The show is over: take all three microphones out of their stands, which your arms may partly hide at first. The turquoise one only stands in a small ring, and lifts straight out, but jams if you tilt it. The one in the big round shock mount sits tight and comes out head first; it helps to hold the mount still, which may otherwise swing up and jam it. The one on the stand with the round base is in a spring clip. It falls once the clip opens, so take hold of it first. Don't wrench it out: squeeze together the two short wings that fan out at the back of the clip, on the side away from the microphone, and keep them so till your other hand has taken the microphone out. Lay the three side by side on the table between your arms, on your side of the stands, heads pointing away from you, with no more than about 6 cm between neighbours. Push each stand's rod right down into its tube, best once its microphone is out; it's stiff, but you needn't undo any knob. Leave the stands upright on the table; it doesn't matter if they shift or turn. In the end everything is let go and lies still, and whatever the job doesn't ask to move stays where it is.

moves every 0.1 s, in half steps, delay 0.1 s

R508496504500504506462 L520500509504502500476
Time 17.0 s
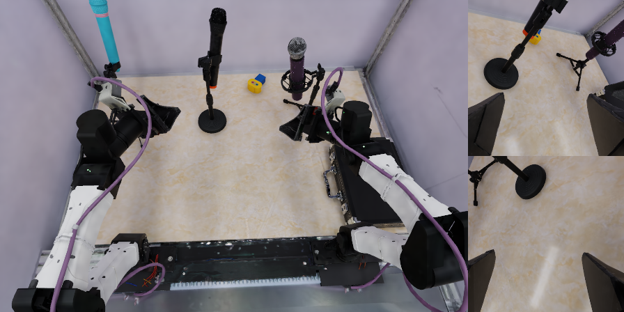C562 R542671368439536570575555537090 L453644362543513589577444471090

R514494509499508512462 L541502516510504502476
R525488517499516524473 L579502534520506503483
R535476526502522532500 L602498549528506505500
R539464532506526540500 L611488561538504506500
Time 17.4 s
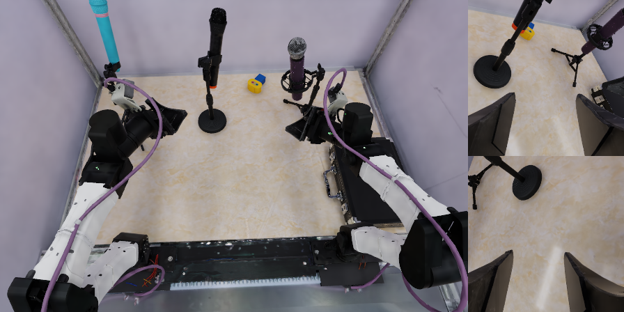C562 R545673368441536573575559531052 L462647363549513586576444466067

R536452536510526545500 L609474569546500506500
R534446538510526547500 L607462571552498504500
R532442540512526547500 L607456569554498503500
R532444542512526547500 L609446569556498501500
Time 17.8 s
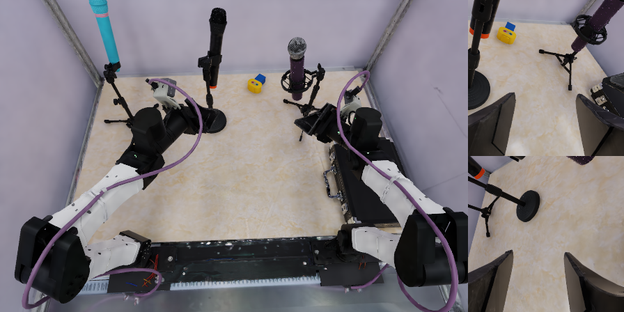C562 R552671373448527581567572519052 L483653370555508583575452455067

R532450542510526547500 L611430569560500499500
R534452546510528547500 L615412569564500495500
R536450550510530547500 L617406568564502493500
R536448554510532545500 L617412564562502493500
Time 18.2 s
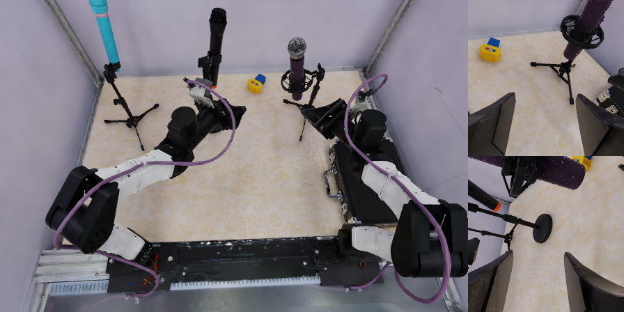C562 R556668378454517587553584511052 L502657379559498580575464444067

R538448554510534545500 L619420562558504495500
R537446556512536545500 L617428560556504495500
R539446556512536545500 L620432556554506497500
R536448550512532539500 L600438545548504496500
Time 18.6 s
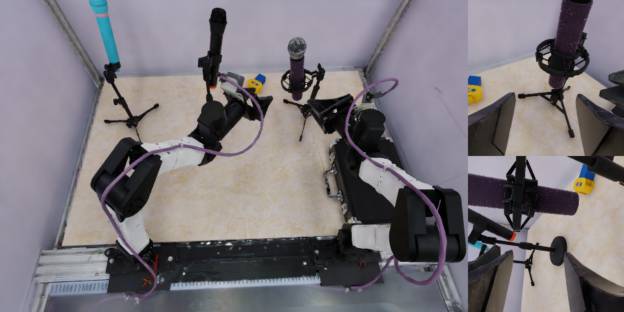C562 R560666385466511593537593503052 L522655389564483575571477434067

R530448541512526533500 L583442534540504496500
R521446529515518523500 L547446516530502495500
R513446521515512515500 L522444507524500493500
R507450514516506509500 L506448500520500493500
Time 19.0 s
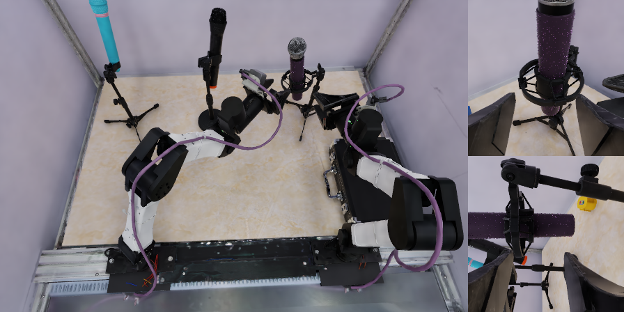C562 R564665390476508597524597498052 L534655395566475571570486430067

R503454512516504505500 L504450498516500493500
R500454510516502503500 L506454498514500493500
R500458510514502503500 L506458498514500493500
R500462510512500503500 L506462498512500495500
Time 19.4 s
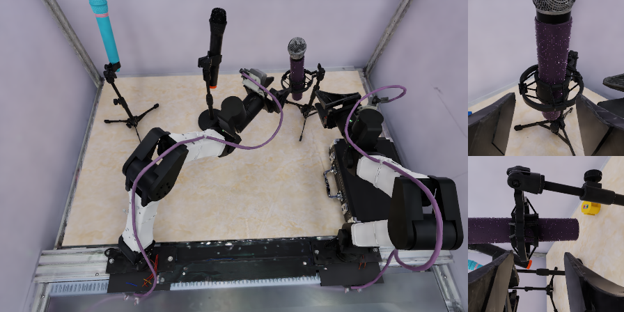C562 R565664390478506597522598499052 L534652395565472570570488430067

R498468508510500500500 L504476498508502496500
R498476506508500500500 L504494498
R498490502 L502504500
L502508500
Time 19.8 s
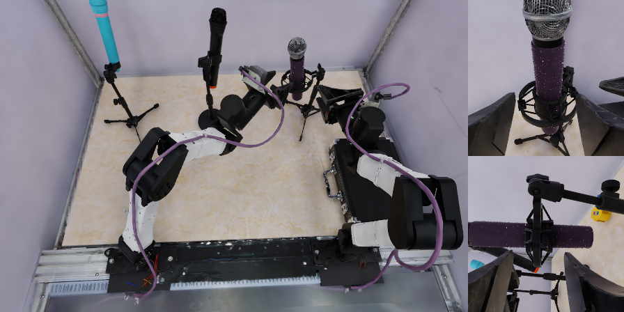C562 R565659392479500598521598504052 L535647395565467569570490429067

R498504500 L502508500
R498504500 L500506502
R498504500 L500504502
L500504502
hold
hold
R500504500
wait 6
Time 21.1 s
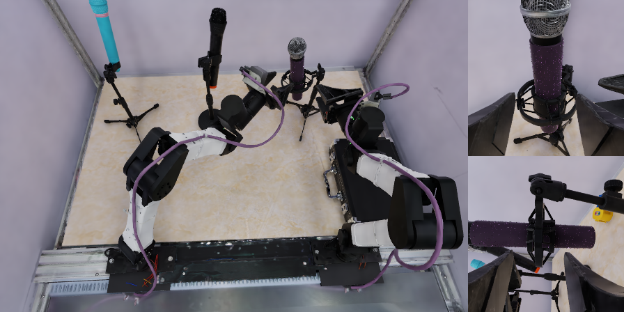C562 R565659392479500598521598505052 L535648395565467568569490429067

hold
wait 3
R497500512
R495498526
R490496546498500500500
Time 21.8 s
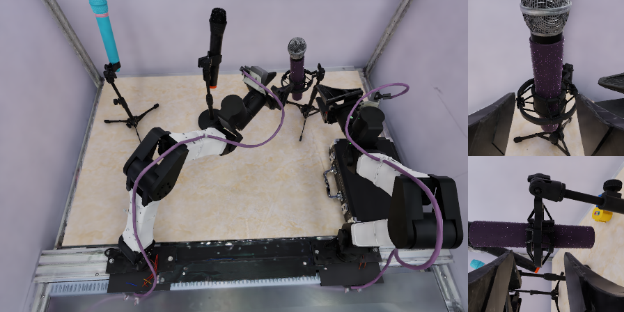C562 R565659392479500598521598504052 L535648395566468568569490429067

R487492557
R487492563
R487494561
R489498556
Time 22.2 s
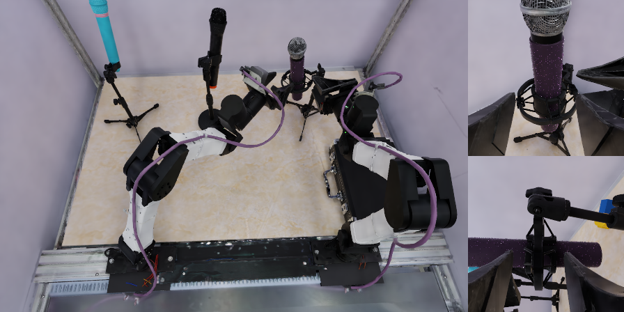C562 R563659401478501598521598503052 L535648395566468568569490429067

R492498550
R494496536
R497496526
R499494512
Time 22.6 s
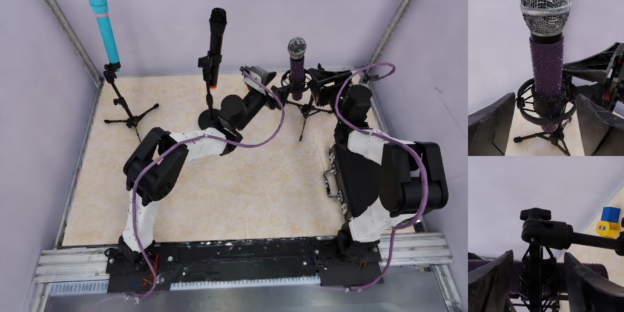C562 R561659409478502598521598503052 L535648395566468568569490429067

R500496506
R500496502
R500496502
hold
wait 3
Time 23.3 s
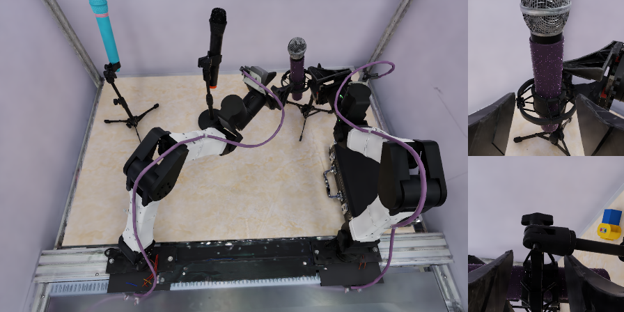C562 R561659410479501598521598503052 L535648395566468568569490429067

hold
hold
hold
R500502500500498500460 L508496506
R500502500500498500460 L515494513
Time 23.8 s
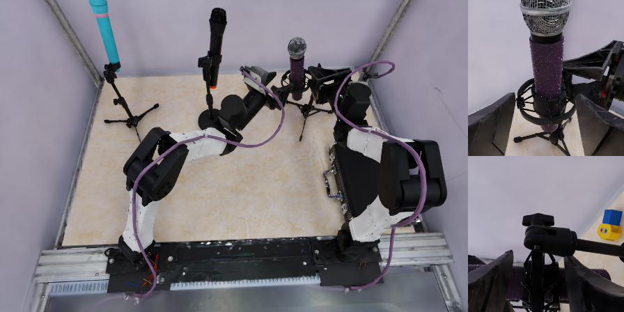C562 R561658410479501598521598503047 L535648395565468568569490429067

R500502500500498500460 L529488525500500498500
R502498500500500500486 L536492534
R502502498500500500492 L540496538
R502500498500500500492 L540500536494500502500
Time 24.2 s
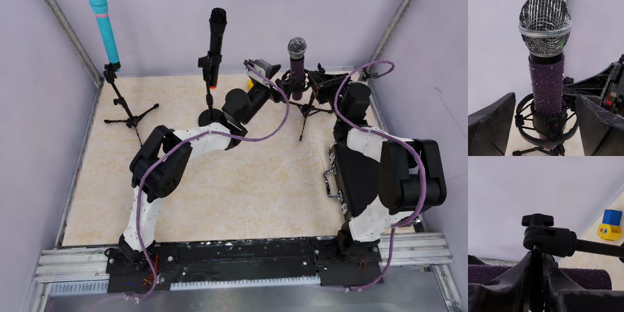C562 R561659410479501598521598503009 L539644399565464567569490428067

R502500498500500500492 L537502530494500504500
L535502526494500504500
L527506519494500504500
L521510513494500504500
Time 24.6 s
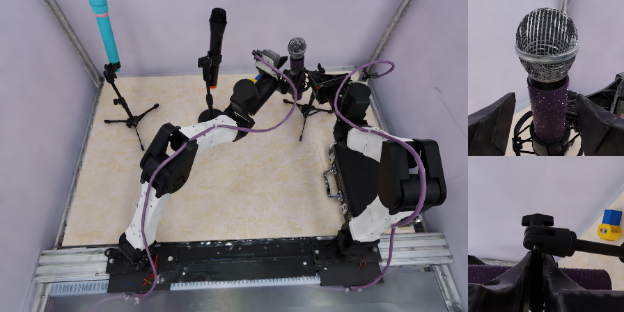C562 R561659410479501598521598503009 L544641405565464567569490428067

L516516505494500504500
L510516500494500504500
L508514498
L506510498
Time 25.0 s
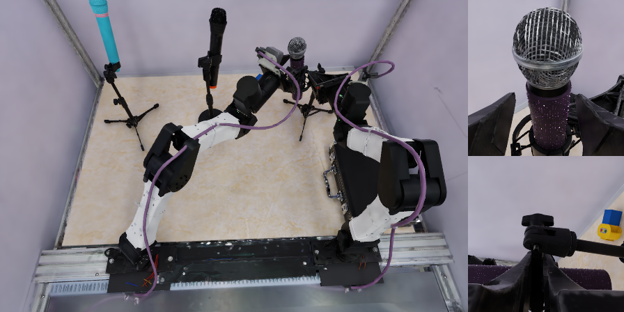C562 R561659410479501598521598503009 L545642406565465567569490428067

L506508496
L506506496
L504504498
hold
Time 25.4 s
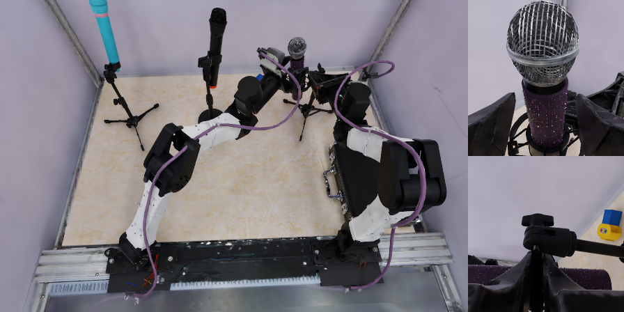C562 R561659410479501598521598503009 L546643405566467568569490428067

L498502504
L498500504
hold
hold
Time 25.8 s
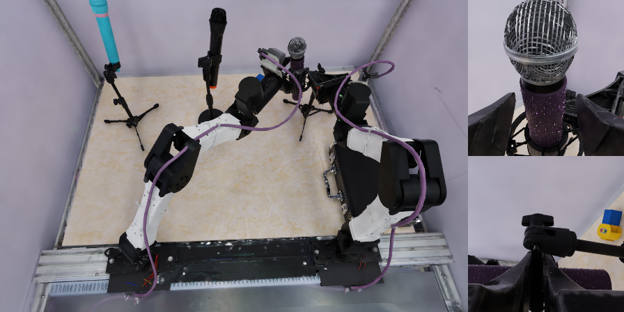C562 R561659410479501598521598503009 L546643405566467568569490428067

hold
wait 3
R500512498496500500492 L498500500500500500460
R500522496492500500492 L498500500500500500460
R500532496488500499492 L498500500500500500460
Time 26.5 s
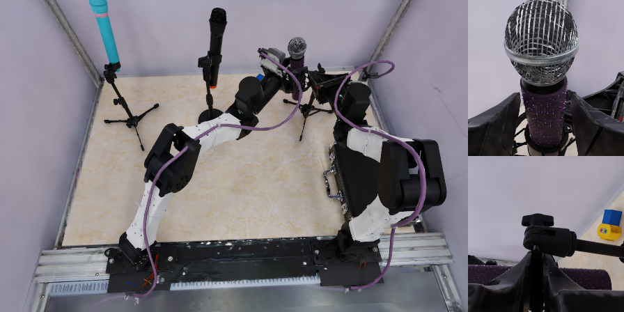C562 R561659410479501598521598503009 L546643405565467568569490428048

R500542494486500499492 L498500502500500500461
R500554494482500497492 L498500500500500500461
R500564492478500497492 L498500500500500500461
R500574492474500497492
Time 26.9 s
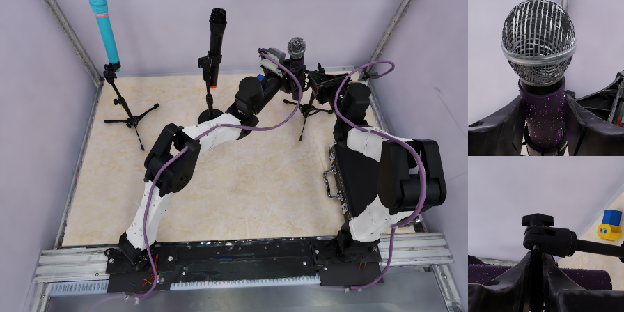C562 R561659410479501598521598503009 L547643405566467568569489428040

R500584490470500497492
R502598490466500494492 L494476496506500494490
R505610488462500492492 L490450494510500490490
R507624486458502492492 L482422489517498485490
R507636484454502490492 L477394485521498481490
R507636484454502490492 L475384483521498481490
R507636482454502490492 L473374483521498481490
R505626484458500492492 L473376485517498485490
R503618486460500492492 L473374485513500489490
R503618486460500492492 L473376485515500489490
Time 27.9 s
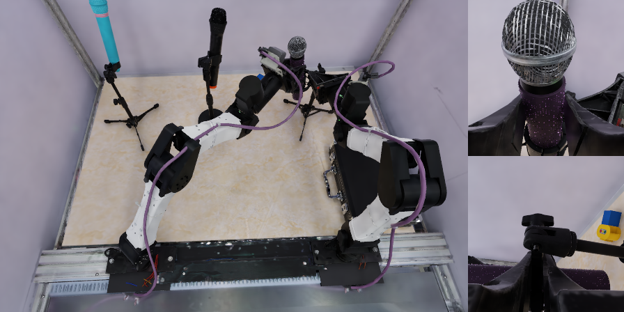C562 R561659410479501598521598503009 L547643406566468568569489428040

R501618486460500492492 L471376483517500487490
R501618486460500492492 L469376481519498485490
R501618486460498492492 L469376481519500483490
R501618486460500492492 L469376481519498483490
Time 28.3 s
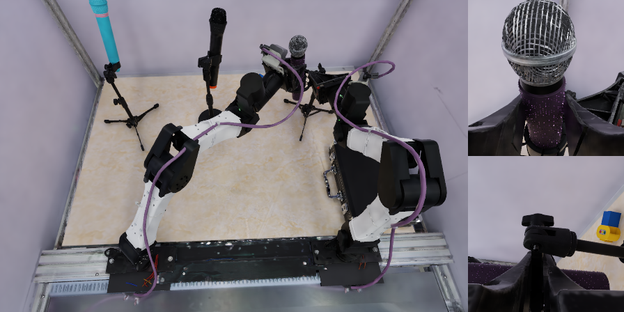C562 R561659410480501598522598503009 L547643406566470569569489429040

R501618486460500492492 L469376481519500483490
R501618484460498492492 L471380481519500483490
R503618486460500492492 L471386481521500483490
R503618486460500492492 L475396483521498483490
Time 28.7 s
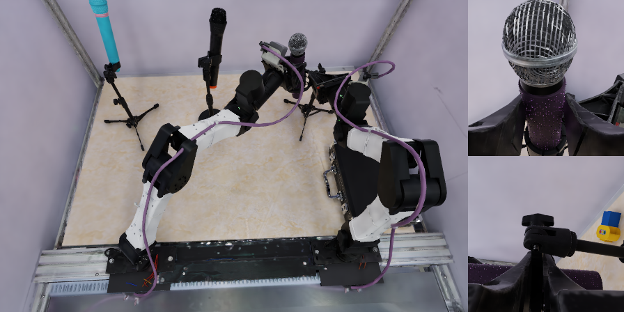C562 R561659410479501598522598503009 L546639406566470569569489428040

R501618486460500494492 L483422485517498487490
R501618486460500494492 L494468492510500492490
R501618486460500494492 L510526502
R501618486460498494492 L521570513489502512490
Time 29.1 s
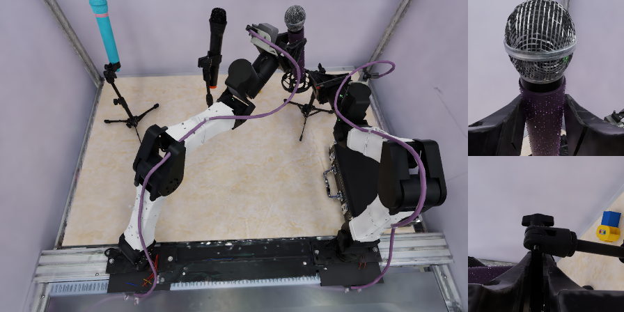C562 R561659410480501598522598503009 L540617402560452564568491428040

R501618486460500494492 L527586517483502515490
R501618486460498494492 L527586517483502515490
R501618486460498494492 L525586517483502515490
R501618486460498494492 L521580519485500515490
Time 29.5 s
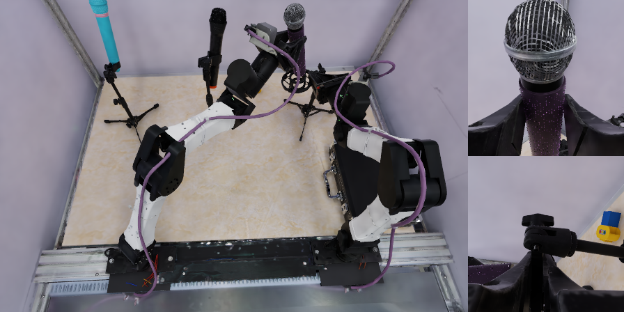C562 R561659410480501598522598503009 L541617402560451563568491428040

R501618486460500494492 L515566515487500511490
R501618486460498494492 L512546509490500510490
R501618486460498494492 L512548511490500510490
R501618486460498494492 L510546510490500510490
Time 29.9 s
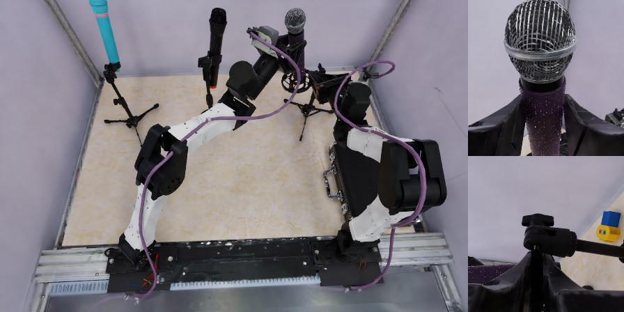C562 R561659410480501598522598503009 L541620403561453564569490428040

R501618486460498494492 L510544508490500510490
R501618486460500494492 L510542508492500510490
R501618486460498494492 L510540508492500508490
R501618486460498494492 L510538508492500508490
R501618486460498494492 L510536508492500508490
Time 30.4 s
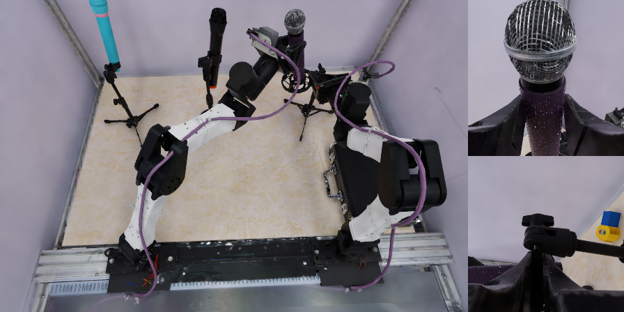C562 R561659410480501598522598503009 L541621403561454564569490428040

R501618486460498494492 L510534508492500508490
R501618486460500494492 L508532508492500508490
R501618486460500494492 L508532508492500508490
R501618486460500494492 L508530508494500508490
R499600488466498496492 L504508510485500513490
R494582490472498499492 L499484512479502519490
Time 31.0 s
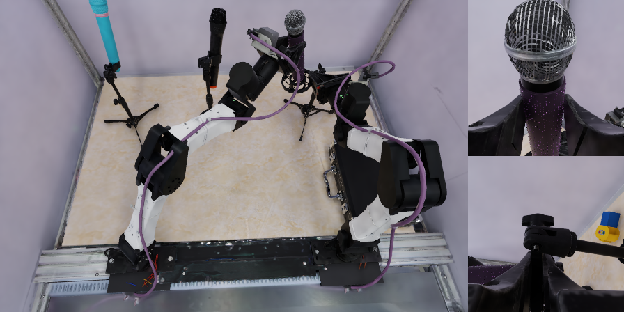C562 R561659410480501598523597503009 L541621403561454564569490428040

R494582490470498501492 L495470512479502519490
R494582490470498501492 L490450504485502513490
R498582490470498501492 L474376489508500492490
R500582492470498499492 L463320484525498479490
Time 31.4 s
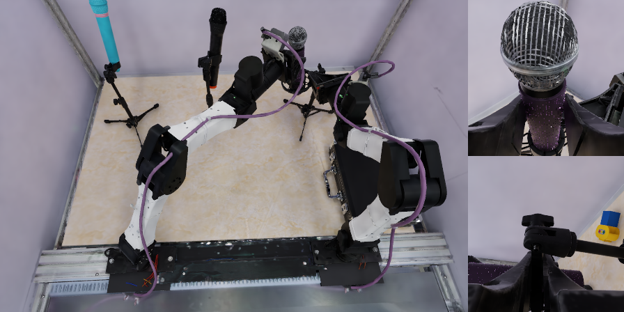C562 R561659410479501598523597503009 L545636406569482570569487428040

R500582492470498499492 L459308482531496475490
R496582490472498499492 L459304482533496472490
R496580490472498501492 L457304482535496470490
R496580490472498501492 L457304482538496468490
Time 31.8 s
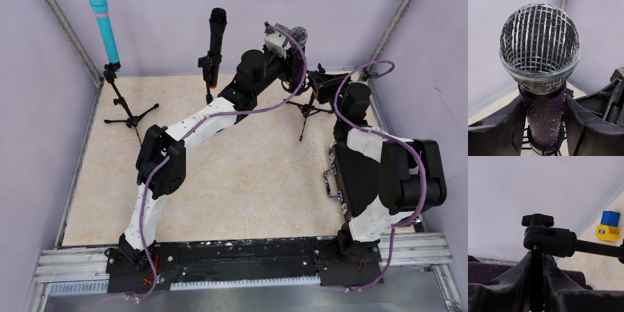C562 R561659410479501598523597503009 L546637406570489570569487429040

R498580492472498499492 L457304482540496466490
R498580492472498499492 L457304482542496466490
R496580492472498499492 L457304482542496466490
R496580492472498499492 L459304482542496464490
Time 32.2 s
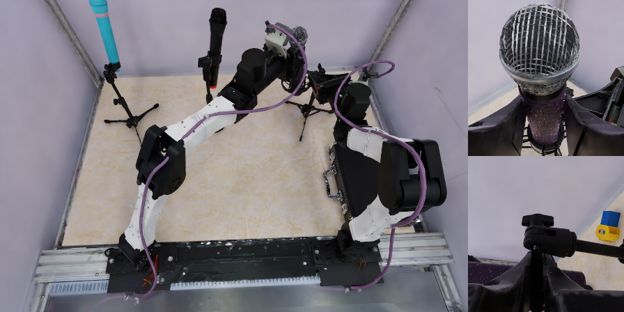C562 R561659410479501598523597504009 L546637406570490570569487429040

R496580492472498499492 L459306482542496466490
R498580492472498499492 L459314482540496466490
R498580492472498499492 L461320482540496466490
R496580492472498499492 L463330482540496466490
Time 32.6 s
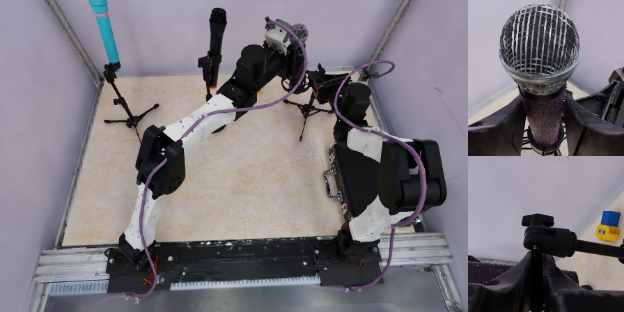C562 R561659410479501598522597504009 L545634406571490570569487428040

R496582492472498499492 L465342480538494466490
R496580492472498499492 L473370483533496472490
R498582492472498499492 L489426487523496481490
R498582492472498499492 L512500499508500492490
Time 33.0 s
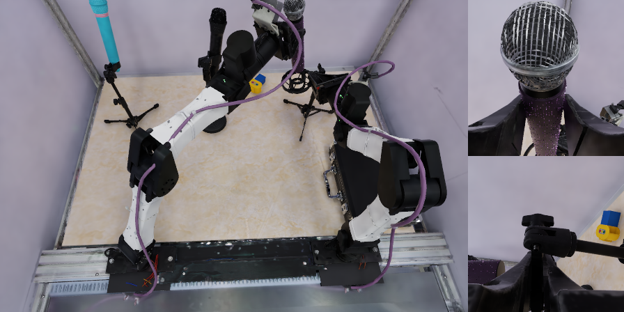C562 R561659410479501598522597504009 L538608404565468569569489429040

R498580492472498499492 L533564512494504506490
R496580492472498499492 L539592518487504513490
R496580492472498499492 L539596520485504513490
R496580492472498499492 L535592520485504513490
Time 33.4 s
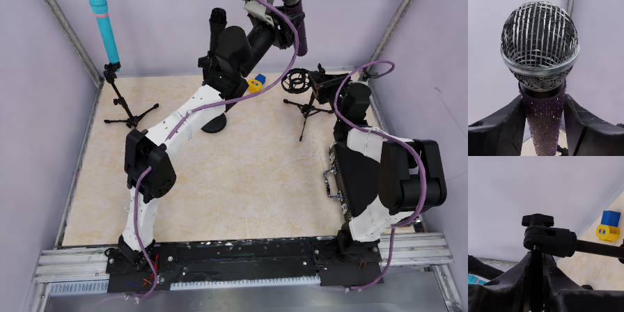C562 R561659410479501598522597504009 L536601403562459567570490429040

R498582492470498499492 L529572513487504511490
R498582492470498499492 L518534501494504506490
R498580492472498499492 L504498490
R496582492472498499492 L499478488
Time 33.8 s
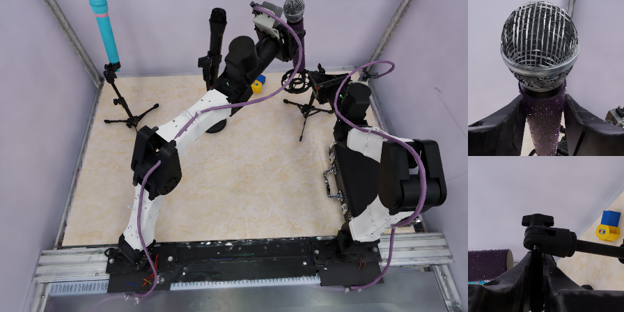C562 R561659410479501598522597504009 L540615406565468569570489429040

R496580492472498499492 L494476490
R496580492472498499492 L492476492
R498582492470498499492 L492476492
R498580492472498499492 L492478492
R498580492472498499492 L492478494
R496580492472498499492 L492478494
R496580492472498499492 L492478494
R496556494480498501492 L479486483496498502490
R498532498488498501492 L467492472488496503490
R499580486470498499492 L442510451473492511490
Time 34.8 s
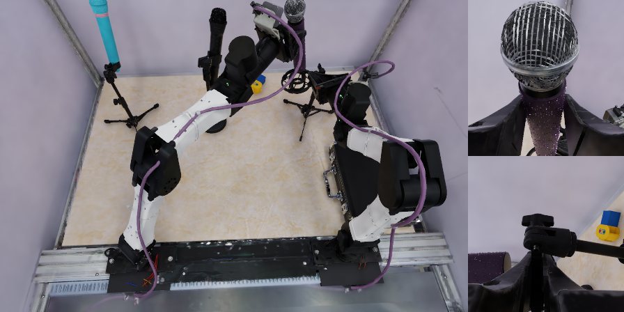C562 R561659410479501598522597504009 L540614405566469569569489429040

R497630476454498496492 L427524441463488514490
R498676466436498495492 L417540434453484518490
R498720458422498492492 L415550436449482520490
R500742456418498492492 L419572440443482521490
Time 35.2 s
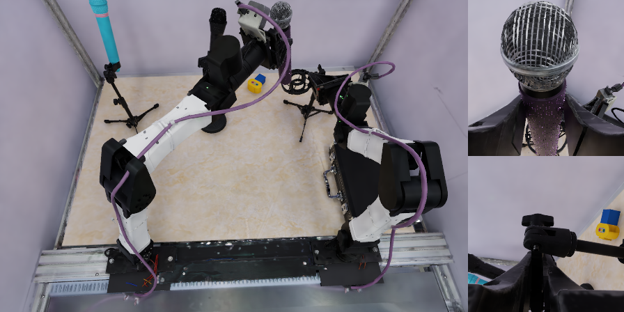C562 R561659409479501598522597503009 L528612393565482574572485433040

R500764452416498492492 L423598444439482525490
R502782450414498492492 L426624448435480529490
R500792448414498490492 L426640450432480531490
R501792442412498490492 L428652451432480531490
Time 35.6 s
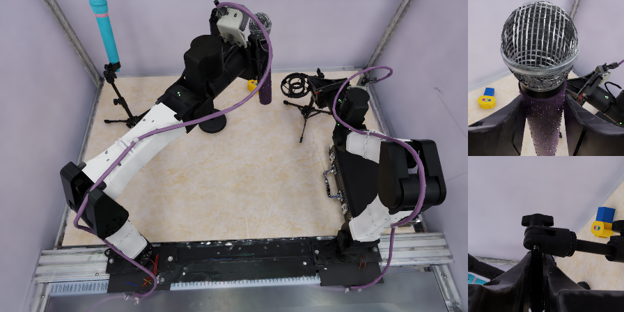C562 R561663409479502598522597503009 L515615382561503579578478441040

R501796436410498490492 L426658448434480531490
R502800424402498489492 L426662448436478531490
R502806412392496487492 L426664450437478529490
R502792412392496487492 L426664450439478529490
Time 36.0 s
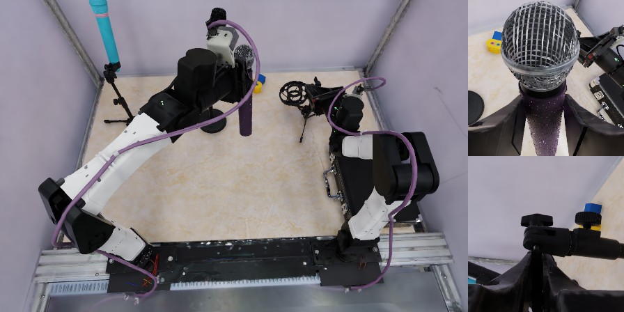C562 R561671408479503598522598501009 L505631372554531578584474452040

R504784414394496487492 L424664450439478529490
R502784414394496487492 L420662450441476529490
R502784414394496487492 L416658450441476529490
R500784414394496487492 L414654446441476529490
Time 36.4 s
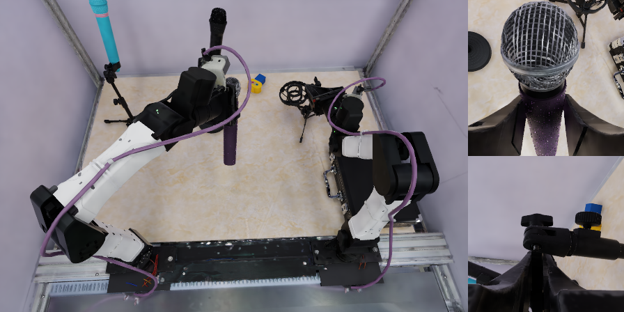C562 R561671408479503598522598502009 L496650363544556570590474464040

R502784414394496487492 L415652444441476529490
R501716436420496490492 L417650442441476529490
R500648456446498493492 L421648438441478529490
R499584478470498497492 L427644441441478529490
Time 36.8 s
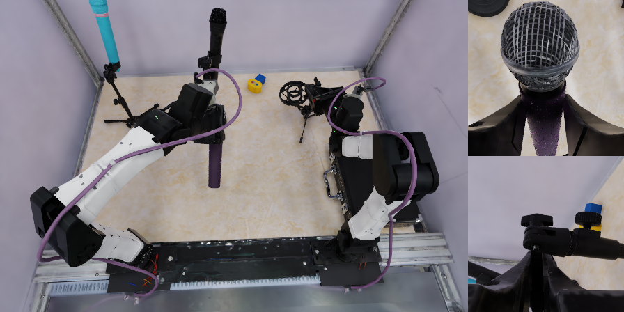C562 R561671408479503598522598502009 L485667355531575558595478478040

R498526502492498500492 L435640445439480529490
R497510514498500502492 L444638451437480529490
R497492520504500502492 L452644458432480531490
R497494520 L458650458430480533490
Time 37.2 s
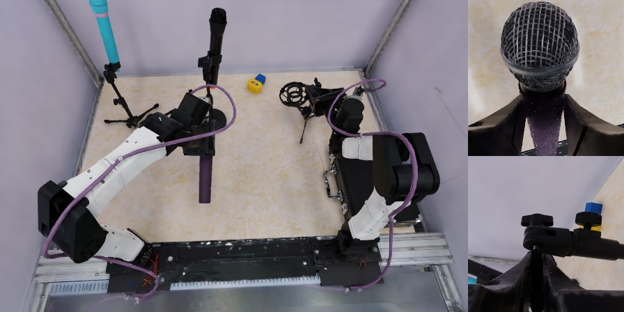C562 R561671407479502598522598502009 L478681349520588544598483489040

R501494520 L458646454428480535490
R501494518 L464636456439482529490
R501494518 L468626462451484526490
R499494518 L473608469465488518490
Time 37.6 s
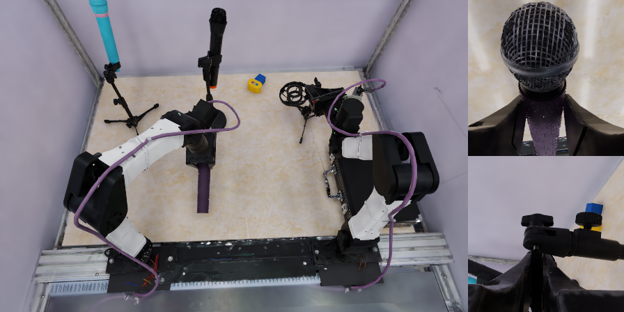C562 R561671408479502598522598503009 L475698347508597521600493498040

R499494518 L475602471473490515490
R499494516 L477588475477492513490
R502494508 L479574479479492511490
R502496504 L479558481481494511490
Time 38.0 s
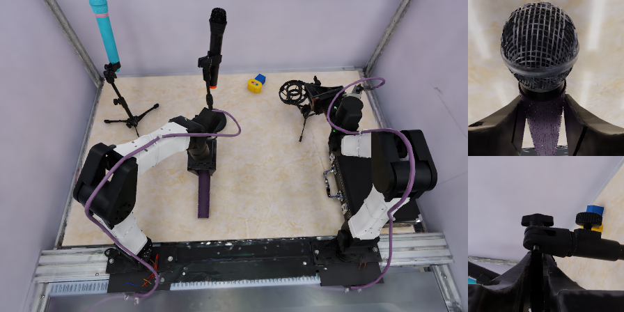C562 R561671410479502598522598503009 L474707345505599516600495500040

R502496502 L477550479481494511490
R500496502 L475546475479494511490
R502496502 L473546473479494513490
R500496500 L473546471477494513490
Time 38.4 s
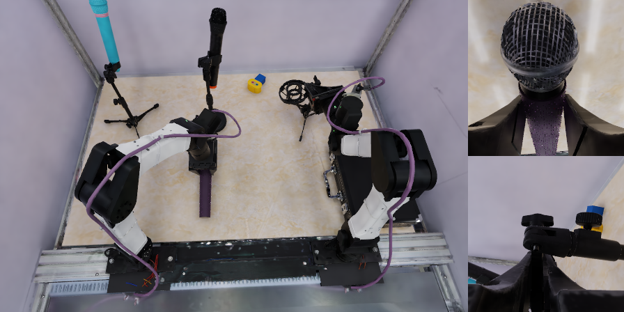C562 R561671410479502598522598503009 L475708346506598518600494500040

R500496500 L473544471477494513490
R500496500 L475540471479494513490
R500496500 L479528473483496511490
R500496500 L487514479490498508490
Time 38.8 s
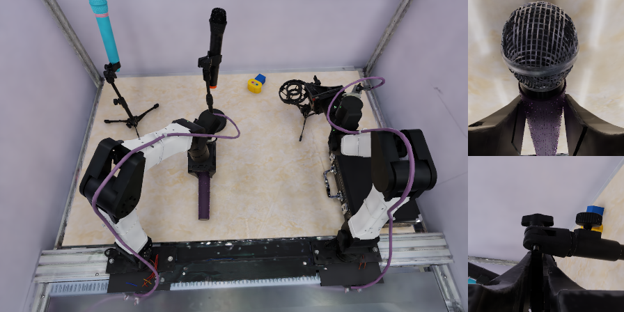C562 R561671410479502598522598503009 L473713345503599512600497502040

R500496500 L493504488494500506490
R500496500 L494502492
R500496500 L494502494
R500496500 L494502494
R500496500 L494502494
R500496500 L494502494
L494502494
R500496500 L494502494
R502496500 L494502494
L494502494
R500496500 L494502494
L496502496
R500496500 L496502496
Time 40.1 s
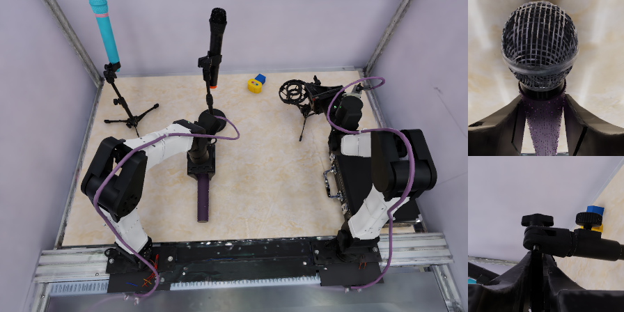C562 R561671410479502598522598503009 L472714344501599510600498503040

L496502496
L496502496
L496502496
hold
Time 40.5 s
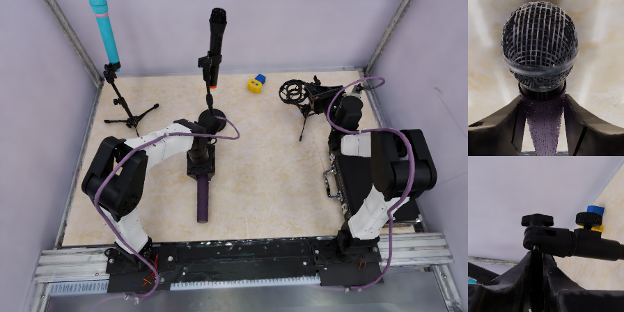C562 R561671410479502598522598503009 L472714343501600509600499503040

hold
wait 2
R500496500502500500540 L500502500500500500529
R500498500502500500540 L500502500500500500529
R500496500502500498538 L500502500500500500528
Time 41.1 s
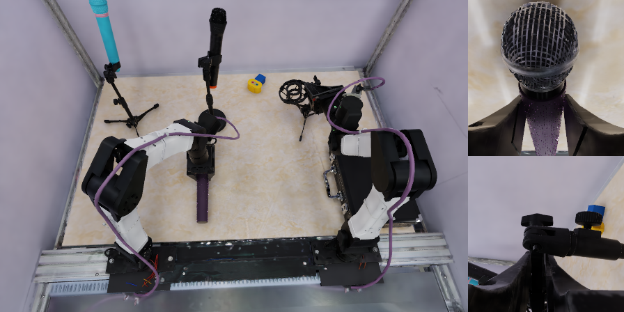C562 R561671410479502598519598502030 L471714342499600508600501503053

R500498500502500494507 L506496508504500496500
R500498500502500492500 L513490517510500492500
R500498500502500494500 L513490519510500492500
R500498500502500494500 L513490519510500492500
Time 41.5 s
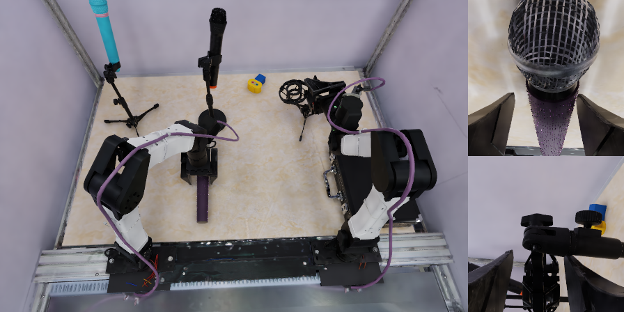C562 R561671410479502598518598502052 L470715340497600504600503503068

R500498500502500494500 L511490517508500492500
L509490514508500494500
L508490508506500494500
R502496494 L506482506
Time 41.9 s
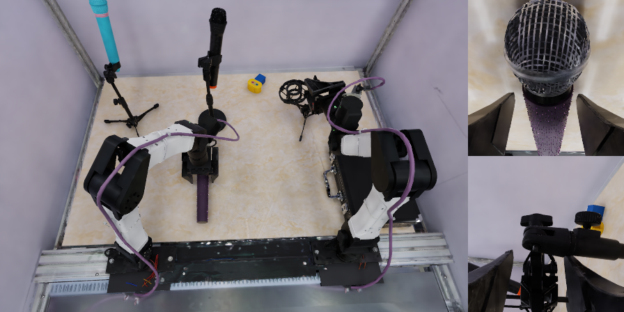C562 R561671410479502598521598502052 L471715342498600507600502503068

R503496488 L504476502
R507496468 L502462498
R508496450 L502450498
R516498421 L498410500508500502500
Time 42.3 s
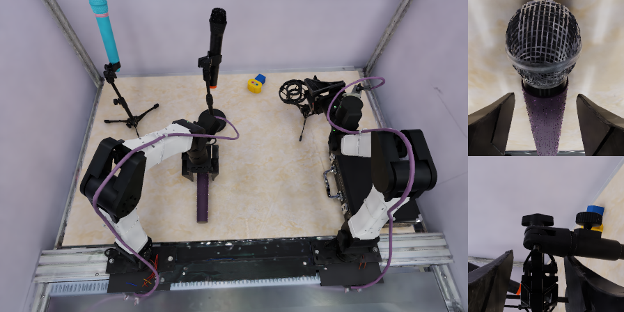C562 R561671409479502598522598503052 L471712343500600510600500503068

R523502401 L498374506522498505500
R525502391 L475356519534498508500
R521498387504498500500 L455356528541496512500
R492476408512490491500 L430376541543494516500
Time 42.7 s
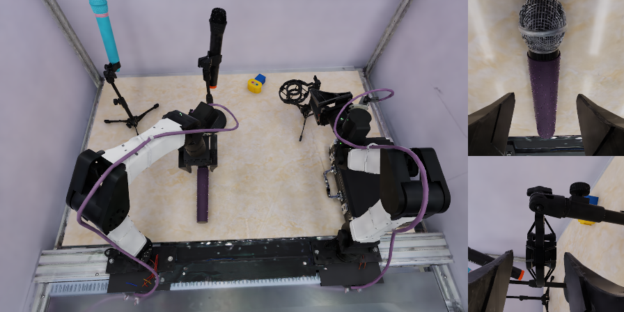C562 R564670396480503598522598502052 L471696345501598522600498503068

R465460428521482481500 L418392548543494520500
R440446457525476473500 L407398560545494522500
R425452470525474469500 L405394568549496522500
R413452478526472467500 L407390572551498520500
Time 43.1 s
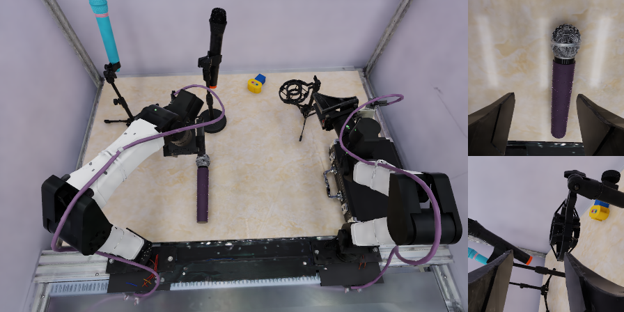C562 R561662387474494596529595514052 L461680351495590543600502507068

R413442486528472465500 L412384580555500521500
R416430490532474465500 L414384590557500519500
R416428490532474463500 L417384596559500519500
R414438498530474463500 L417388602561500517500
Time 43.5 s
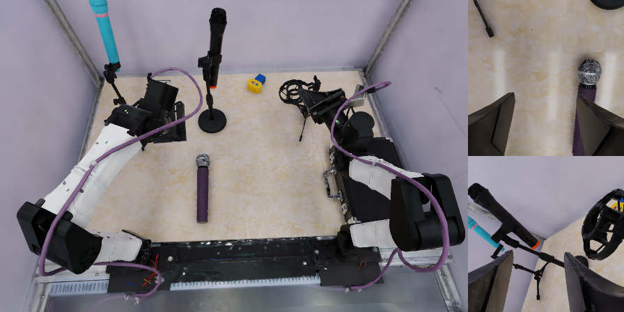C562 R549653386460486591541586532052 L448667359488578562599506510068

R410448506530474463500 L419388608563500517500
R405462520528474463500 L419392614563500517500
R400482533526476463500 L418402616561500519500
R394502547522476461500 L420416618559502519500
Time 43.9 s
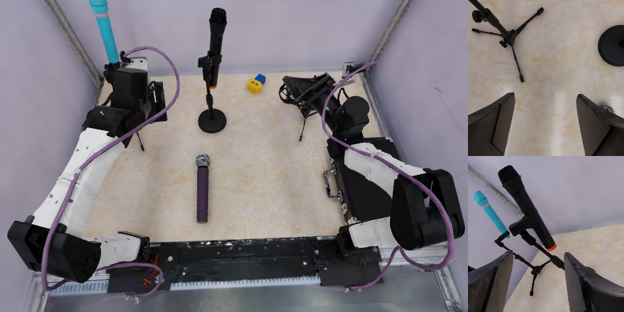C562 R536640388447476581549570552052 L435653372482558580598509516068

R391506555522476461500 L424420623559504517500
R387506563524474461500 L428422627559506517500
R385508567526474461500 L430422633561506517500
R383512567526474461500 L430428635559506517500
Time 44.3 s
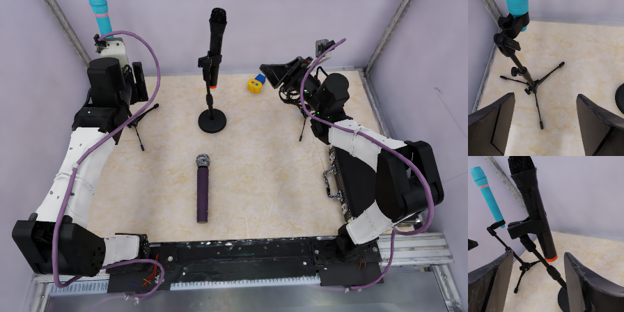C562 R520636398434476571553553566052 L421643385476534591597510522068

R381518566524474461500 L428426631561506517500
R404522550518478467500 L443432607551506514500
R428526533511484472500 L460436584545508514500
R459534512501488480500 L485444555533508512500
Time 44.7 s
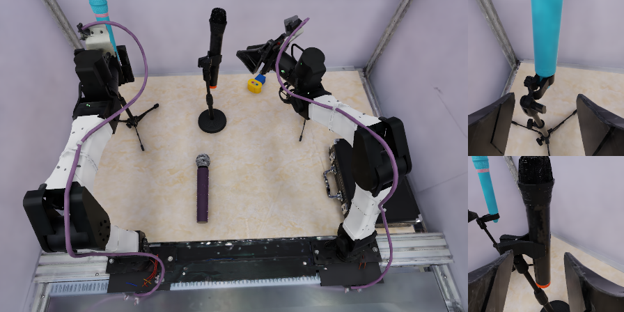C562 R504634409424477560552533579052 L409638401473514595596510526068

R476534503497492488500 L496448538526508509500
R482532497494494494500 L499460526518506507500
R484530497492496496500 L499472522512504507500
R486530497492496498500 L497478522510504506500
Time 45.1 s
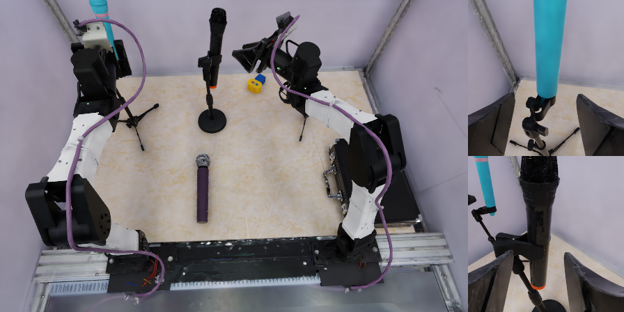C562 R502634410421479558552528581052 L409634404475505597596510525068

R486530497492496498500 L495480522510504506500
R486526497492496498500 L495482518508502504500
R490522498494496498500 L495484512506502502500
R496514498 L498486504
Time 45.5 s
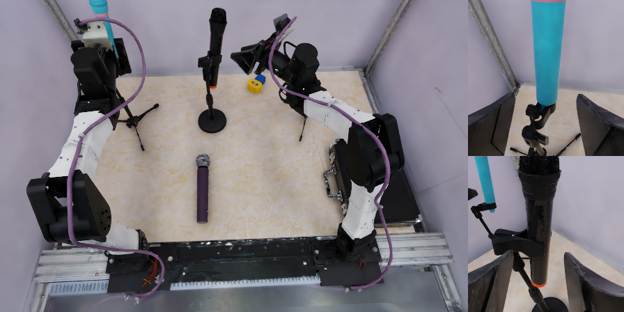C562 R501637410420481557551529581052 L408633406476502597596511524068

R500504500 L500488502
hold
hold
L500508500
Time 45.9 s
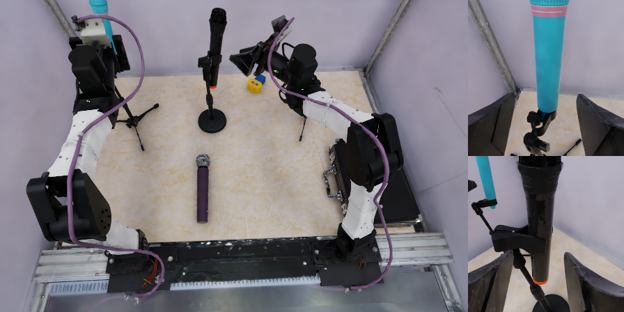C562 R500638410420482557551529581052 L408631407476499597597511523068

L500508500
L500508500
L500508500
L500508500
L500508498
L500506498
L500506498
L500506498
L500506498
L500506498
L500506498
L500506498
L500506500
L500504500
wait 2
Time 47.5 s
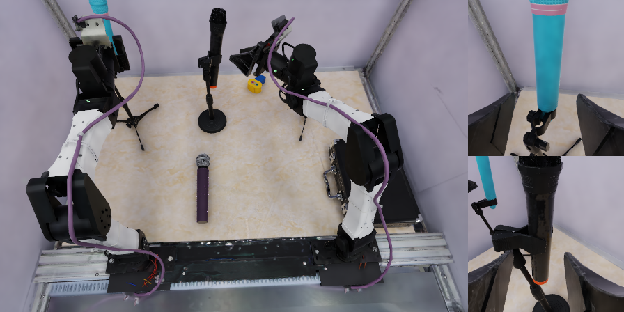C562 R500638410420482557551529581052 L408631407476500597597511523068

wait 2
L499502514
L499502528500498502500
L494502550
L491492566
L489482566
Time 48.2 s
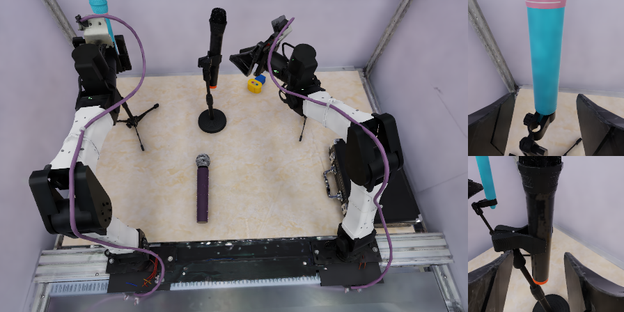C562 R500638410420482557551529581052 L408634411476503597597511523068

L487478559
L488478541
L491480530
L493482514
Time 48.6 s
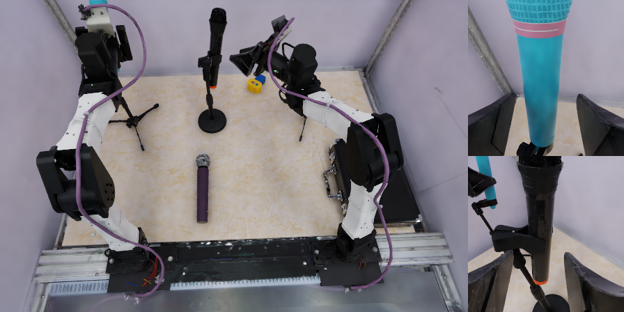C562 R500638410420482557551529581052 L406634420476502597597511523068

L496482508
L498482504
L498482504
L496482504
L496482504
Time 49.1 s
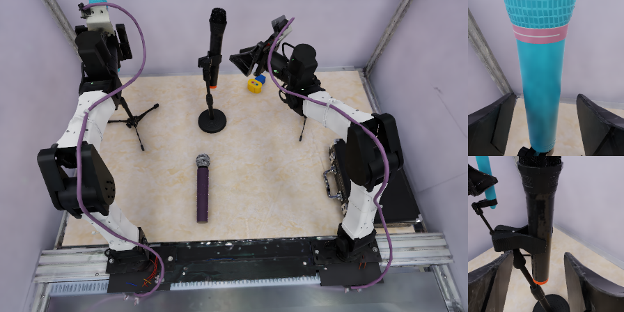C562 R500638410420482557551529581052 L406634421476502597597511523068

L498484502
L498492502
hold
hold
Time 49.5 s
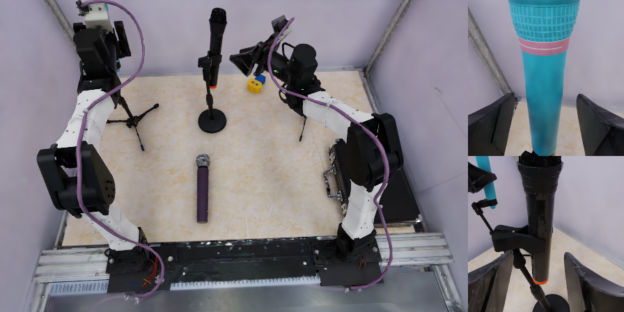C562 R500638410420482557551529581052 L406632421476500597596511524068

hold
hold
hold
hold
L500496500500500500460
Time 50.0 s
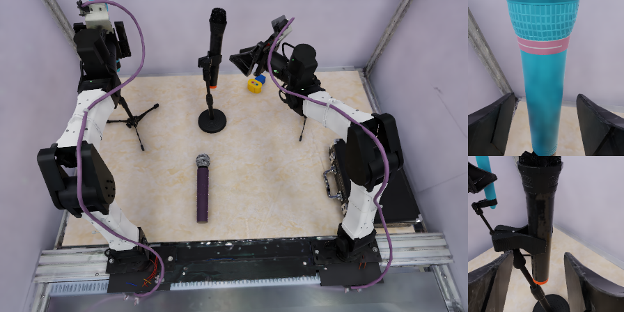C562 R500638410420482557551529581052 L406632422476501597596512524068

L500498500500500500460
L500498500500500500460
L500502498498500500468
L500502498498500500468
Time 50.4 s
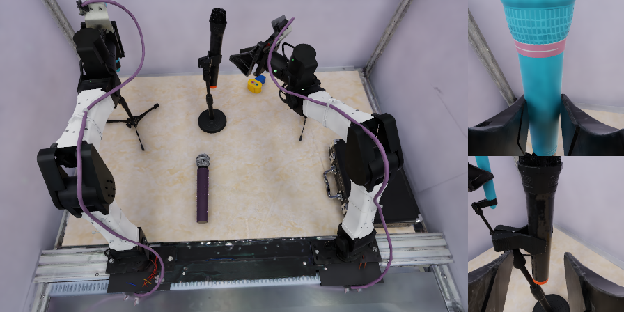C562 R500638410420482557551529581052 L406632422476500597596512524033

L500502498498500500468
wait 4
L500500494506500500490
L498498490512500499490
L499496486518500497490
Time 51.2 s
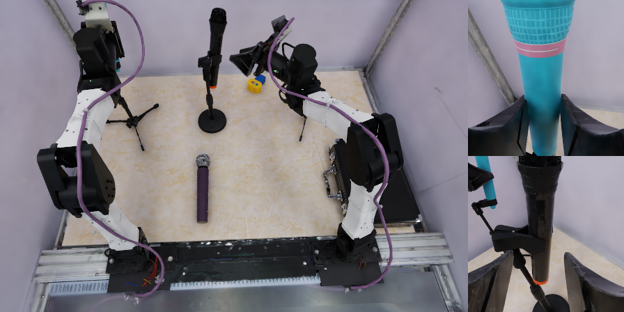C562 R500638410420482557551529581052 L406632422476500597596512524033

L497496482522500497490
L499492482516500497490
L499488484510500494490
L498480490506500494490
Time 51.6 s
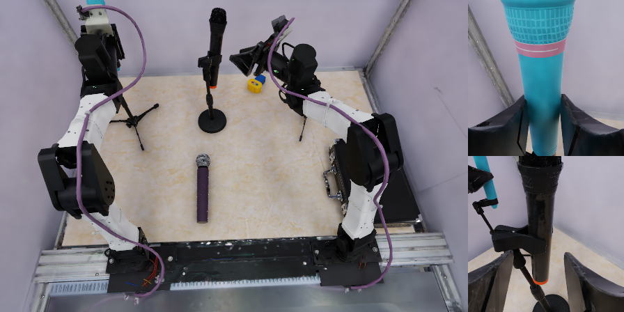C562 R500638410420482557551529581052 L405631421476494597596511525033

L498470492506500494490
L500452496506500494490
L500434498506500496490
L502418502508500496490
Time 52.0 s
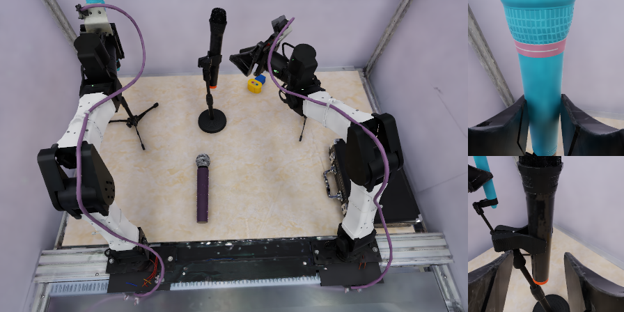C562 R500638410420482557551529581052 L405630421476495597596511525033

L502418506508500496490
L502440510
L501462512
L503492512496500494490
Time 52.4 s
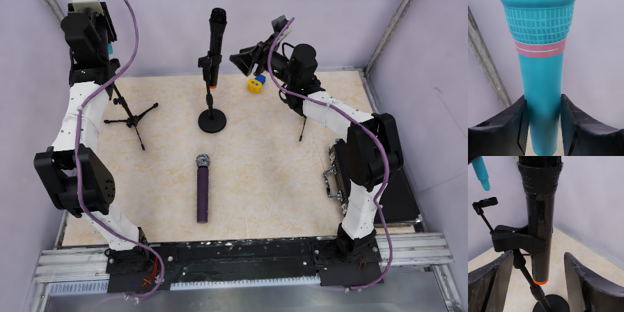C562 R500638410420482557551529581052 L405615422476489596596510525033

L504506508496500494490
L502508504
L502504504
L502498504
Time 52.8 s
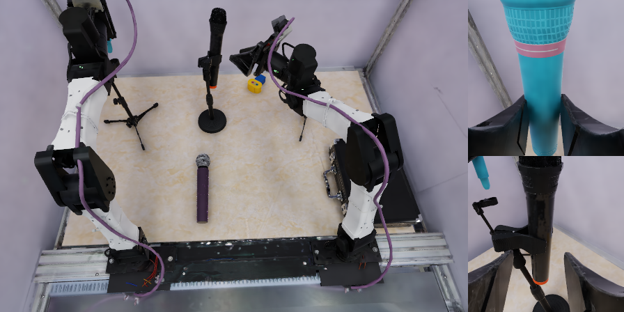C562 R500638410420482557551529581052 L405615423476492597596510525033

L504496504
L502494502
L502492502
L502490500
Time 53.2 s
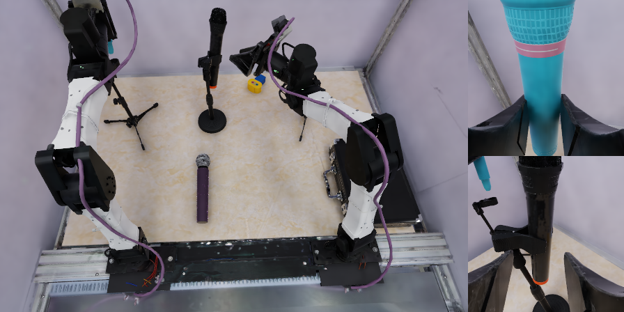C562 R500638410420482557551529581052 L405616423476493597597509524033

L502490500
L502490500
L502490500
L500492500
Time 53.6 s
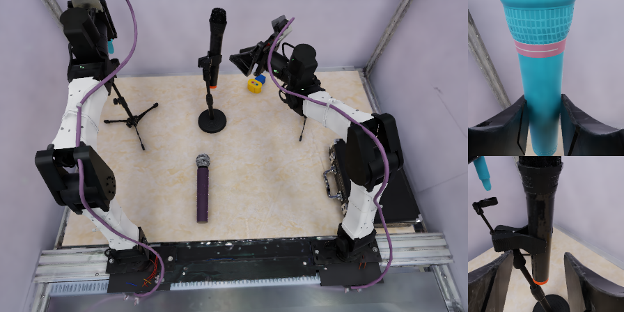C562 R500638410420482557551529581052 L405616423476493597597508525033

L500494500
hold
hold
hold
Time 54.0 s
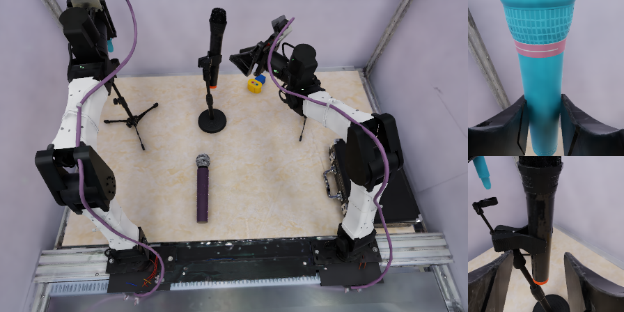C562 R500638410420482557551529581052 L405615423475491597596507525033

hold
L507488480496502500490
L514478461492502500490
L546478426482502497490
L571478391474502497490
L600478365470504495490
L613492353466504494490
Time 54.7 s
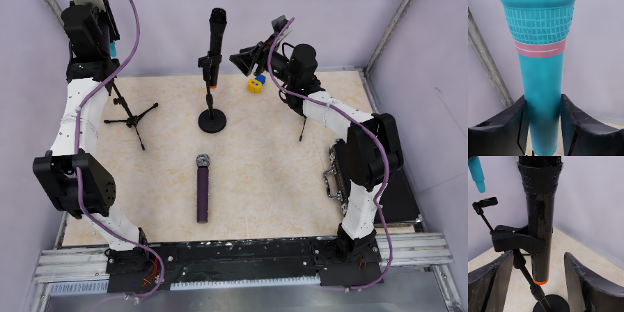C562 R500638410420482557551529581052 L411613417476498597597508524033

L605532359456502494490
L596574372446498493490
L590610384438496495490
L586622384438496495490
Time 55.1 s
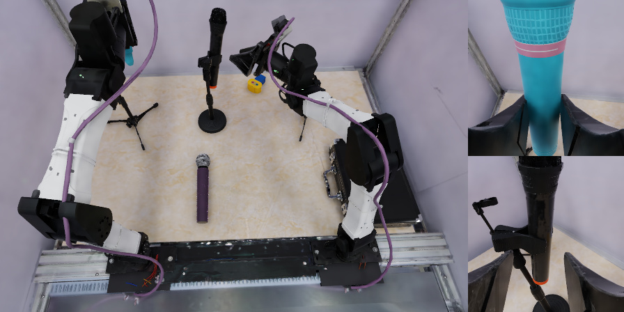C562 R500638410420482557551529581052 L431606398482507598598507518033

L576624379440496497490
L568620375446494497490
L556630378448492498490
L551644386448492498490
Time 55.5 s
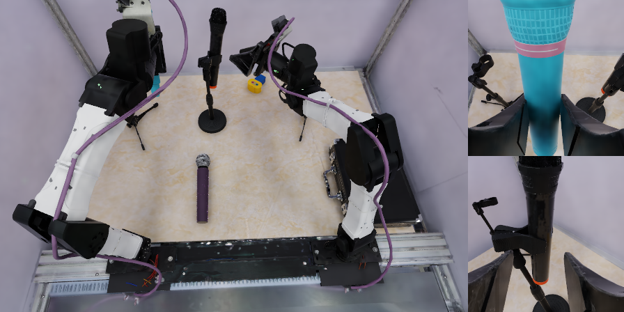C562 R500638410420482557551529581052 L448618384486529595599507513033

L545656394448492500490
L543658398450492500490
L543654398452492500490
L541646398456492500490
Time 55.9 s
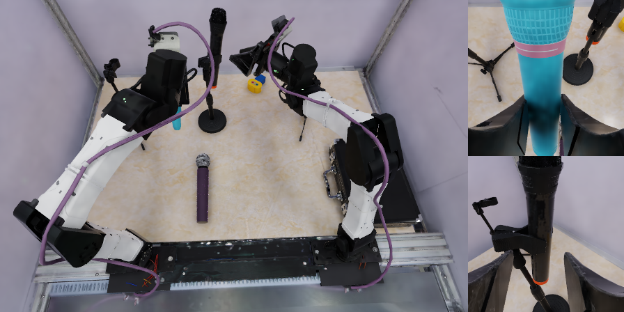C562 R500638410420482557551529581052 L460637371488549587599507510033

L539640398458492500490
L537640400458492502490
L537642400456494502490
L539646402456494504490
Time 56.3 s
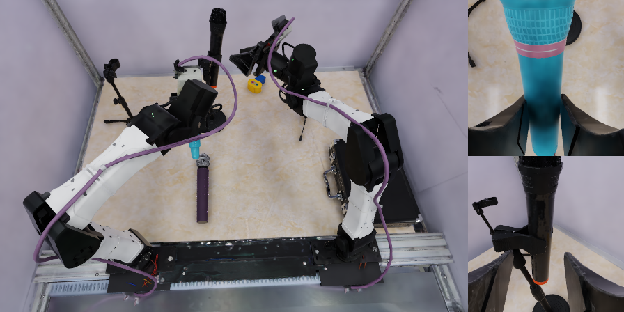C562 R500638410420482557551529581052 L472654359492563578600503507033

L541656404452494506490
L543662402450496506490
L537666404446498505490
L530666405442500503490
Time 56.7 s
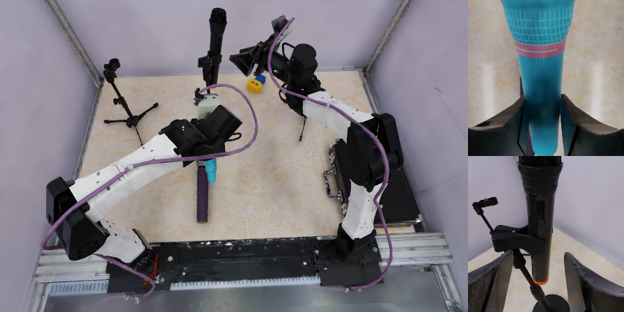C562 R500638410420482557551529581052 L482673349494575566600502506033

L520662417438500501490
L517660427436502497490
L509648438446502497490
L498638448456502498490
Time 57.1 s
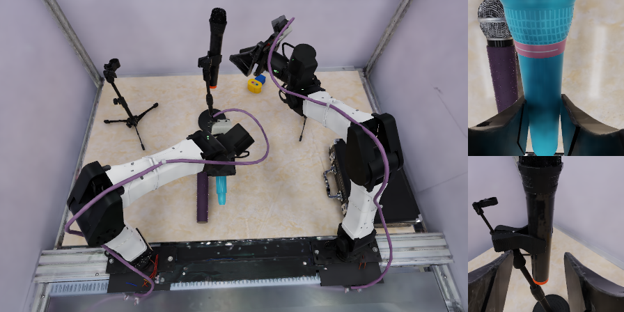C562 R500638410420482557551529581052 L489694340496589545600502504033

L488614459470500501490
L481596469480500501490
L479572475486500503490
L475556477488498505490
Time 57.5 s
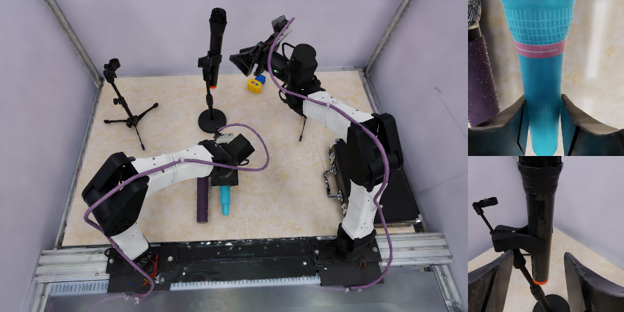C562 R500638410420482557551529581052 L491709337500594535600499503033

L471540477488498507490
L467532474488498509490
L463528472487498511490
L459528470485498513490
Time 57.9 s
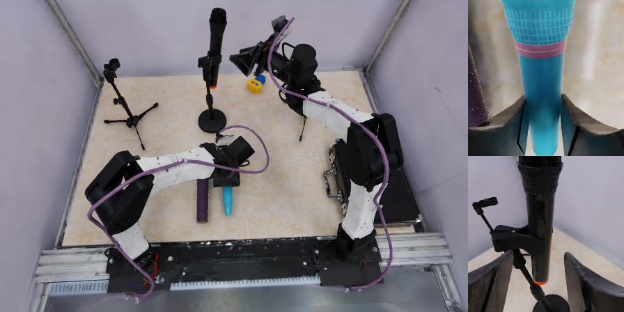C562 R500638410420482557551529581052 L493711338502593536600496503033

L457530468485498513490
L457530468485498515490
L461526470485500513490
L473516477490500510490
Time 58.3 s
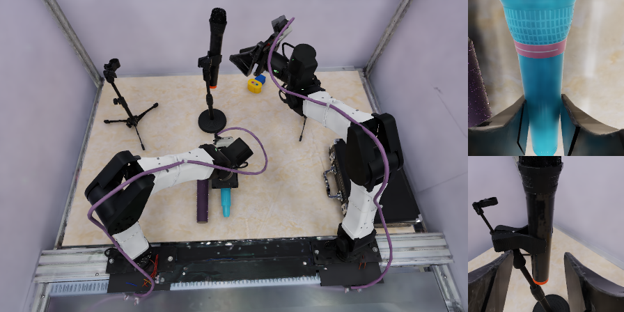C562 R500638410420482557551529581052 L491714336500594534600498503033

L481506483492500506490
L488502489496500504490
L492500494
L496498498
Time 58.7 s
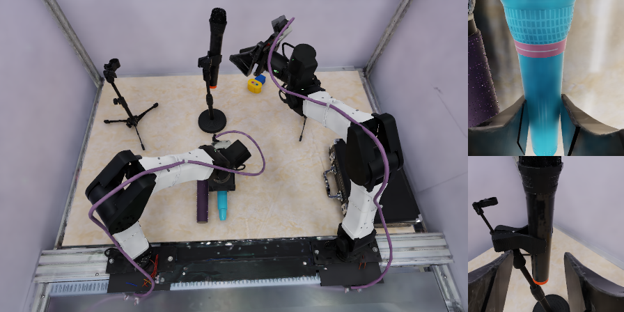C562 R500638410420482557551529581052 L488715334497595530600502504033

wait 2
L502496502
L502498502
L502498502
L502498502
L502498502
L502498502
L502498502
L502498502
L502498502
L502498502
L502498502
hold
L502498502
L502498502
hold
L502498502500500500514
L502498502502500500514
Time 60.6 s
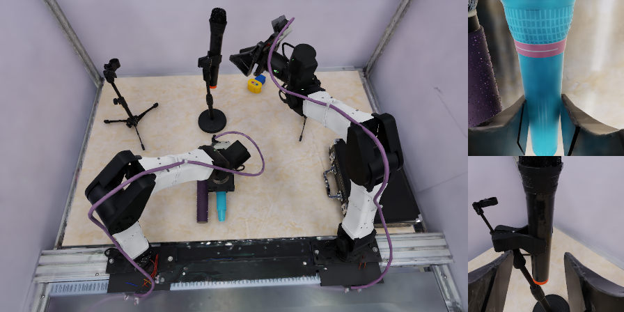C562 R500638410420482557551529581052 L487715334497595530600502504033

L502498502502500500513
hold
hold
hold
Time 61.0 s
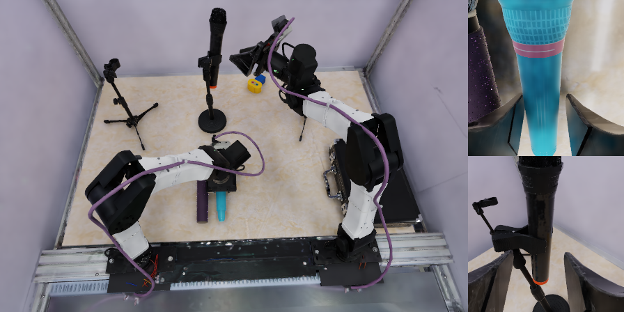C562 R500638410420482557551529581052 L487715334497595530600502504045

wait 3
L502490502
L502482502
L502464500
L502446500
L498402504508500500500
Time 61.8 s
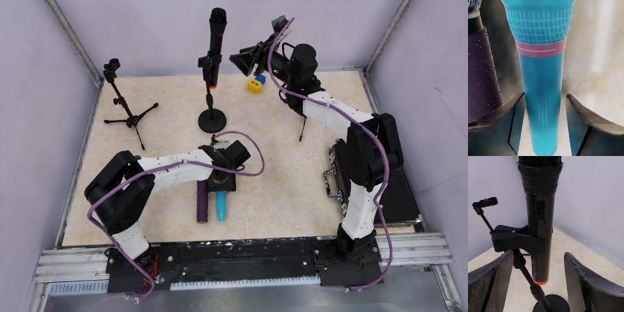C562 R500638410420482557551529581052 L487714334496595530600503504045

L496366508518498501500
L465354518526498503500
L435360527532496507500
L400382537531496511500
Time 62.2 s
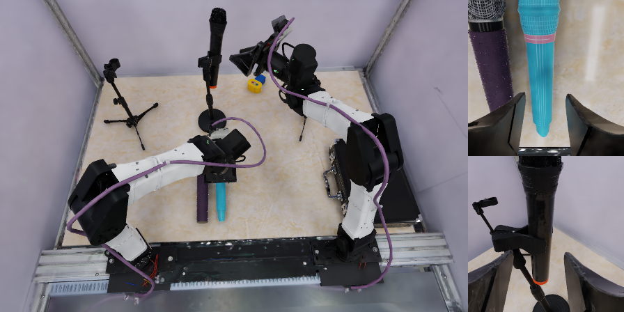C562 R500638410420482557551529581052 L487696336499591540600498505045

L384396547531496515500
L377402556533498516500
L379404554533500518500
L383408555533504518500
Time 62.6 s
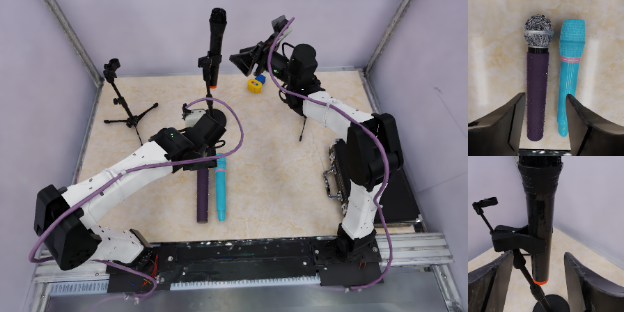C562 R500638410420482557551529581052 L472679343496582556599497511045

L387410557533504518500
L391414567535506518500
L394414575537506516500
L398418585539508514500
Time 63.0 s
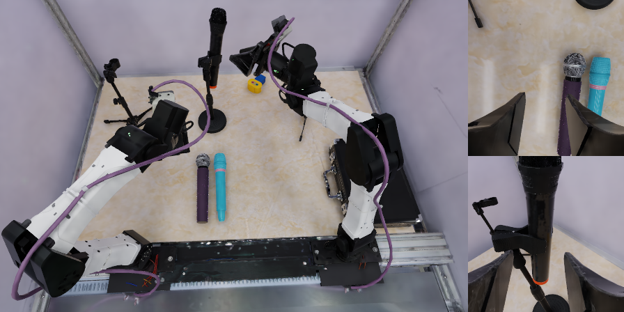C562 R500638410420482557551529581052 L453665351489571569599500515045

L404422592539510512500
L411428598540514510500
L417434604540516508500
L419436612542518508500
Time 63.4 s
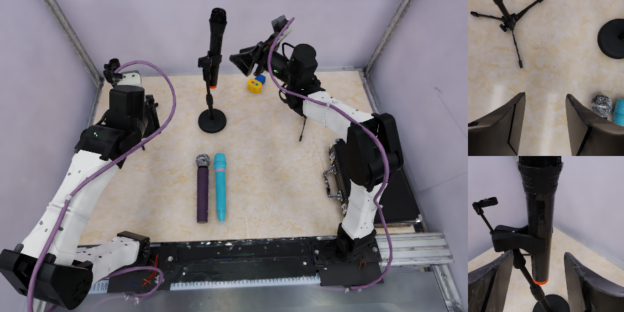C562 R500638410420482557551529581052 L434655362482557580598502521045

L420438616542520508500
L422442624542520508500
L420442628542520510500
L428438621544518510500
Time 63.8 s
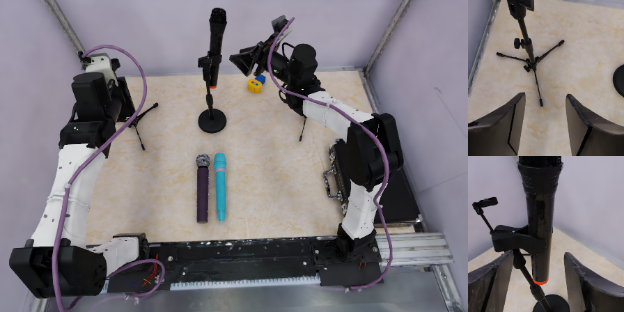C562 R500638410420482557551529581052 L417648375479544587597501523045

L435426613546518510500
L456420592542518510500
L470420577538518510500
L489430554530516509500
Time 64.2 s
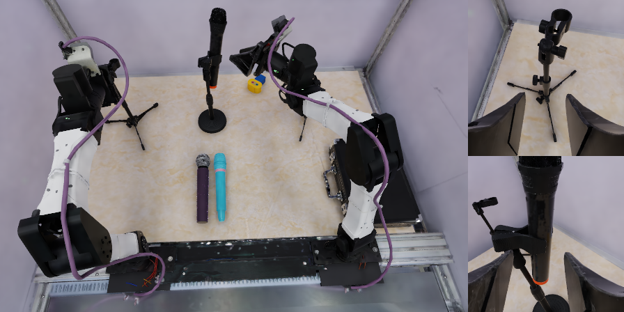C562 R500638410420482557551529581052 L405647387479533592597499523045

L500444540522514507500
L505456530516512507500
L503462528514512507500
L503468526512510507500
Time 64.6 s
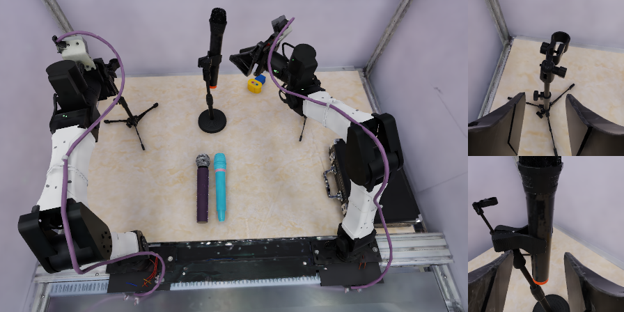C562 R500638410420482557551529581052 L404643389480527594598499521045

L503470526512510507500
L501474522510508506500
L499482514508506504500
L500488506
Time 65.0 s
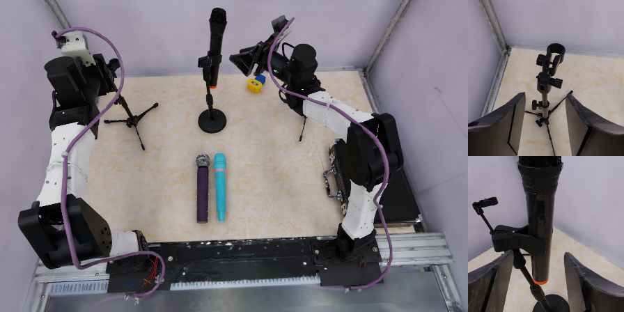C562 R500638410420482557551529581052 L404640392483523596599500517045

L500494502
hold
hold
L500506498
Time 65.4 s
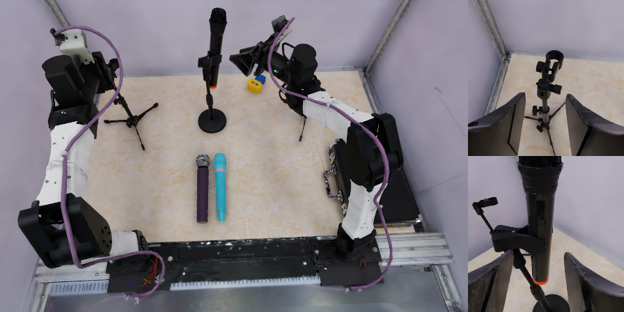C562 R500638410420482557551529581052 L404638393485520597599501516045

L500506498
L498506498
L498506498
L500506498
L500506498
L500506498
L500506498
L500506498
L500506498
L500506498
L500506498
L500506498
L500506498
L500506498
L500504498
L500506498
L497510526498500500465
L494514552498500500465
L491520574496500500474
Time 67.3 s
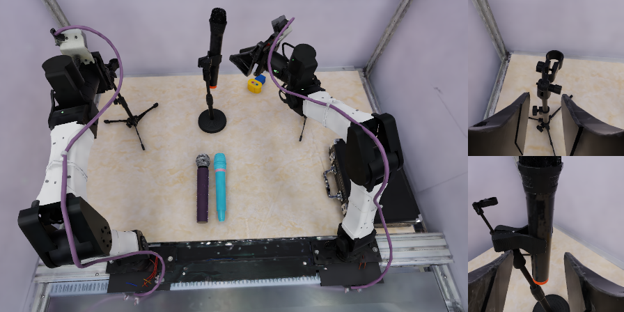C562 R500638410420482557551529581052 L404639394485521596599500516024

L490512586
L495514562502502500500
L500526536500500500500
L506564504484500495500
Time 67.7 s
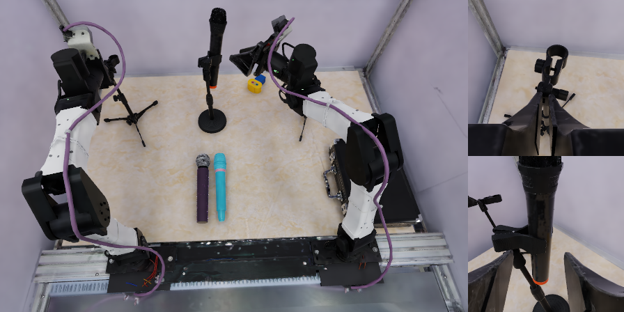C562 R500638410420482557551529581052 L401647403485528595599500516009

L513598487470500493500
L515640469454500490500
L518674455441500485500
L518668457449500488500
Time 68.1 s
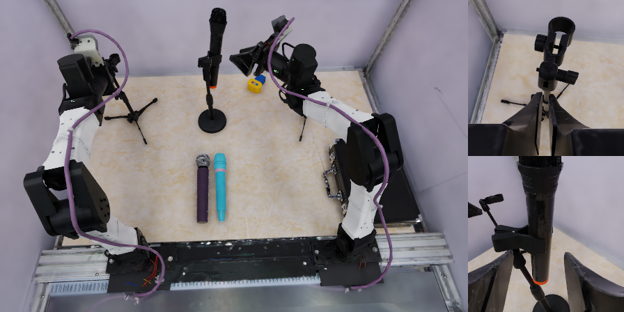C562 R500638410420482557551529581052 L402658402486538591599499516009

L516646461460500490500
L513616469474500495500
L513594479486500497500
L511580486492500500500
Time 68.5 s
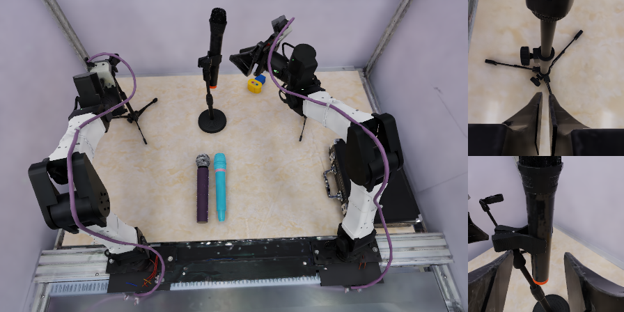C562 R500638410420482557551529581052 L404680395489557581599497516009

L508576492
L508570498500500500500
L506568500
L508568492494500500500
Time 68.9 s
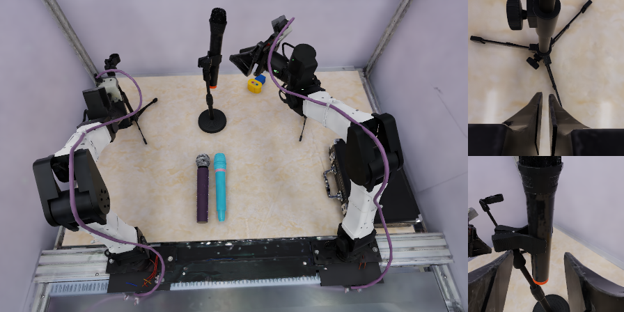C562 R500638410420482557551529581052 L404693391489562578599496517009

L513570483488500497500
L511546486490500498500
L508526492
L508510500
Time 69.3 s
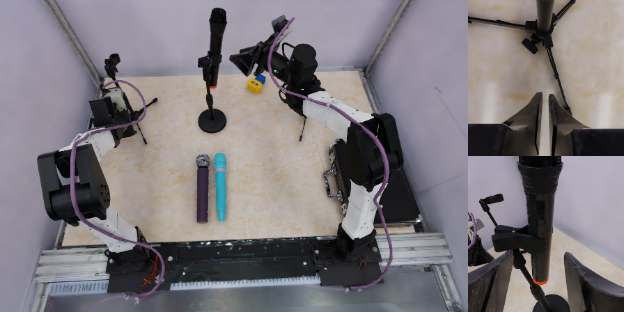C562 R500638410420482557551529581052 L405702388490566574598496517009

L508506502
L508506502
L506506502
L501440532526500507500
L491376562549500512500
L484314587571500517500
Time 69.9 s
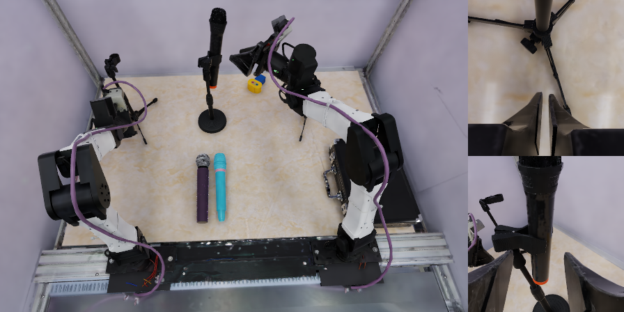C562 R500638410420482557551529581052 L405701389490565576599496516009

L477262601587500520500
L480268593581500520500
L482290579571500517500
L490346550551500512500
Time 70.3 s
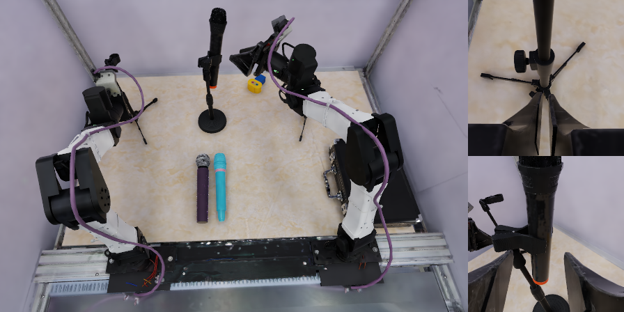C562 R500638410420482557551529581052 L403682400486540591599499515009

L495394526534500508500
L497420514524500505500
L500428510518500505500
L500432510518500503500
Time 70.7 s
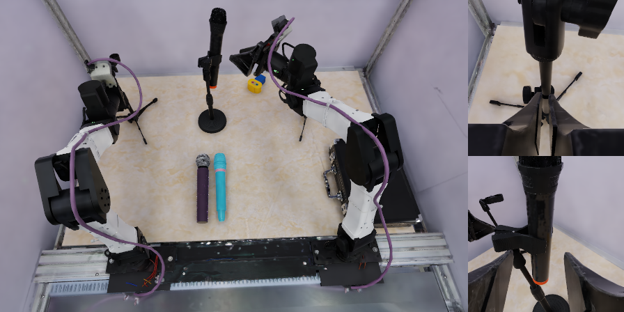C562 R500638410420482557551529581052 L402674404485529594599500515009

L500434508516500503500
L500436508516500503500
L500446506514500503500
L500468504508500502500
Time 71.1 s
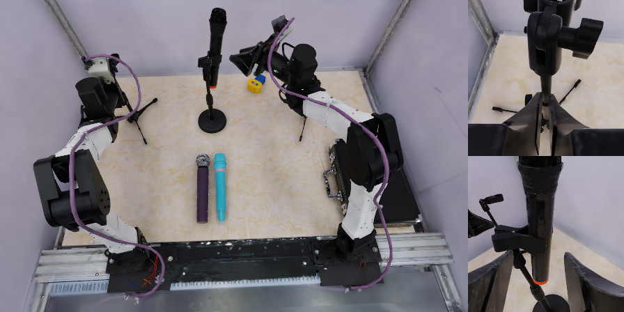C562 R500638410420482557551529581052 L402668405485524596599500515009

L500494502
L500510500
L500514500
L500512500
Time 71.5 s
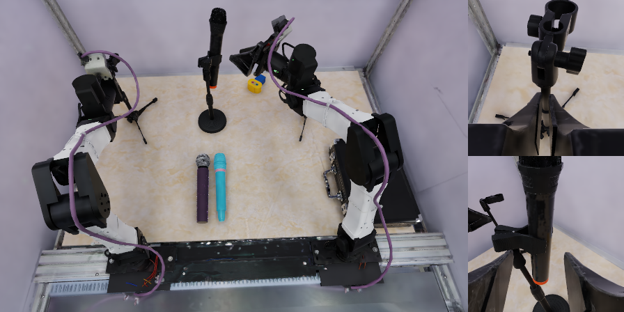C562 R500638410420482557551529581052 L402664406485521597599501515009

L500512500
L500512500
L500512500
L500512500
L500512500
L500512500
L500512500
L500510500
L500510500
L500510500
L500510500
L500510500
L500510500
L500508500
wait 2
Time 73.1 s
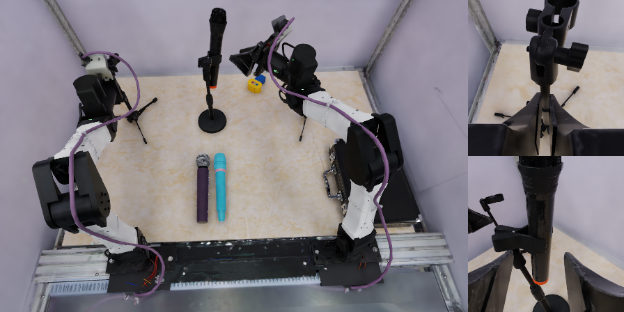C562 R500638410420482557551529581052 L402666406485522596599501515009

hold
hold
L500498496500500500540
L500496494500500500540
L504494490500508500540
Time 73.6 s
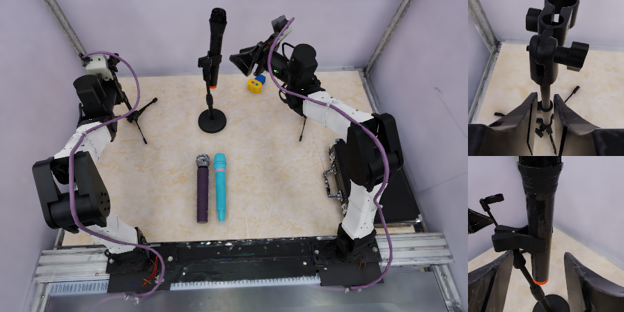C562 R500638410420482557551529581052 L402666406485522596599501515033

L507490488500516500517
L509470486502528500512
L511448486502536502500
L505420486504536502500
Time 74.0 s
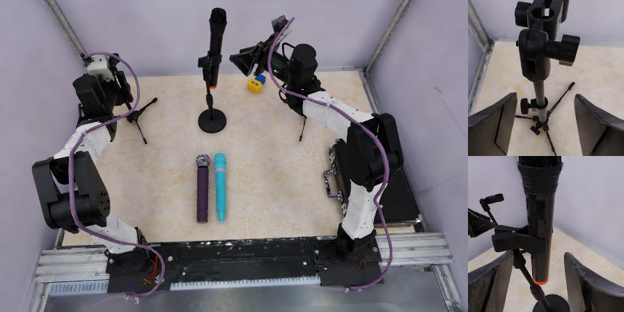C562 R500638410420482557551529581052 L403667405491524597600499509063

L506392490506536504500
L514398505506530504500
L517414515504526504500
L515448515502518502500
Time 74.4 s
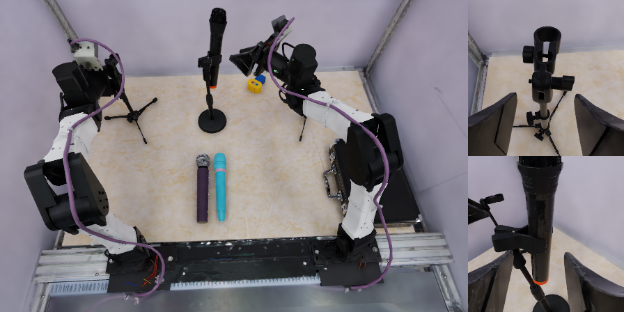C562 R500638410420482557551529581052 L403654407503522597600500497063

L511482515498512500500
L506514508494508500500
L506520502492506500500
L504508500496506500500
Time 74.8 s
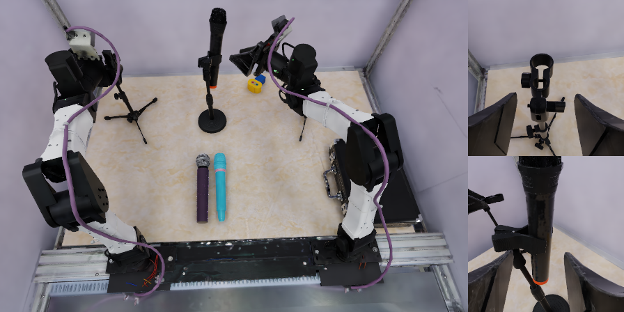C562 R500638410420482557551529581052 L404650409507521597600500493063

L504496498
L502490498502506502500
L502492498502506502500
L502492500
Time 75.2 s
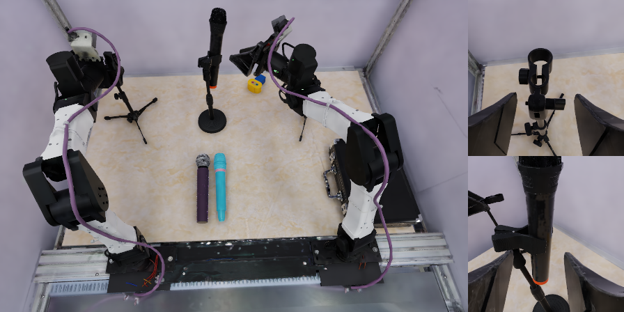C562 R500638410420482557551529581052 L404651409508523597600499492063

L502494500
hold
hold
L496502498
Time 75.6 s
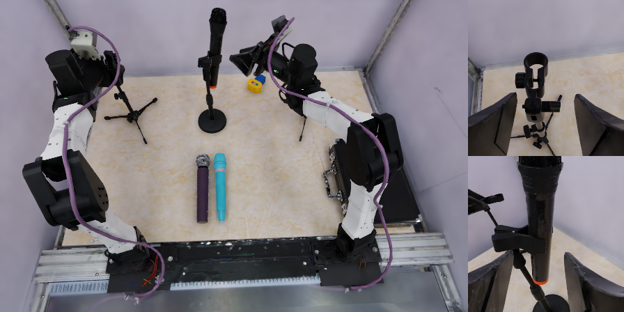C562 R500638410420482557551529581052 L405649410510522597599500489063

L496502498
L496502500
L496502500
L496502500
L496502500
L496502500
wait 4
L496502498500498500460
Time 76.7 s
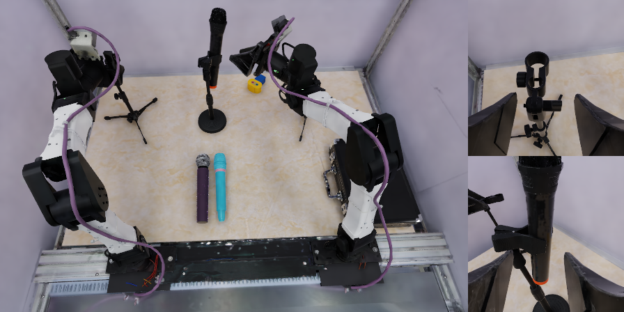C562 R500638410420482557551529581052 L404650409510522597599500489063

L492502498500498500460
L494502498500498500460
L494502498500498498465
L496502498500498500465
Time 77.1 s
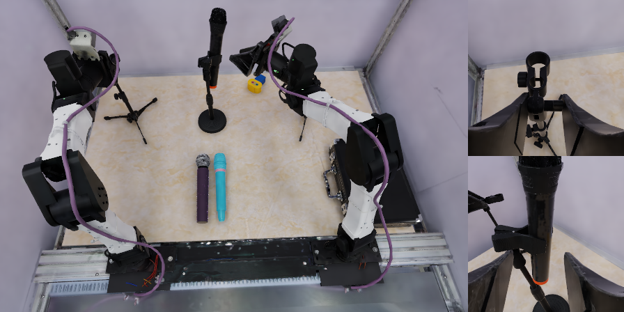C562 R500638410420482557551529581052 L404650409510522597599500490036

L496502498500498500465
L496502498
L496504498
L496502498
L496502498
L498502498
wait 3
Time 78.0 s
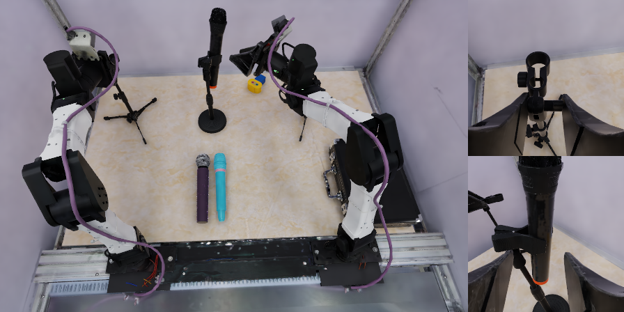C562 R500638410420482557551529581052 L404650409510522597599500490036

hold
hold
hold
hold
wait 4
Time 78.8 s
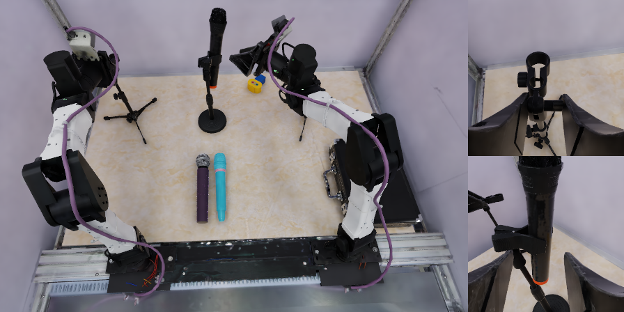C562 R500638410420482557551529581052 L404650409510521597599500490036

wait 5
L502534490488500495490
L505566484478500491490
L509614468461500486490
L512660457443498481490
L515698447431498477490
L517732439421498472490
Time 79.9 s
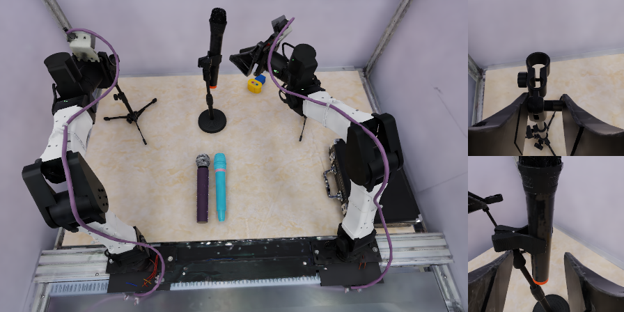C562 R500638410420482557551529581052 L404650409510521597600501490036

L519752435421498472490
L519772433419498472490
L521786429417498472490
L521790427415498472490
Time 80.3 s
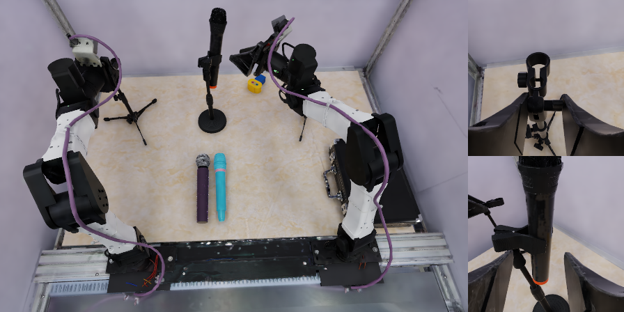C562 R500638410420482557551529581052 L404654408509520598600501490036

L522794425415498472490
L524800423413498470490
L526806415411498470490
L528806411409498470490
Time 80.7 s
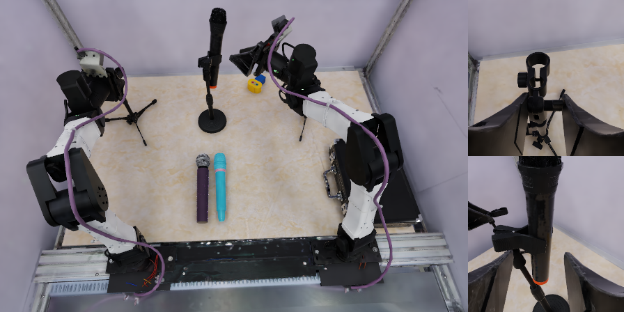C562 R500638410420482557551529581052 L404663407509520597600501490036

L533810393400498465490
L538810380390498463490
L538788382392496463490
L538784382394496463490
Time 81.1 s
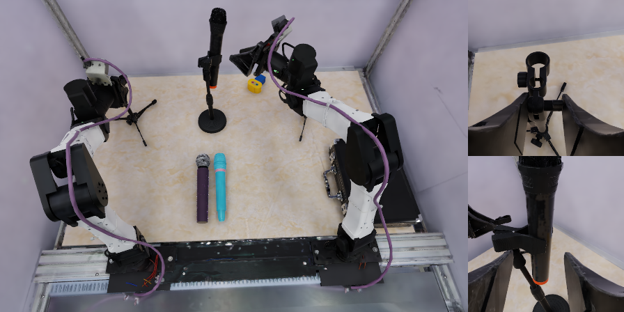C562 R500638410420482557551529581052 L404670407510522597599501490036

L538780382394496463490
L538780382394496463490
L538782382394496463490
L538782382394496463490
L528718411417498470490
L519654441443498479490
L511592471465500486490
L502534500488500493490
L499516512494502496490
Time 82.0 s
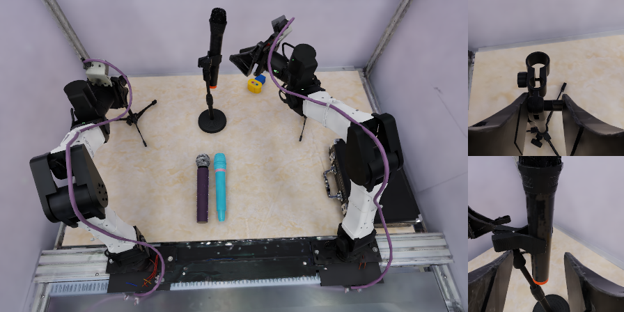C562 R500638410420482557551529581052 L404670406509521597600501490036

L497500520500502498490
L497502520
L497502520
L497502518
L497502518
L497502518
L497502518
L497502514
L500502508
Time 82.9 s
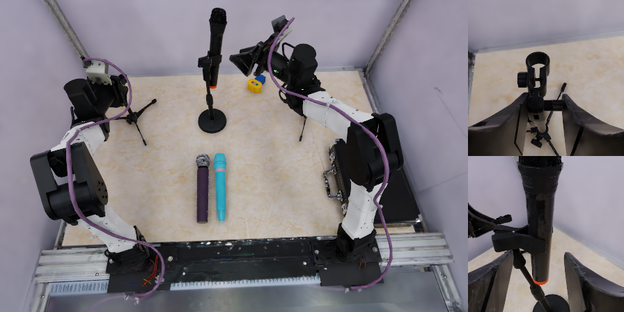C562 R500638410420482557551529581052 L404670408509521597600501490036

hold
hold
hold
hold
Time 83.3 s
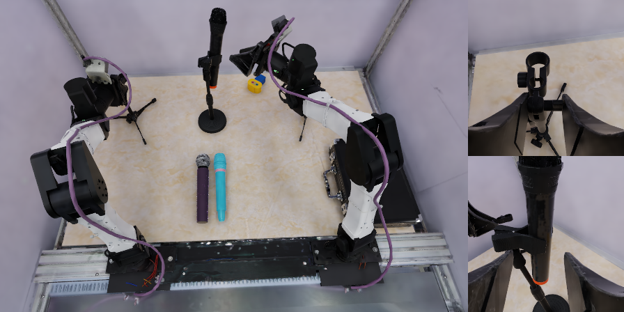C562 R500638410420482557551529581052 L404670409509521597600501490036

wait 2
L502502498498500498525
L500502500500500498525
L502502498500500498524
L500494500
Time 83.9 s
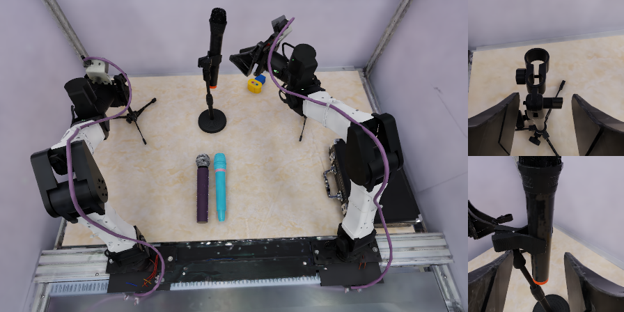C562 R500638410420482557551529581052 L404672409510523597600499490059

L500484502506500504500
L500482502506500504500
L500482502506500504500
L500482502506500504500
L498484500506500504500
L498478494506500504500
L499472486506500504500
L496458462
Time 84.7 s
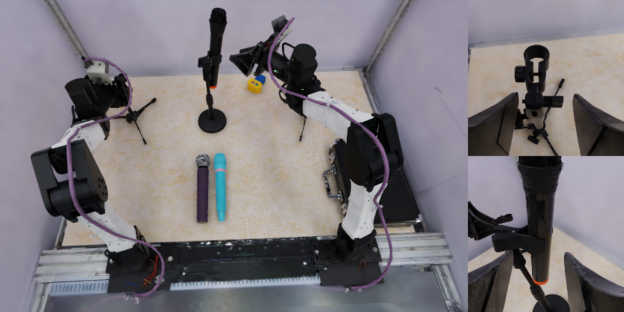C562 R500638410420482557551529581052 L404672409510524597600498490060

L493442440
L510434422502504502500
L530438417496508502500
L575454431490518502500
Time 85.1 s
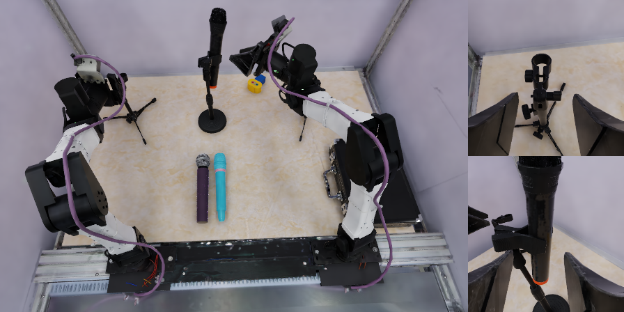C562 R500638410420482557551529581052 L403661402508518598600501491060

L609474445482524499500
L632488458478528499500
L646490467478530499500
L639476474480528501500
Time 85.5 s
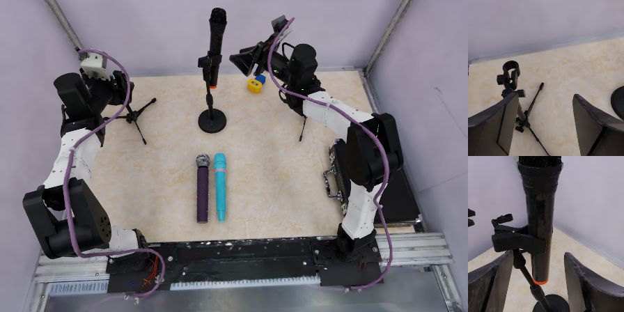C562 R500638410420482557551529581052 L418652395519520596598501481060

L631460478486524503500
L629456484488524505500
L629462486488522505500
L626472494486522505500
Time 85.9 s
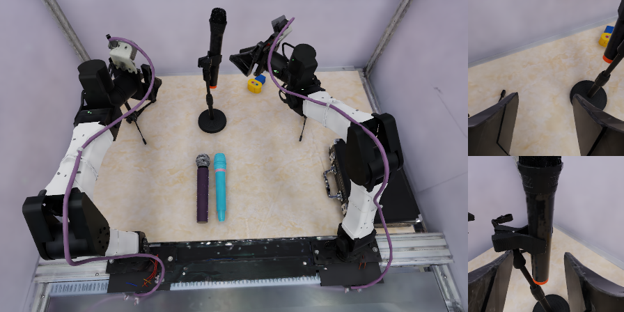C562 R500638410420482557551529581052 L440645394535524591593499464060

L626482502484520507500
L616500511482518507500
L605516515480516507500
L574526509480510507500
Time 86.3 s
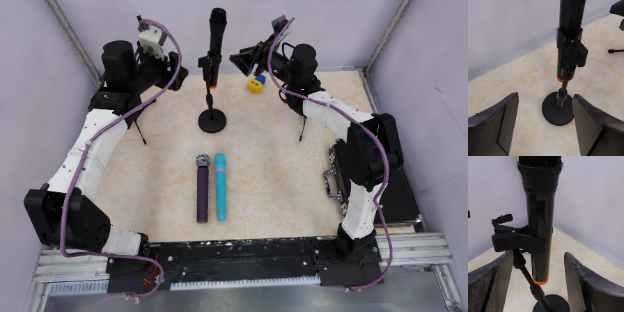C562 R500638410420482557551529581052 L462636394547524585587501451060

L548524506484506505500
L522522503488502505500
L508518502490500504500
L504518502492498504500
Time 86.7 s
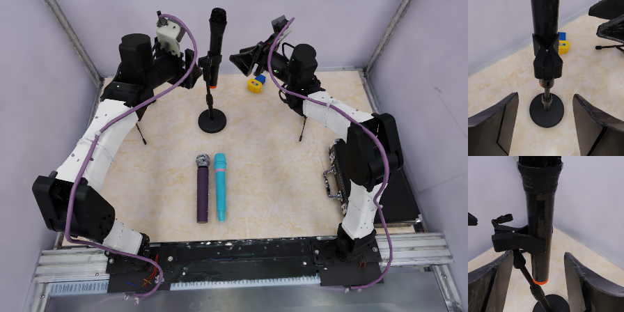C562 R500638410420482557551529581052 L469637395551529581585499447060

L504518502492498504500
L504518502492498504500
L504518502492500504500
L506516502494500502500
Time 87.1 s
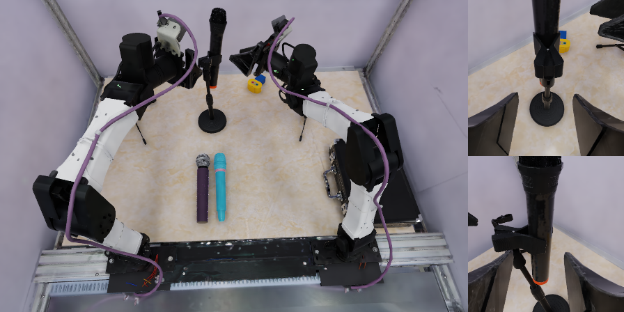C562 R500638410420482557551529581052 L469637395550530581585499448060

L502514500
L502506498
hold
hold
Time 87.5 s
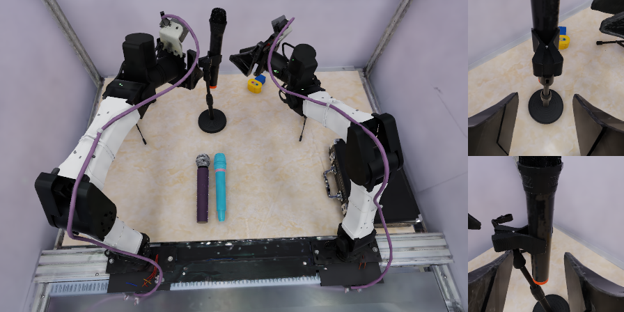C562 R500638410420482557551529581052 L470639396550533580585499448060

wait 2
R488498507500500500512 L504504506
R477496515500500500512 L509506514
R457494530500502500509 L519512527
R434492541 L526514539
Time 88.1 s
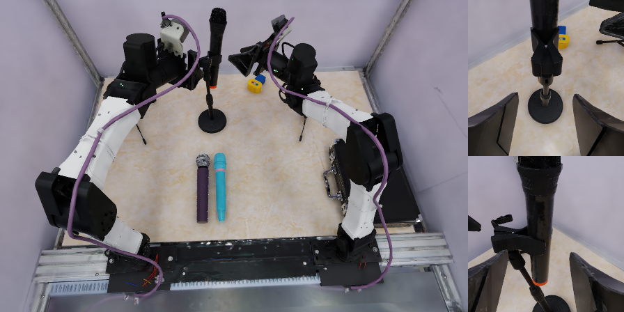C562 R500637411420482557551529581064 L471640396550533580585498448060

R424492544 L528506545
R426496543 L526496547506500496500
R440500539496504496500 L522486543508500496500
R452500538496504496500 L520482541510498494500
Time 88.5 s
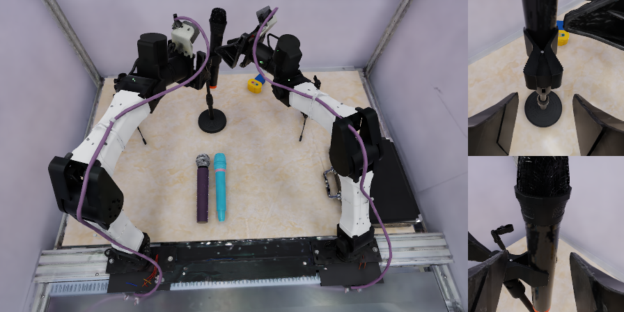C562 R489635417419480555549529582064 L475646401550537578585498447060

R465502530496504496500 L516480533510498494500
R471504523 L513480525510498494500
R481508513 L507478518508498494500
R486506507 L503474516508498494500
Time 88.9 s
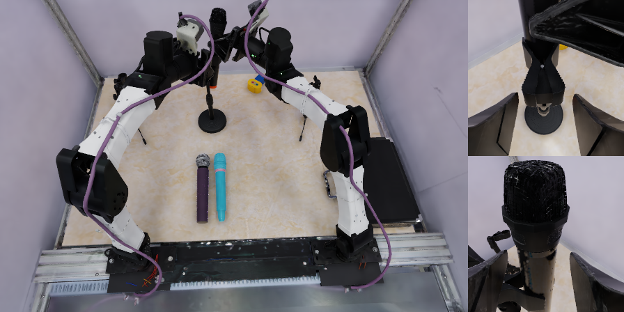C562 R485634421419481556550530582064 L477647404550537578585498447060

R488504503 L503472514508498494500
R488500501 L503476512508500494500
R488498501 L504480510508500496500
R488498501 L504484510506500496500
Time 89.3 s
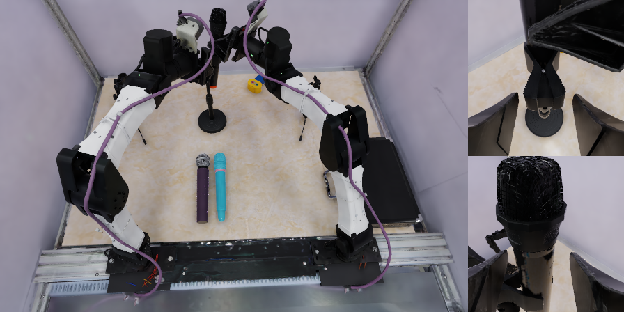C562 R485635422419483557550531581064 L477645405550535579585498447060

R490500502 L502486508
R494502502 L502490504
R498504502 L500496500
hold
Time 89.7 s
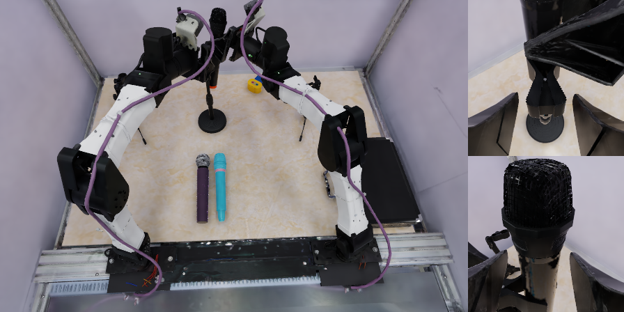C562 R483635421419483557551530581064 L477643406550532580585499447060

hold
hold
hold
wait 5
R500498500502500500460
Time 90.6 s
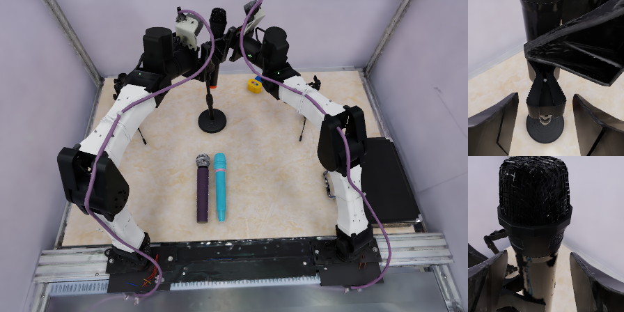C562 R483635422420483557551530581064 L477643407550532580585499447060

R502498500502500500460
R502498500502500500460
R502498500502500500465
R502498500500500500464
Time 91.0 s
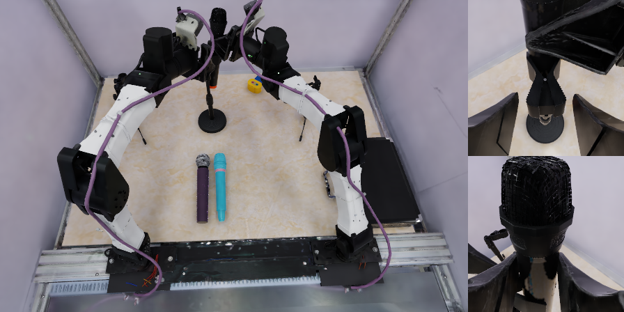C562 R483635422420483557551530581037 L477643407550532580585499447060

R502498500502500500464
hold
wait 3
L500502498500500500460
L500502498500500500460
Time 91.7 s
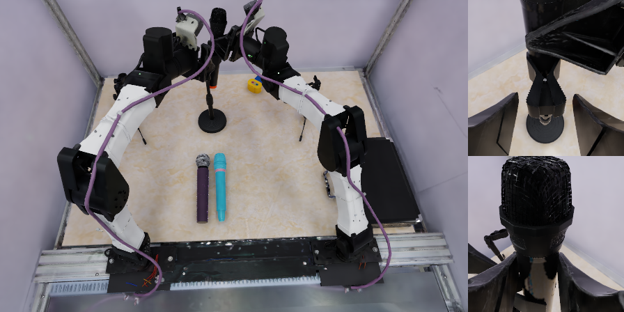C562 R483635422420483557551530581037 L477643407550532580585499447055

L498502500500500500460
L496506500498498502474
L498506500498498502475
L498506498498498502475
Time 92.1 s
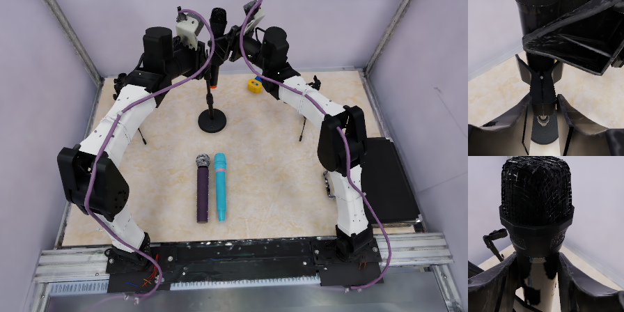C562 R483635422420483557551529581037 L478643406551532580584498446026

L496506500498498502475
L496506500
L496506500
L496506500
L496506500
L498506500
L498506498
L498506500
L496506500
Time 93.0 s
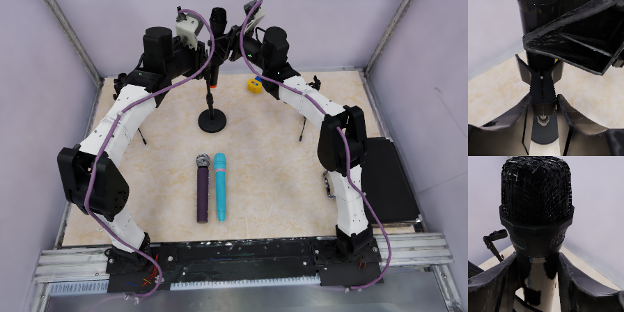C562 R483635422420483557551528581037 L478643406551532580585498447026

L498504500
L496504500
L498504500
L498504500
L498504500
L498504500
L498504500
L500504500
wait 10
R506500508
R509500518
R518502535
R528504553
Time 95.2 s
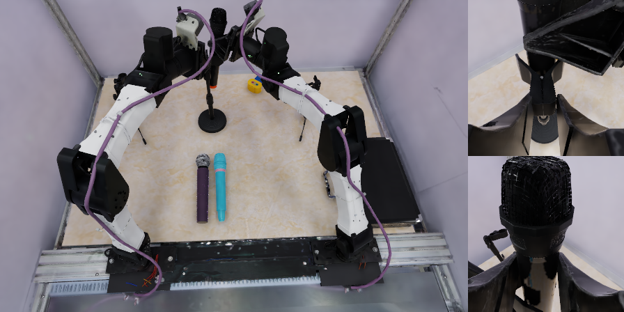C562 R483636422419483557551529581037 L478643406550532580585498447026

R557500573496502498490
R580498582490504494490
R608492543481508485490
R622488502471512479490
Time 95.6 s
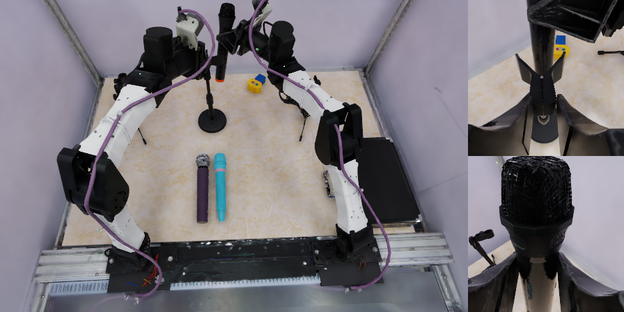C562 R491638433421484559553530579037 L478643406550532580585498447026

R603498441463512472490 L498532492490500504490
R579484390461512468490 L497562486480500505490
R545472354468512466490 L491608472463500510490
R521476341472514467490 L484654457445500515490
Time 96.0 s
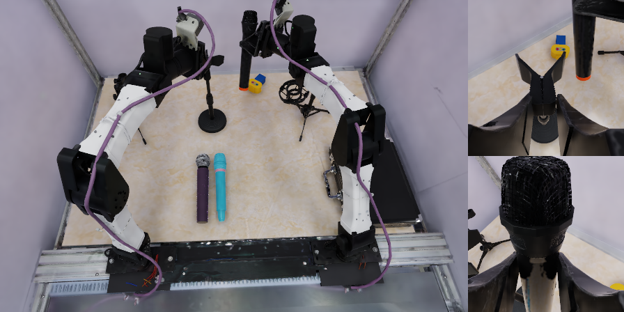C562 R508643429425508566563539567037 L478643406550532580585498447026

R504506336468516462490 L483688445435498519490
R497540340462518460490 L479726433423498522490
R503566350456520458490 L479744431423498522490
R513578356454522456490 L477762429423498522490
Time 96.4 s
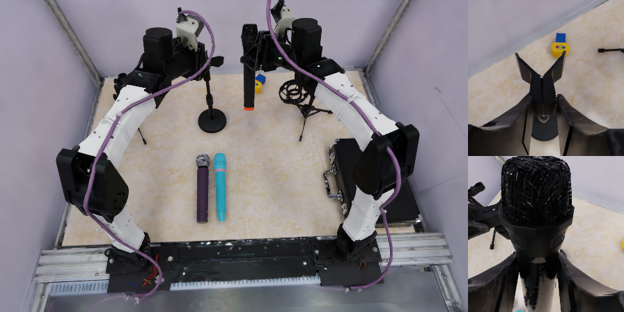C562 R507640404431527567572539558037 L477644405550533580585499447026

R516584365454524456490 L477772427423498520490
R516586367456526458490 L476770421423498520490
R512594370456526460490 L476764419425498519490
R510600374456526460490 L476762415425498519490
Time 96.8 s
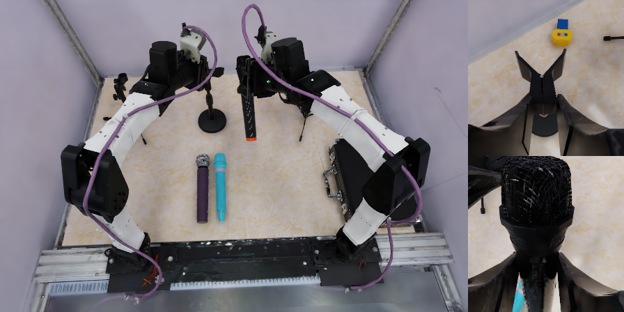C562 R505652385444552564583534544037 L477655405549537579585499447026

R510604382456528460490 L474762411423498518490
R509608386456528460490 L472762407421498518490
R509614390456528458490 L469764392413496520490
R509626392454528456490 L464780376403496523490
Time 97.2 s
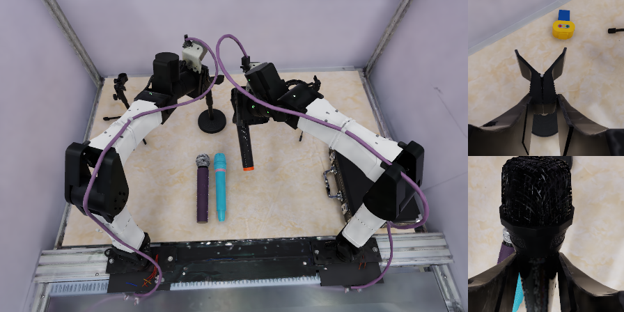C562 R502664368458571557591528531037 L477662405549537579585499447026

R513646400452528454490 L464778374401498525490
R516652405452528452490 L464776374399498525490
R524656419454528452490 L464768374401498525490
R529658429454528452490 L464766374401498525490
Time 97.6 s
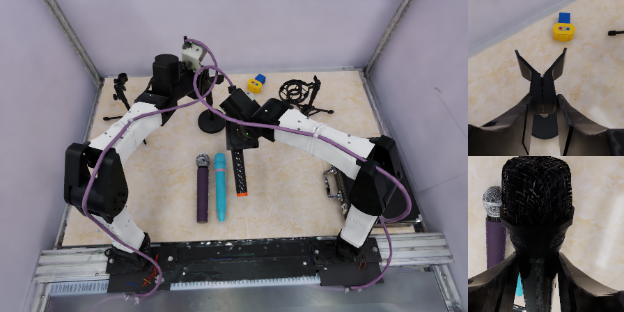C562 R499683354476587543597518517037 L477662405549535580585500447026

R533646445464522460490 L464766374401498525490
R534632458472516467490 L464766374401498525490
R532600467483508477490 L473702403425498519490
R519578479491504486490 L483638433449500510490
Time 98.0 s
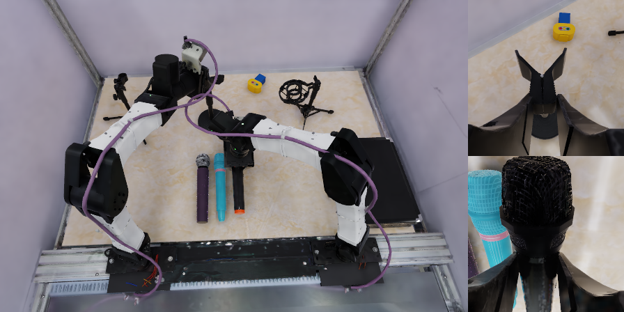C562 R501705348494596529600505505037 L477662405549535580585500447026

R513556485496502490490 L492582464472500503490
R511542486496500490490 L502528494492502498490
R513530487496500490490 L506514504498502496490
R515520485495498488490 L509494512504502494490
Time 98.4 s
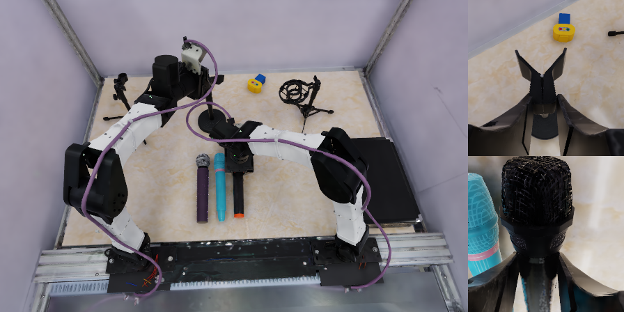C562 R501711348495596529600504503037 L477662404549534580585500447026

R519518481495498488490 L508498510504502494490
R521518479493498486490 L508498510502502494490
R523518479493498486490 L508498510502502494490
R523516479493498486490 L508498510502502494490
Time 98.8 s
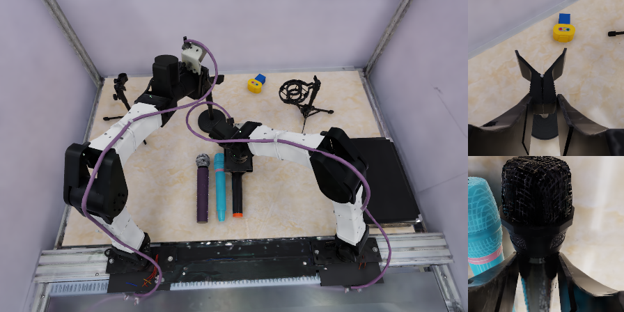C562 R500712348494595529600505503037 L477662404549534580585500447026

R523516481493498486490 L508498508502502494490
R521512481495498488490 L508498508502502494490
R519508487496498490490 L508498508502502494490
R512504493498500492490 L508498508502502494490
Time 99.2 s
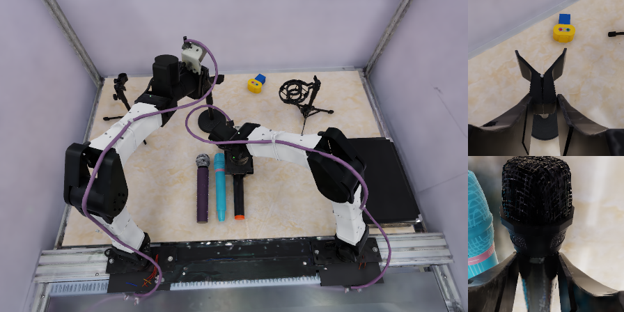C562 R502714346497596527600502503037 L477662405549534580585500448026

R508500498 L506498506502502496490
R504498502 L506498506
R500496506 L506498506
R496496506 L506498506
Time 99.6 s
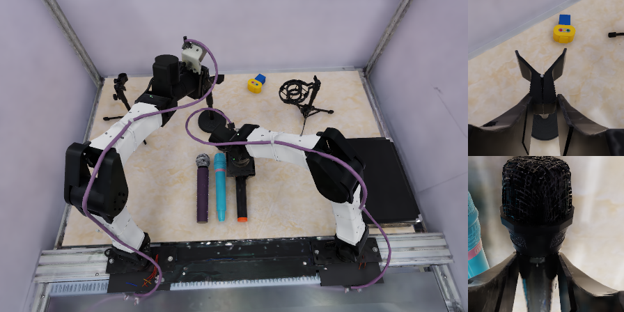C562 R504714345501597525600498504037 L477662405549534580585500448026

R496496506 L506498504
R496496506 L504498502
R496496506
R496496506
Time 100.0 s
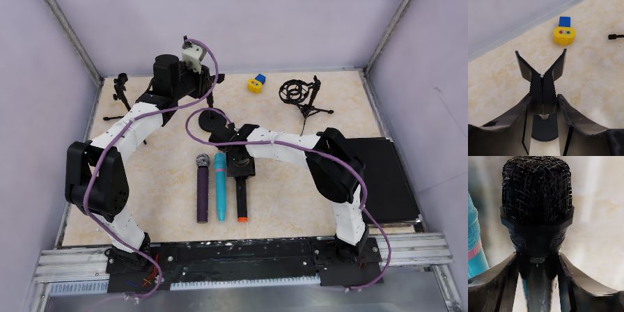C562 R504714345501597525600498504037 L477662406550533580585500447026

R496496506
R496496506
R496496506
R496496506
R496496506
R496496506
R496496506
R496496506
R496496504
R496496504
R496498502
R496498502
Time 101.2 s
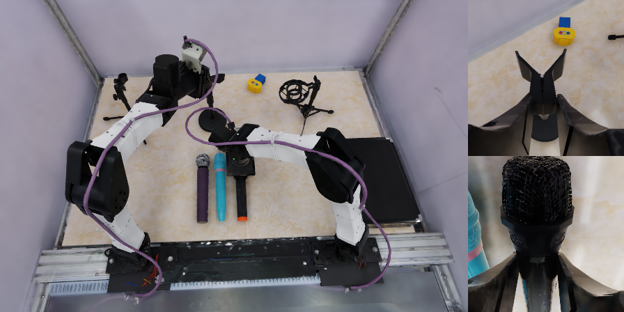C562 R504714346501596526600498503037 L477662406550533580585499447026

hold
hold
hold
hold
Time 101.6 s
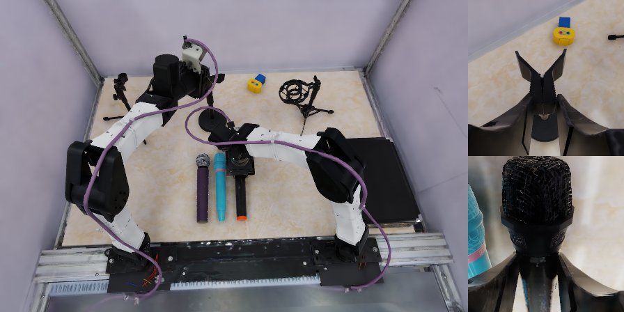C562 R503714346500596527600499503037 L477662406550533580585499447026

hold
R500504496498500502514 L502500498500500498540
R500506496498500502513 L502500498500500498540
R500506498498500502512 L500500500500500498540
R502506496 L498494500504500500527
R504496494 L498486500506500502524
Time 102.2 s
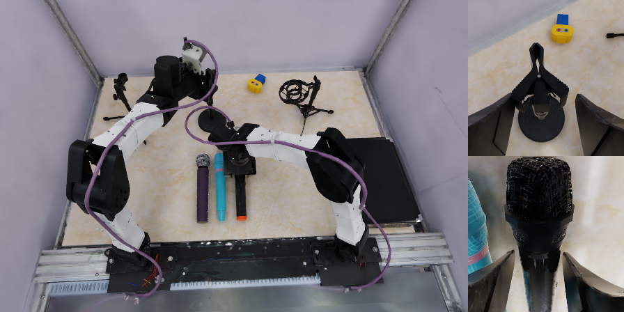C562 R503714347500596528600499503049 L478664406551534579585497447070

R504488492 L498484500506500502516
R502468492 L494480498506500502500
R504450492 L492478494506500502500
R508414490 L485472479506500502500
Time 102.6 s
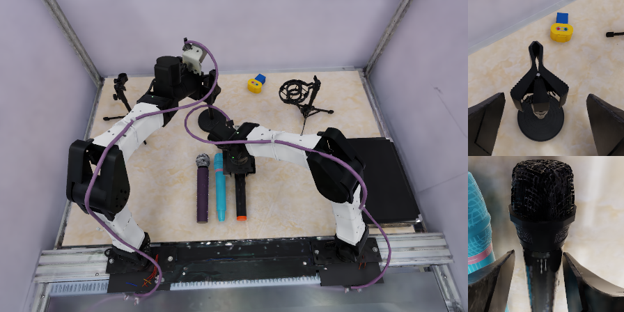C562 R502712347499596528600500503049 L478665406551535579585496447089

R515388487496498498500 L476466467506500502500
R537374482504488498500 L466454448508500500500
R559372479510480500500 L461436438510500500500
R583388474518470501500 L457426428512502501500
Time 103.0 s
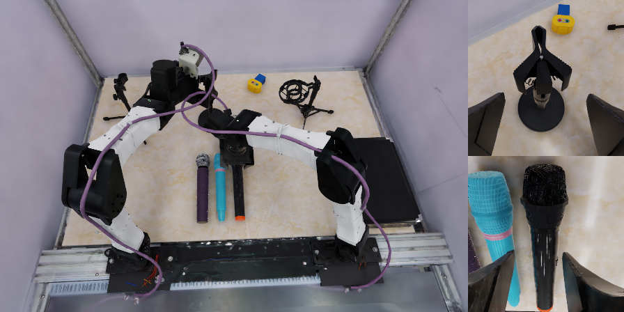C562 R500699349496595530600502504049 L474665401550536579586496448089

R593406478522464499500 L456428424510502500500
R601434479524460495500 L458440424508504502500
R593446490526458495500 L459454428504504504500
R586450498528458497500 L473468443502504504500
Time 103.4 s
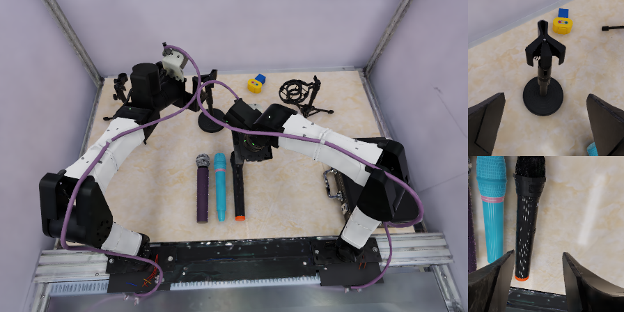C562 R511681345487591539598506519049 L467656391549532581586496449089

R580446500530456499500 L482480457502504504500
R566454501528462501500 L491490472502504504500
R554466499522466501500 L495494482502504504500
R530488497512474499500 L497492488502504504500
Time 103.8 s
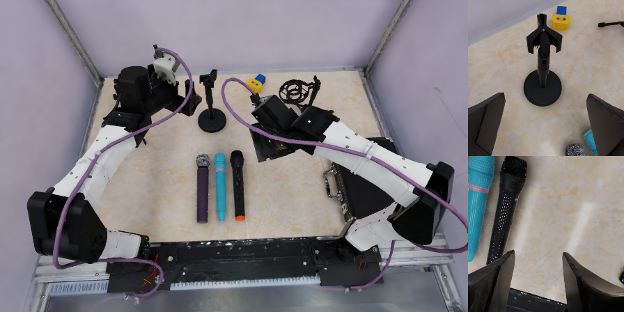C562 R523671345478584549594504535049 L465653386550533580586496449089

R512508497504480496500 L496486490504504504500
R502520494500486496500 L498484492506502504500
R500522494498490496500 L498484492506502504500
R502522492498492498500 L498482494506502504500
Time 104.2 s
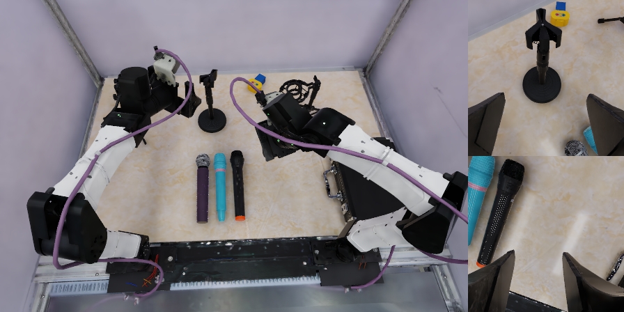C562 R525668346475582552591502541049 L464654386550534580585496448089

R502522492498492498500 L498484494
R502518494498494498500 L500490498
R500506496 L502494500
R498494500 L502496502
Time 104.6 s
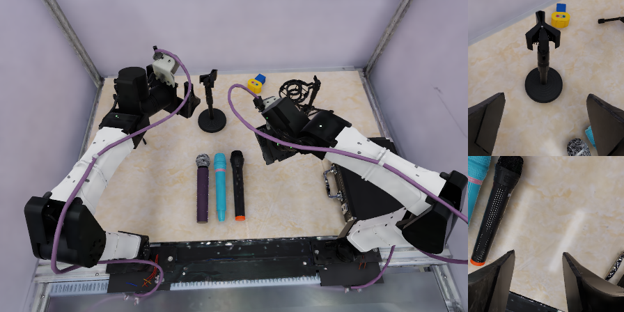C562 R526672345475583550590501544049 L464653385550533580585498447089

R500494500 L502496502
R502496500 L502496502
L502496502
L502494502
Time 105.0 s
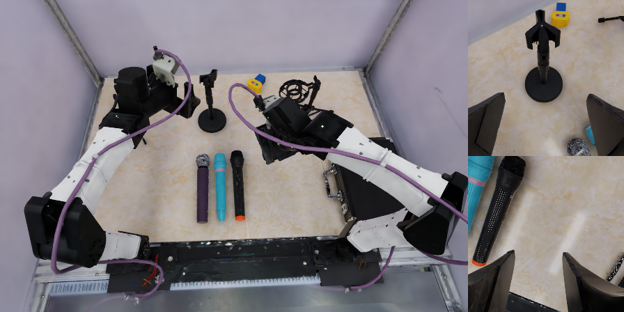C562 R525671345474582550589501545049 L464653384550533580585498447089

L502494502
L502494502
L502496502
L502496502
L500496504
L500496504
L500498502
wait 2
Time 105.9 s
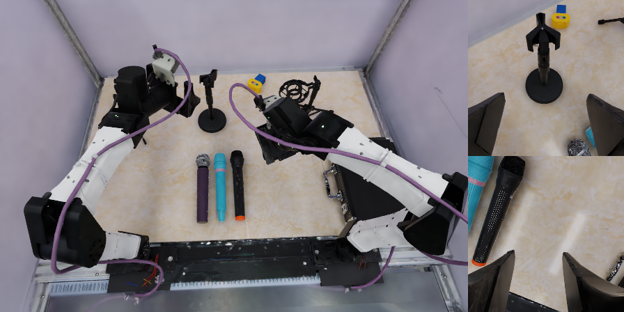C562 R526671345474582550589501545049 L464652385550533580585499447089

hold
hold
hold
hold
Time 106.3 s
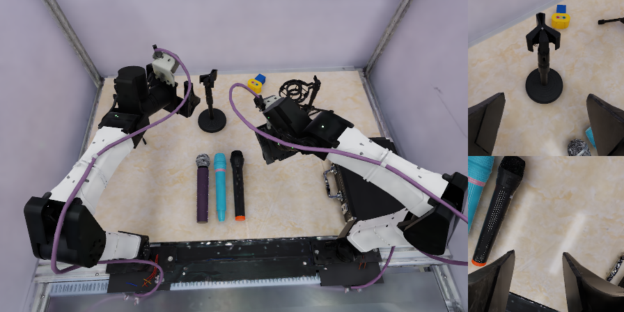C562 R526671345474582550589501545049 L464652385550533580585499447089

hold
hold
hold
hold
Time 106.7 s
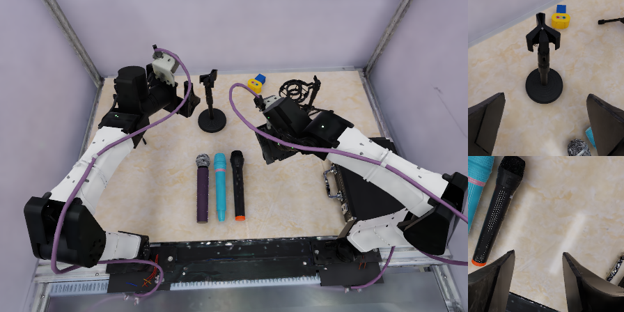C562 R526671345474582550589501545049 L464652385550533580585499447089

hold
hold
hold
hold
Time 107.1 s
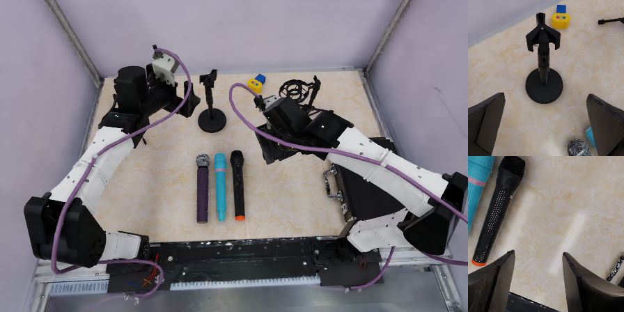C562 R526671345474582550589501545049 L464652385550533580585499447089

done
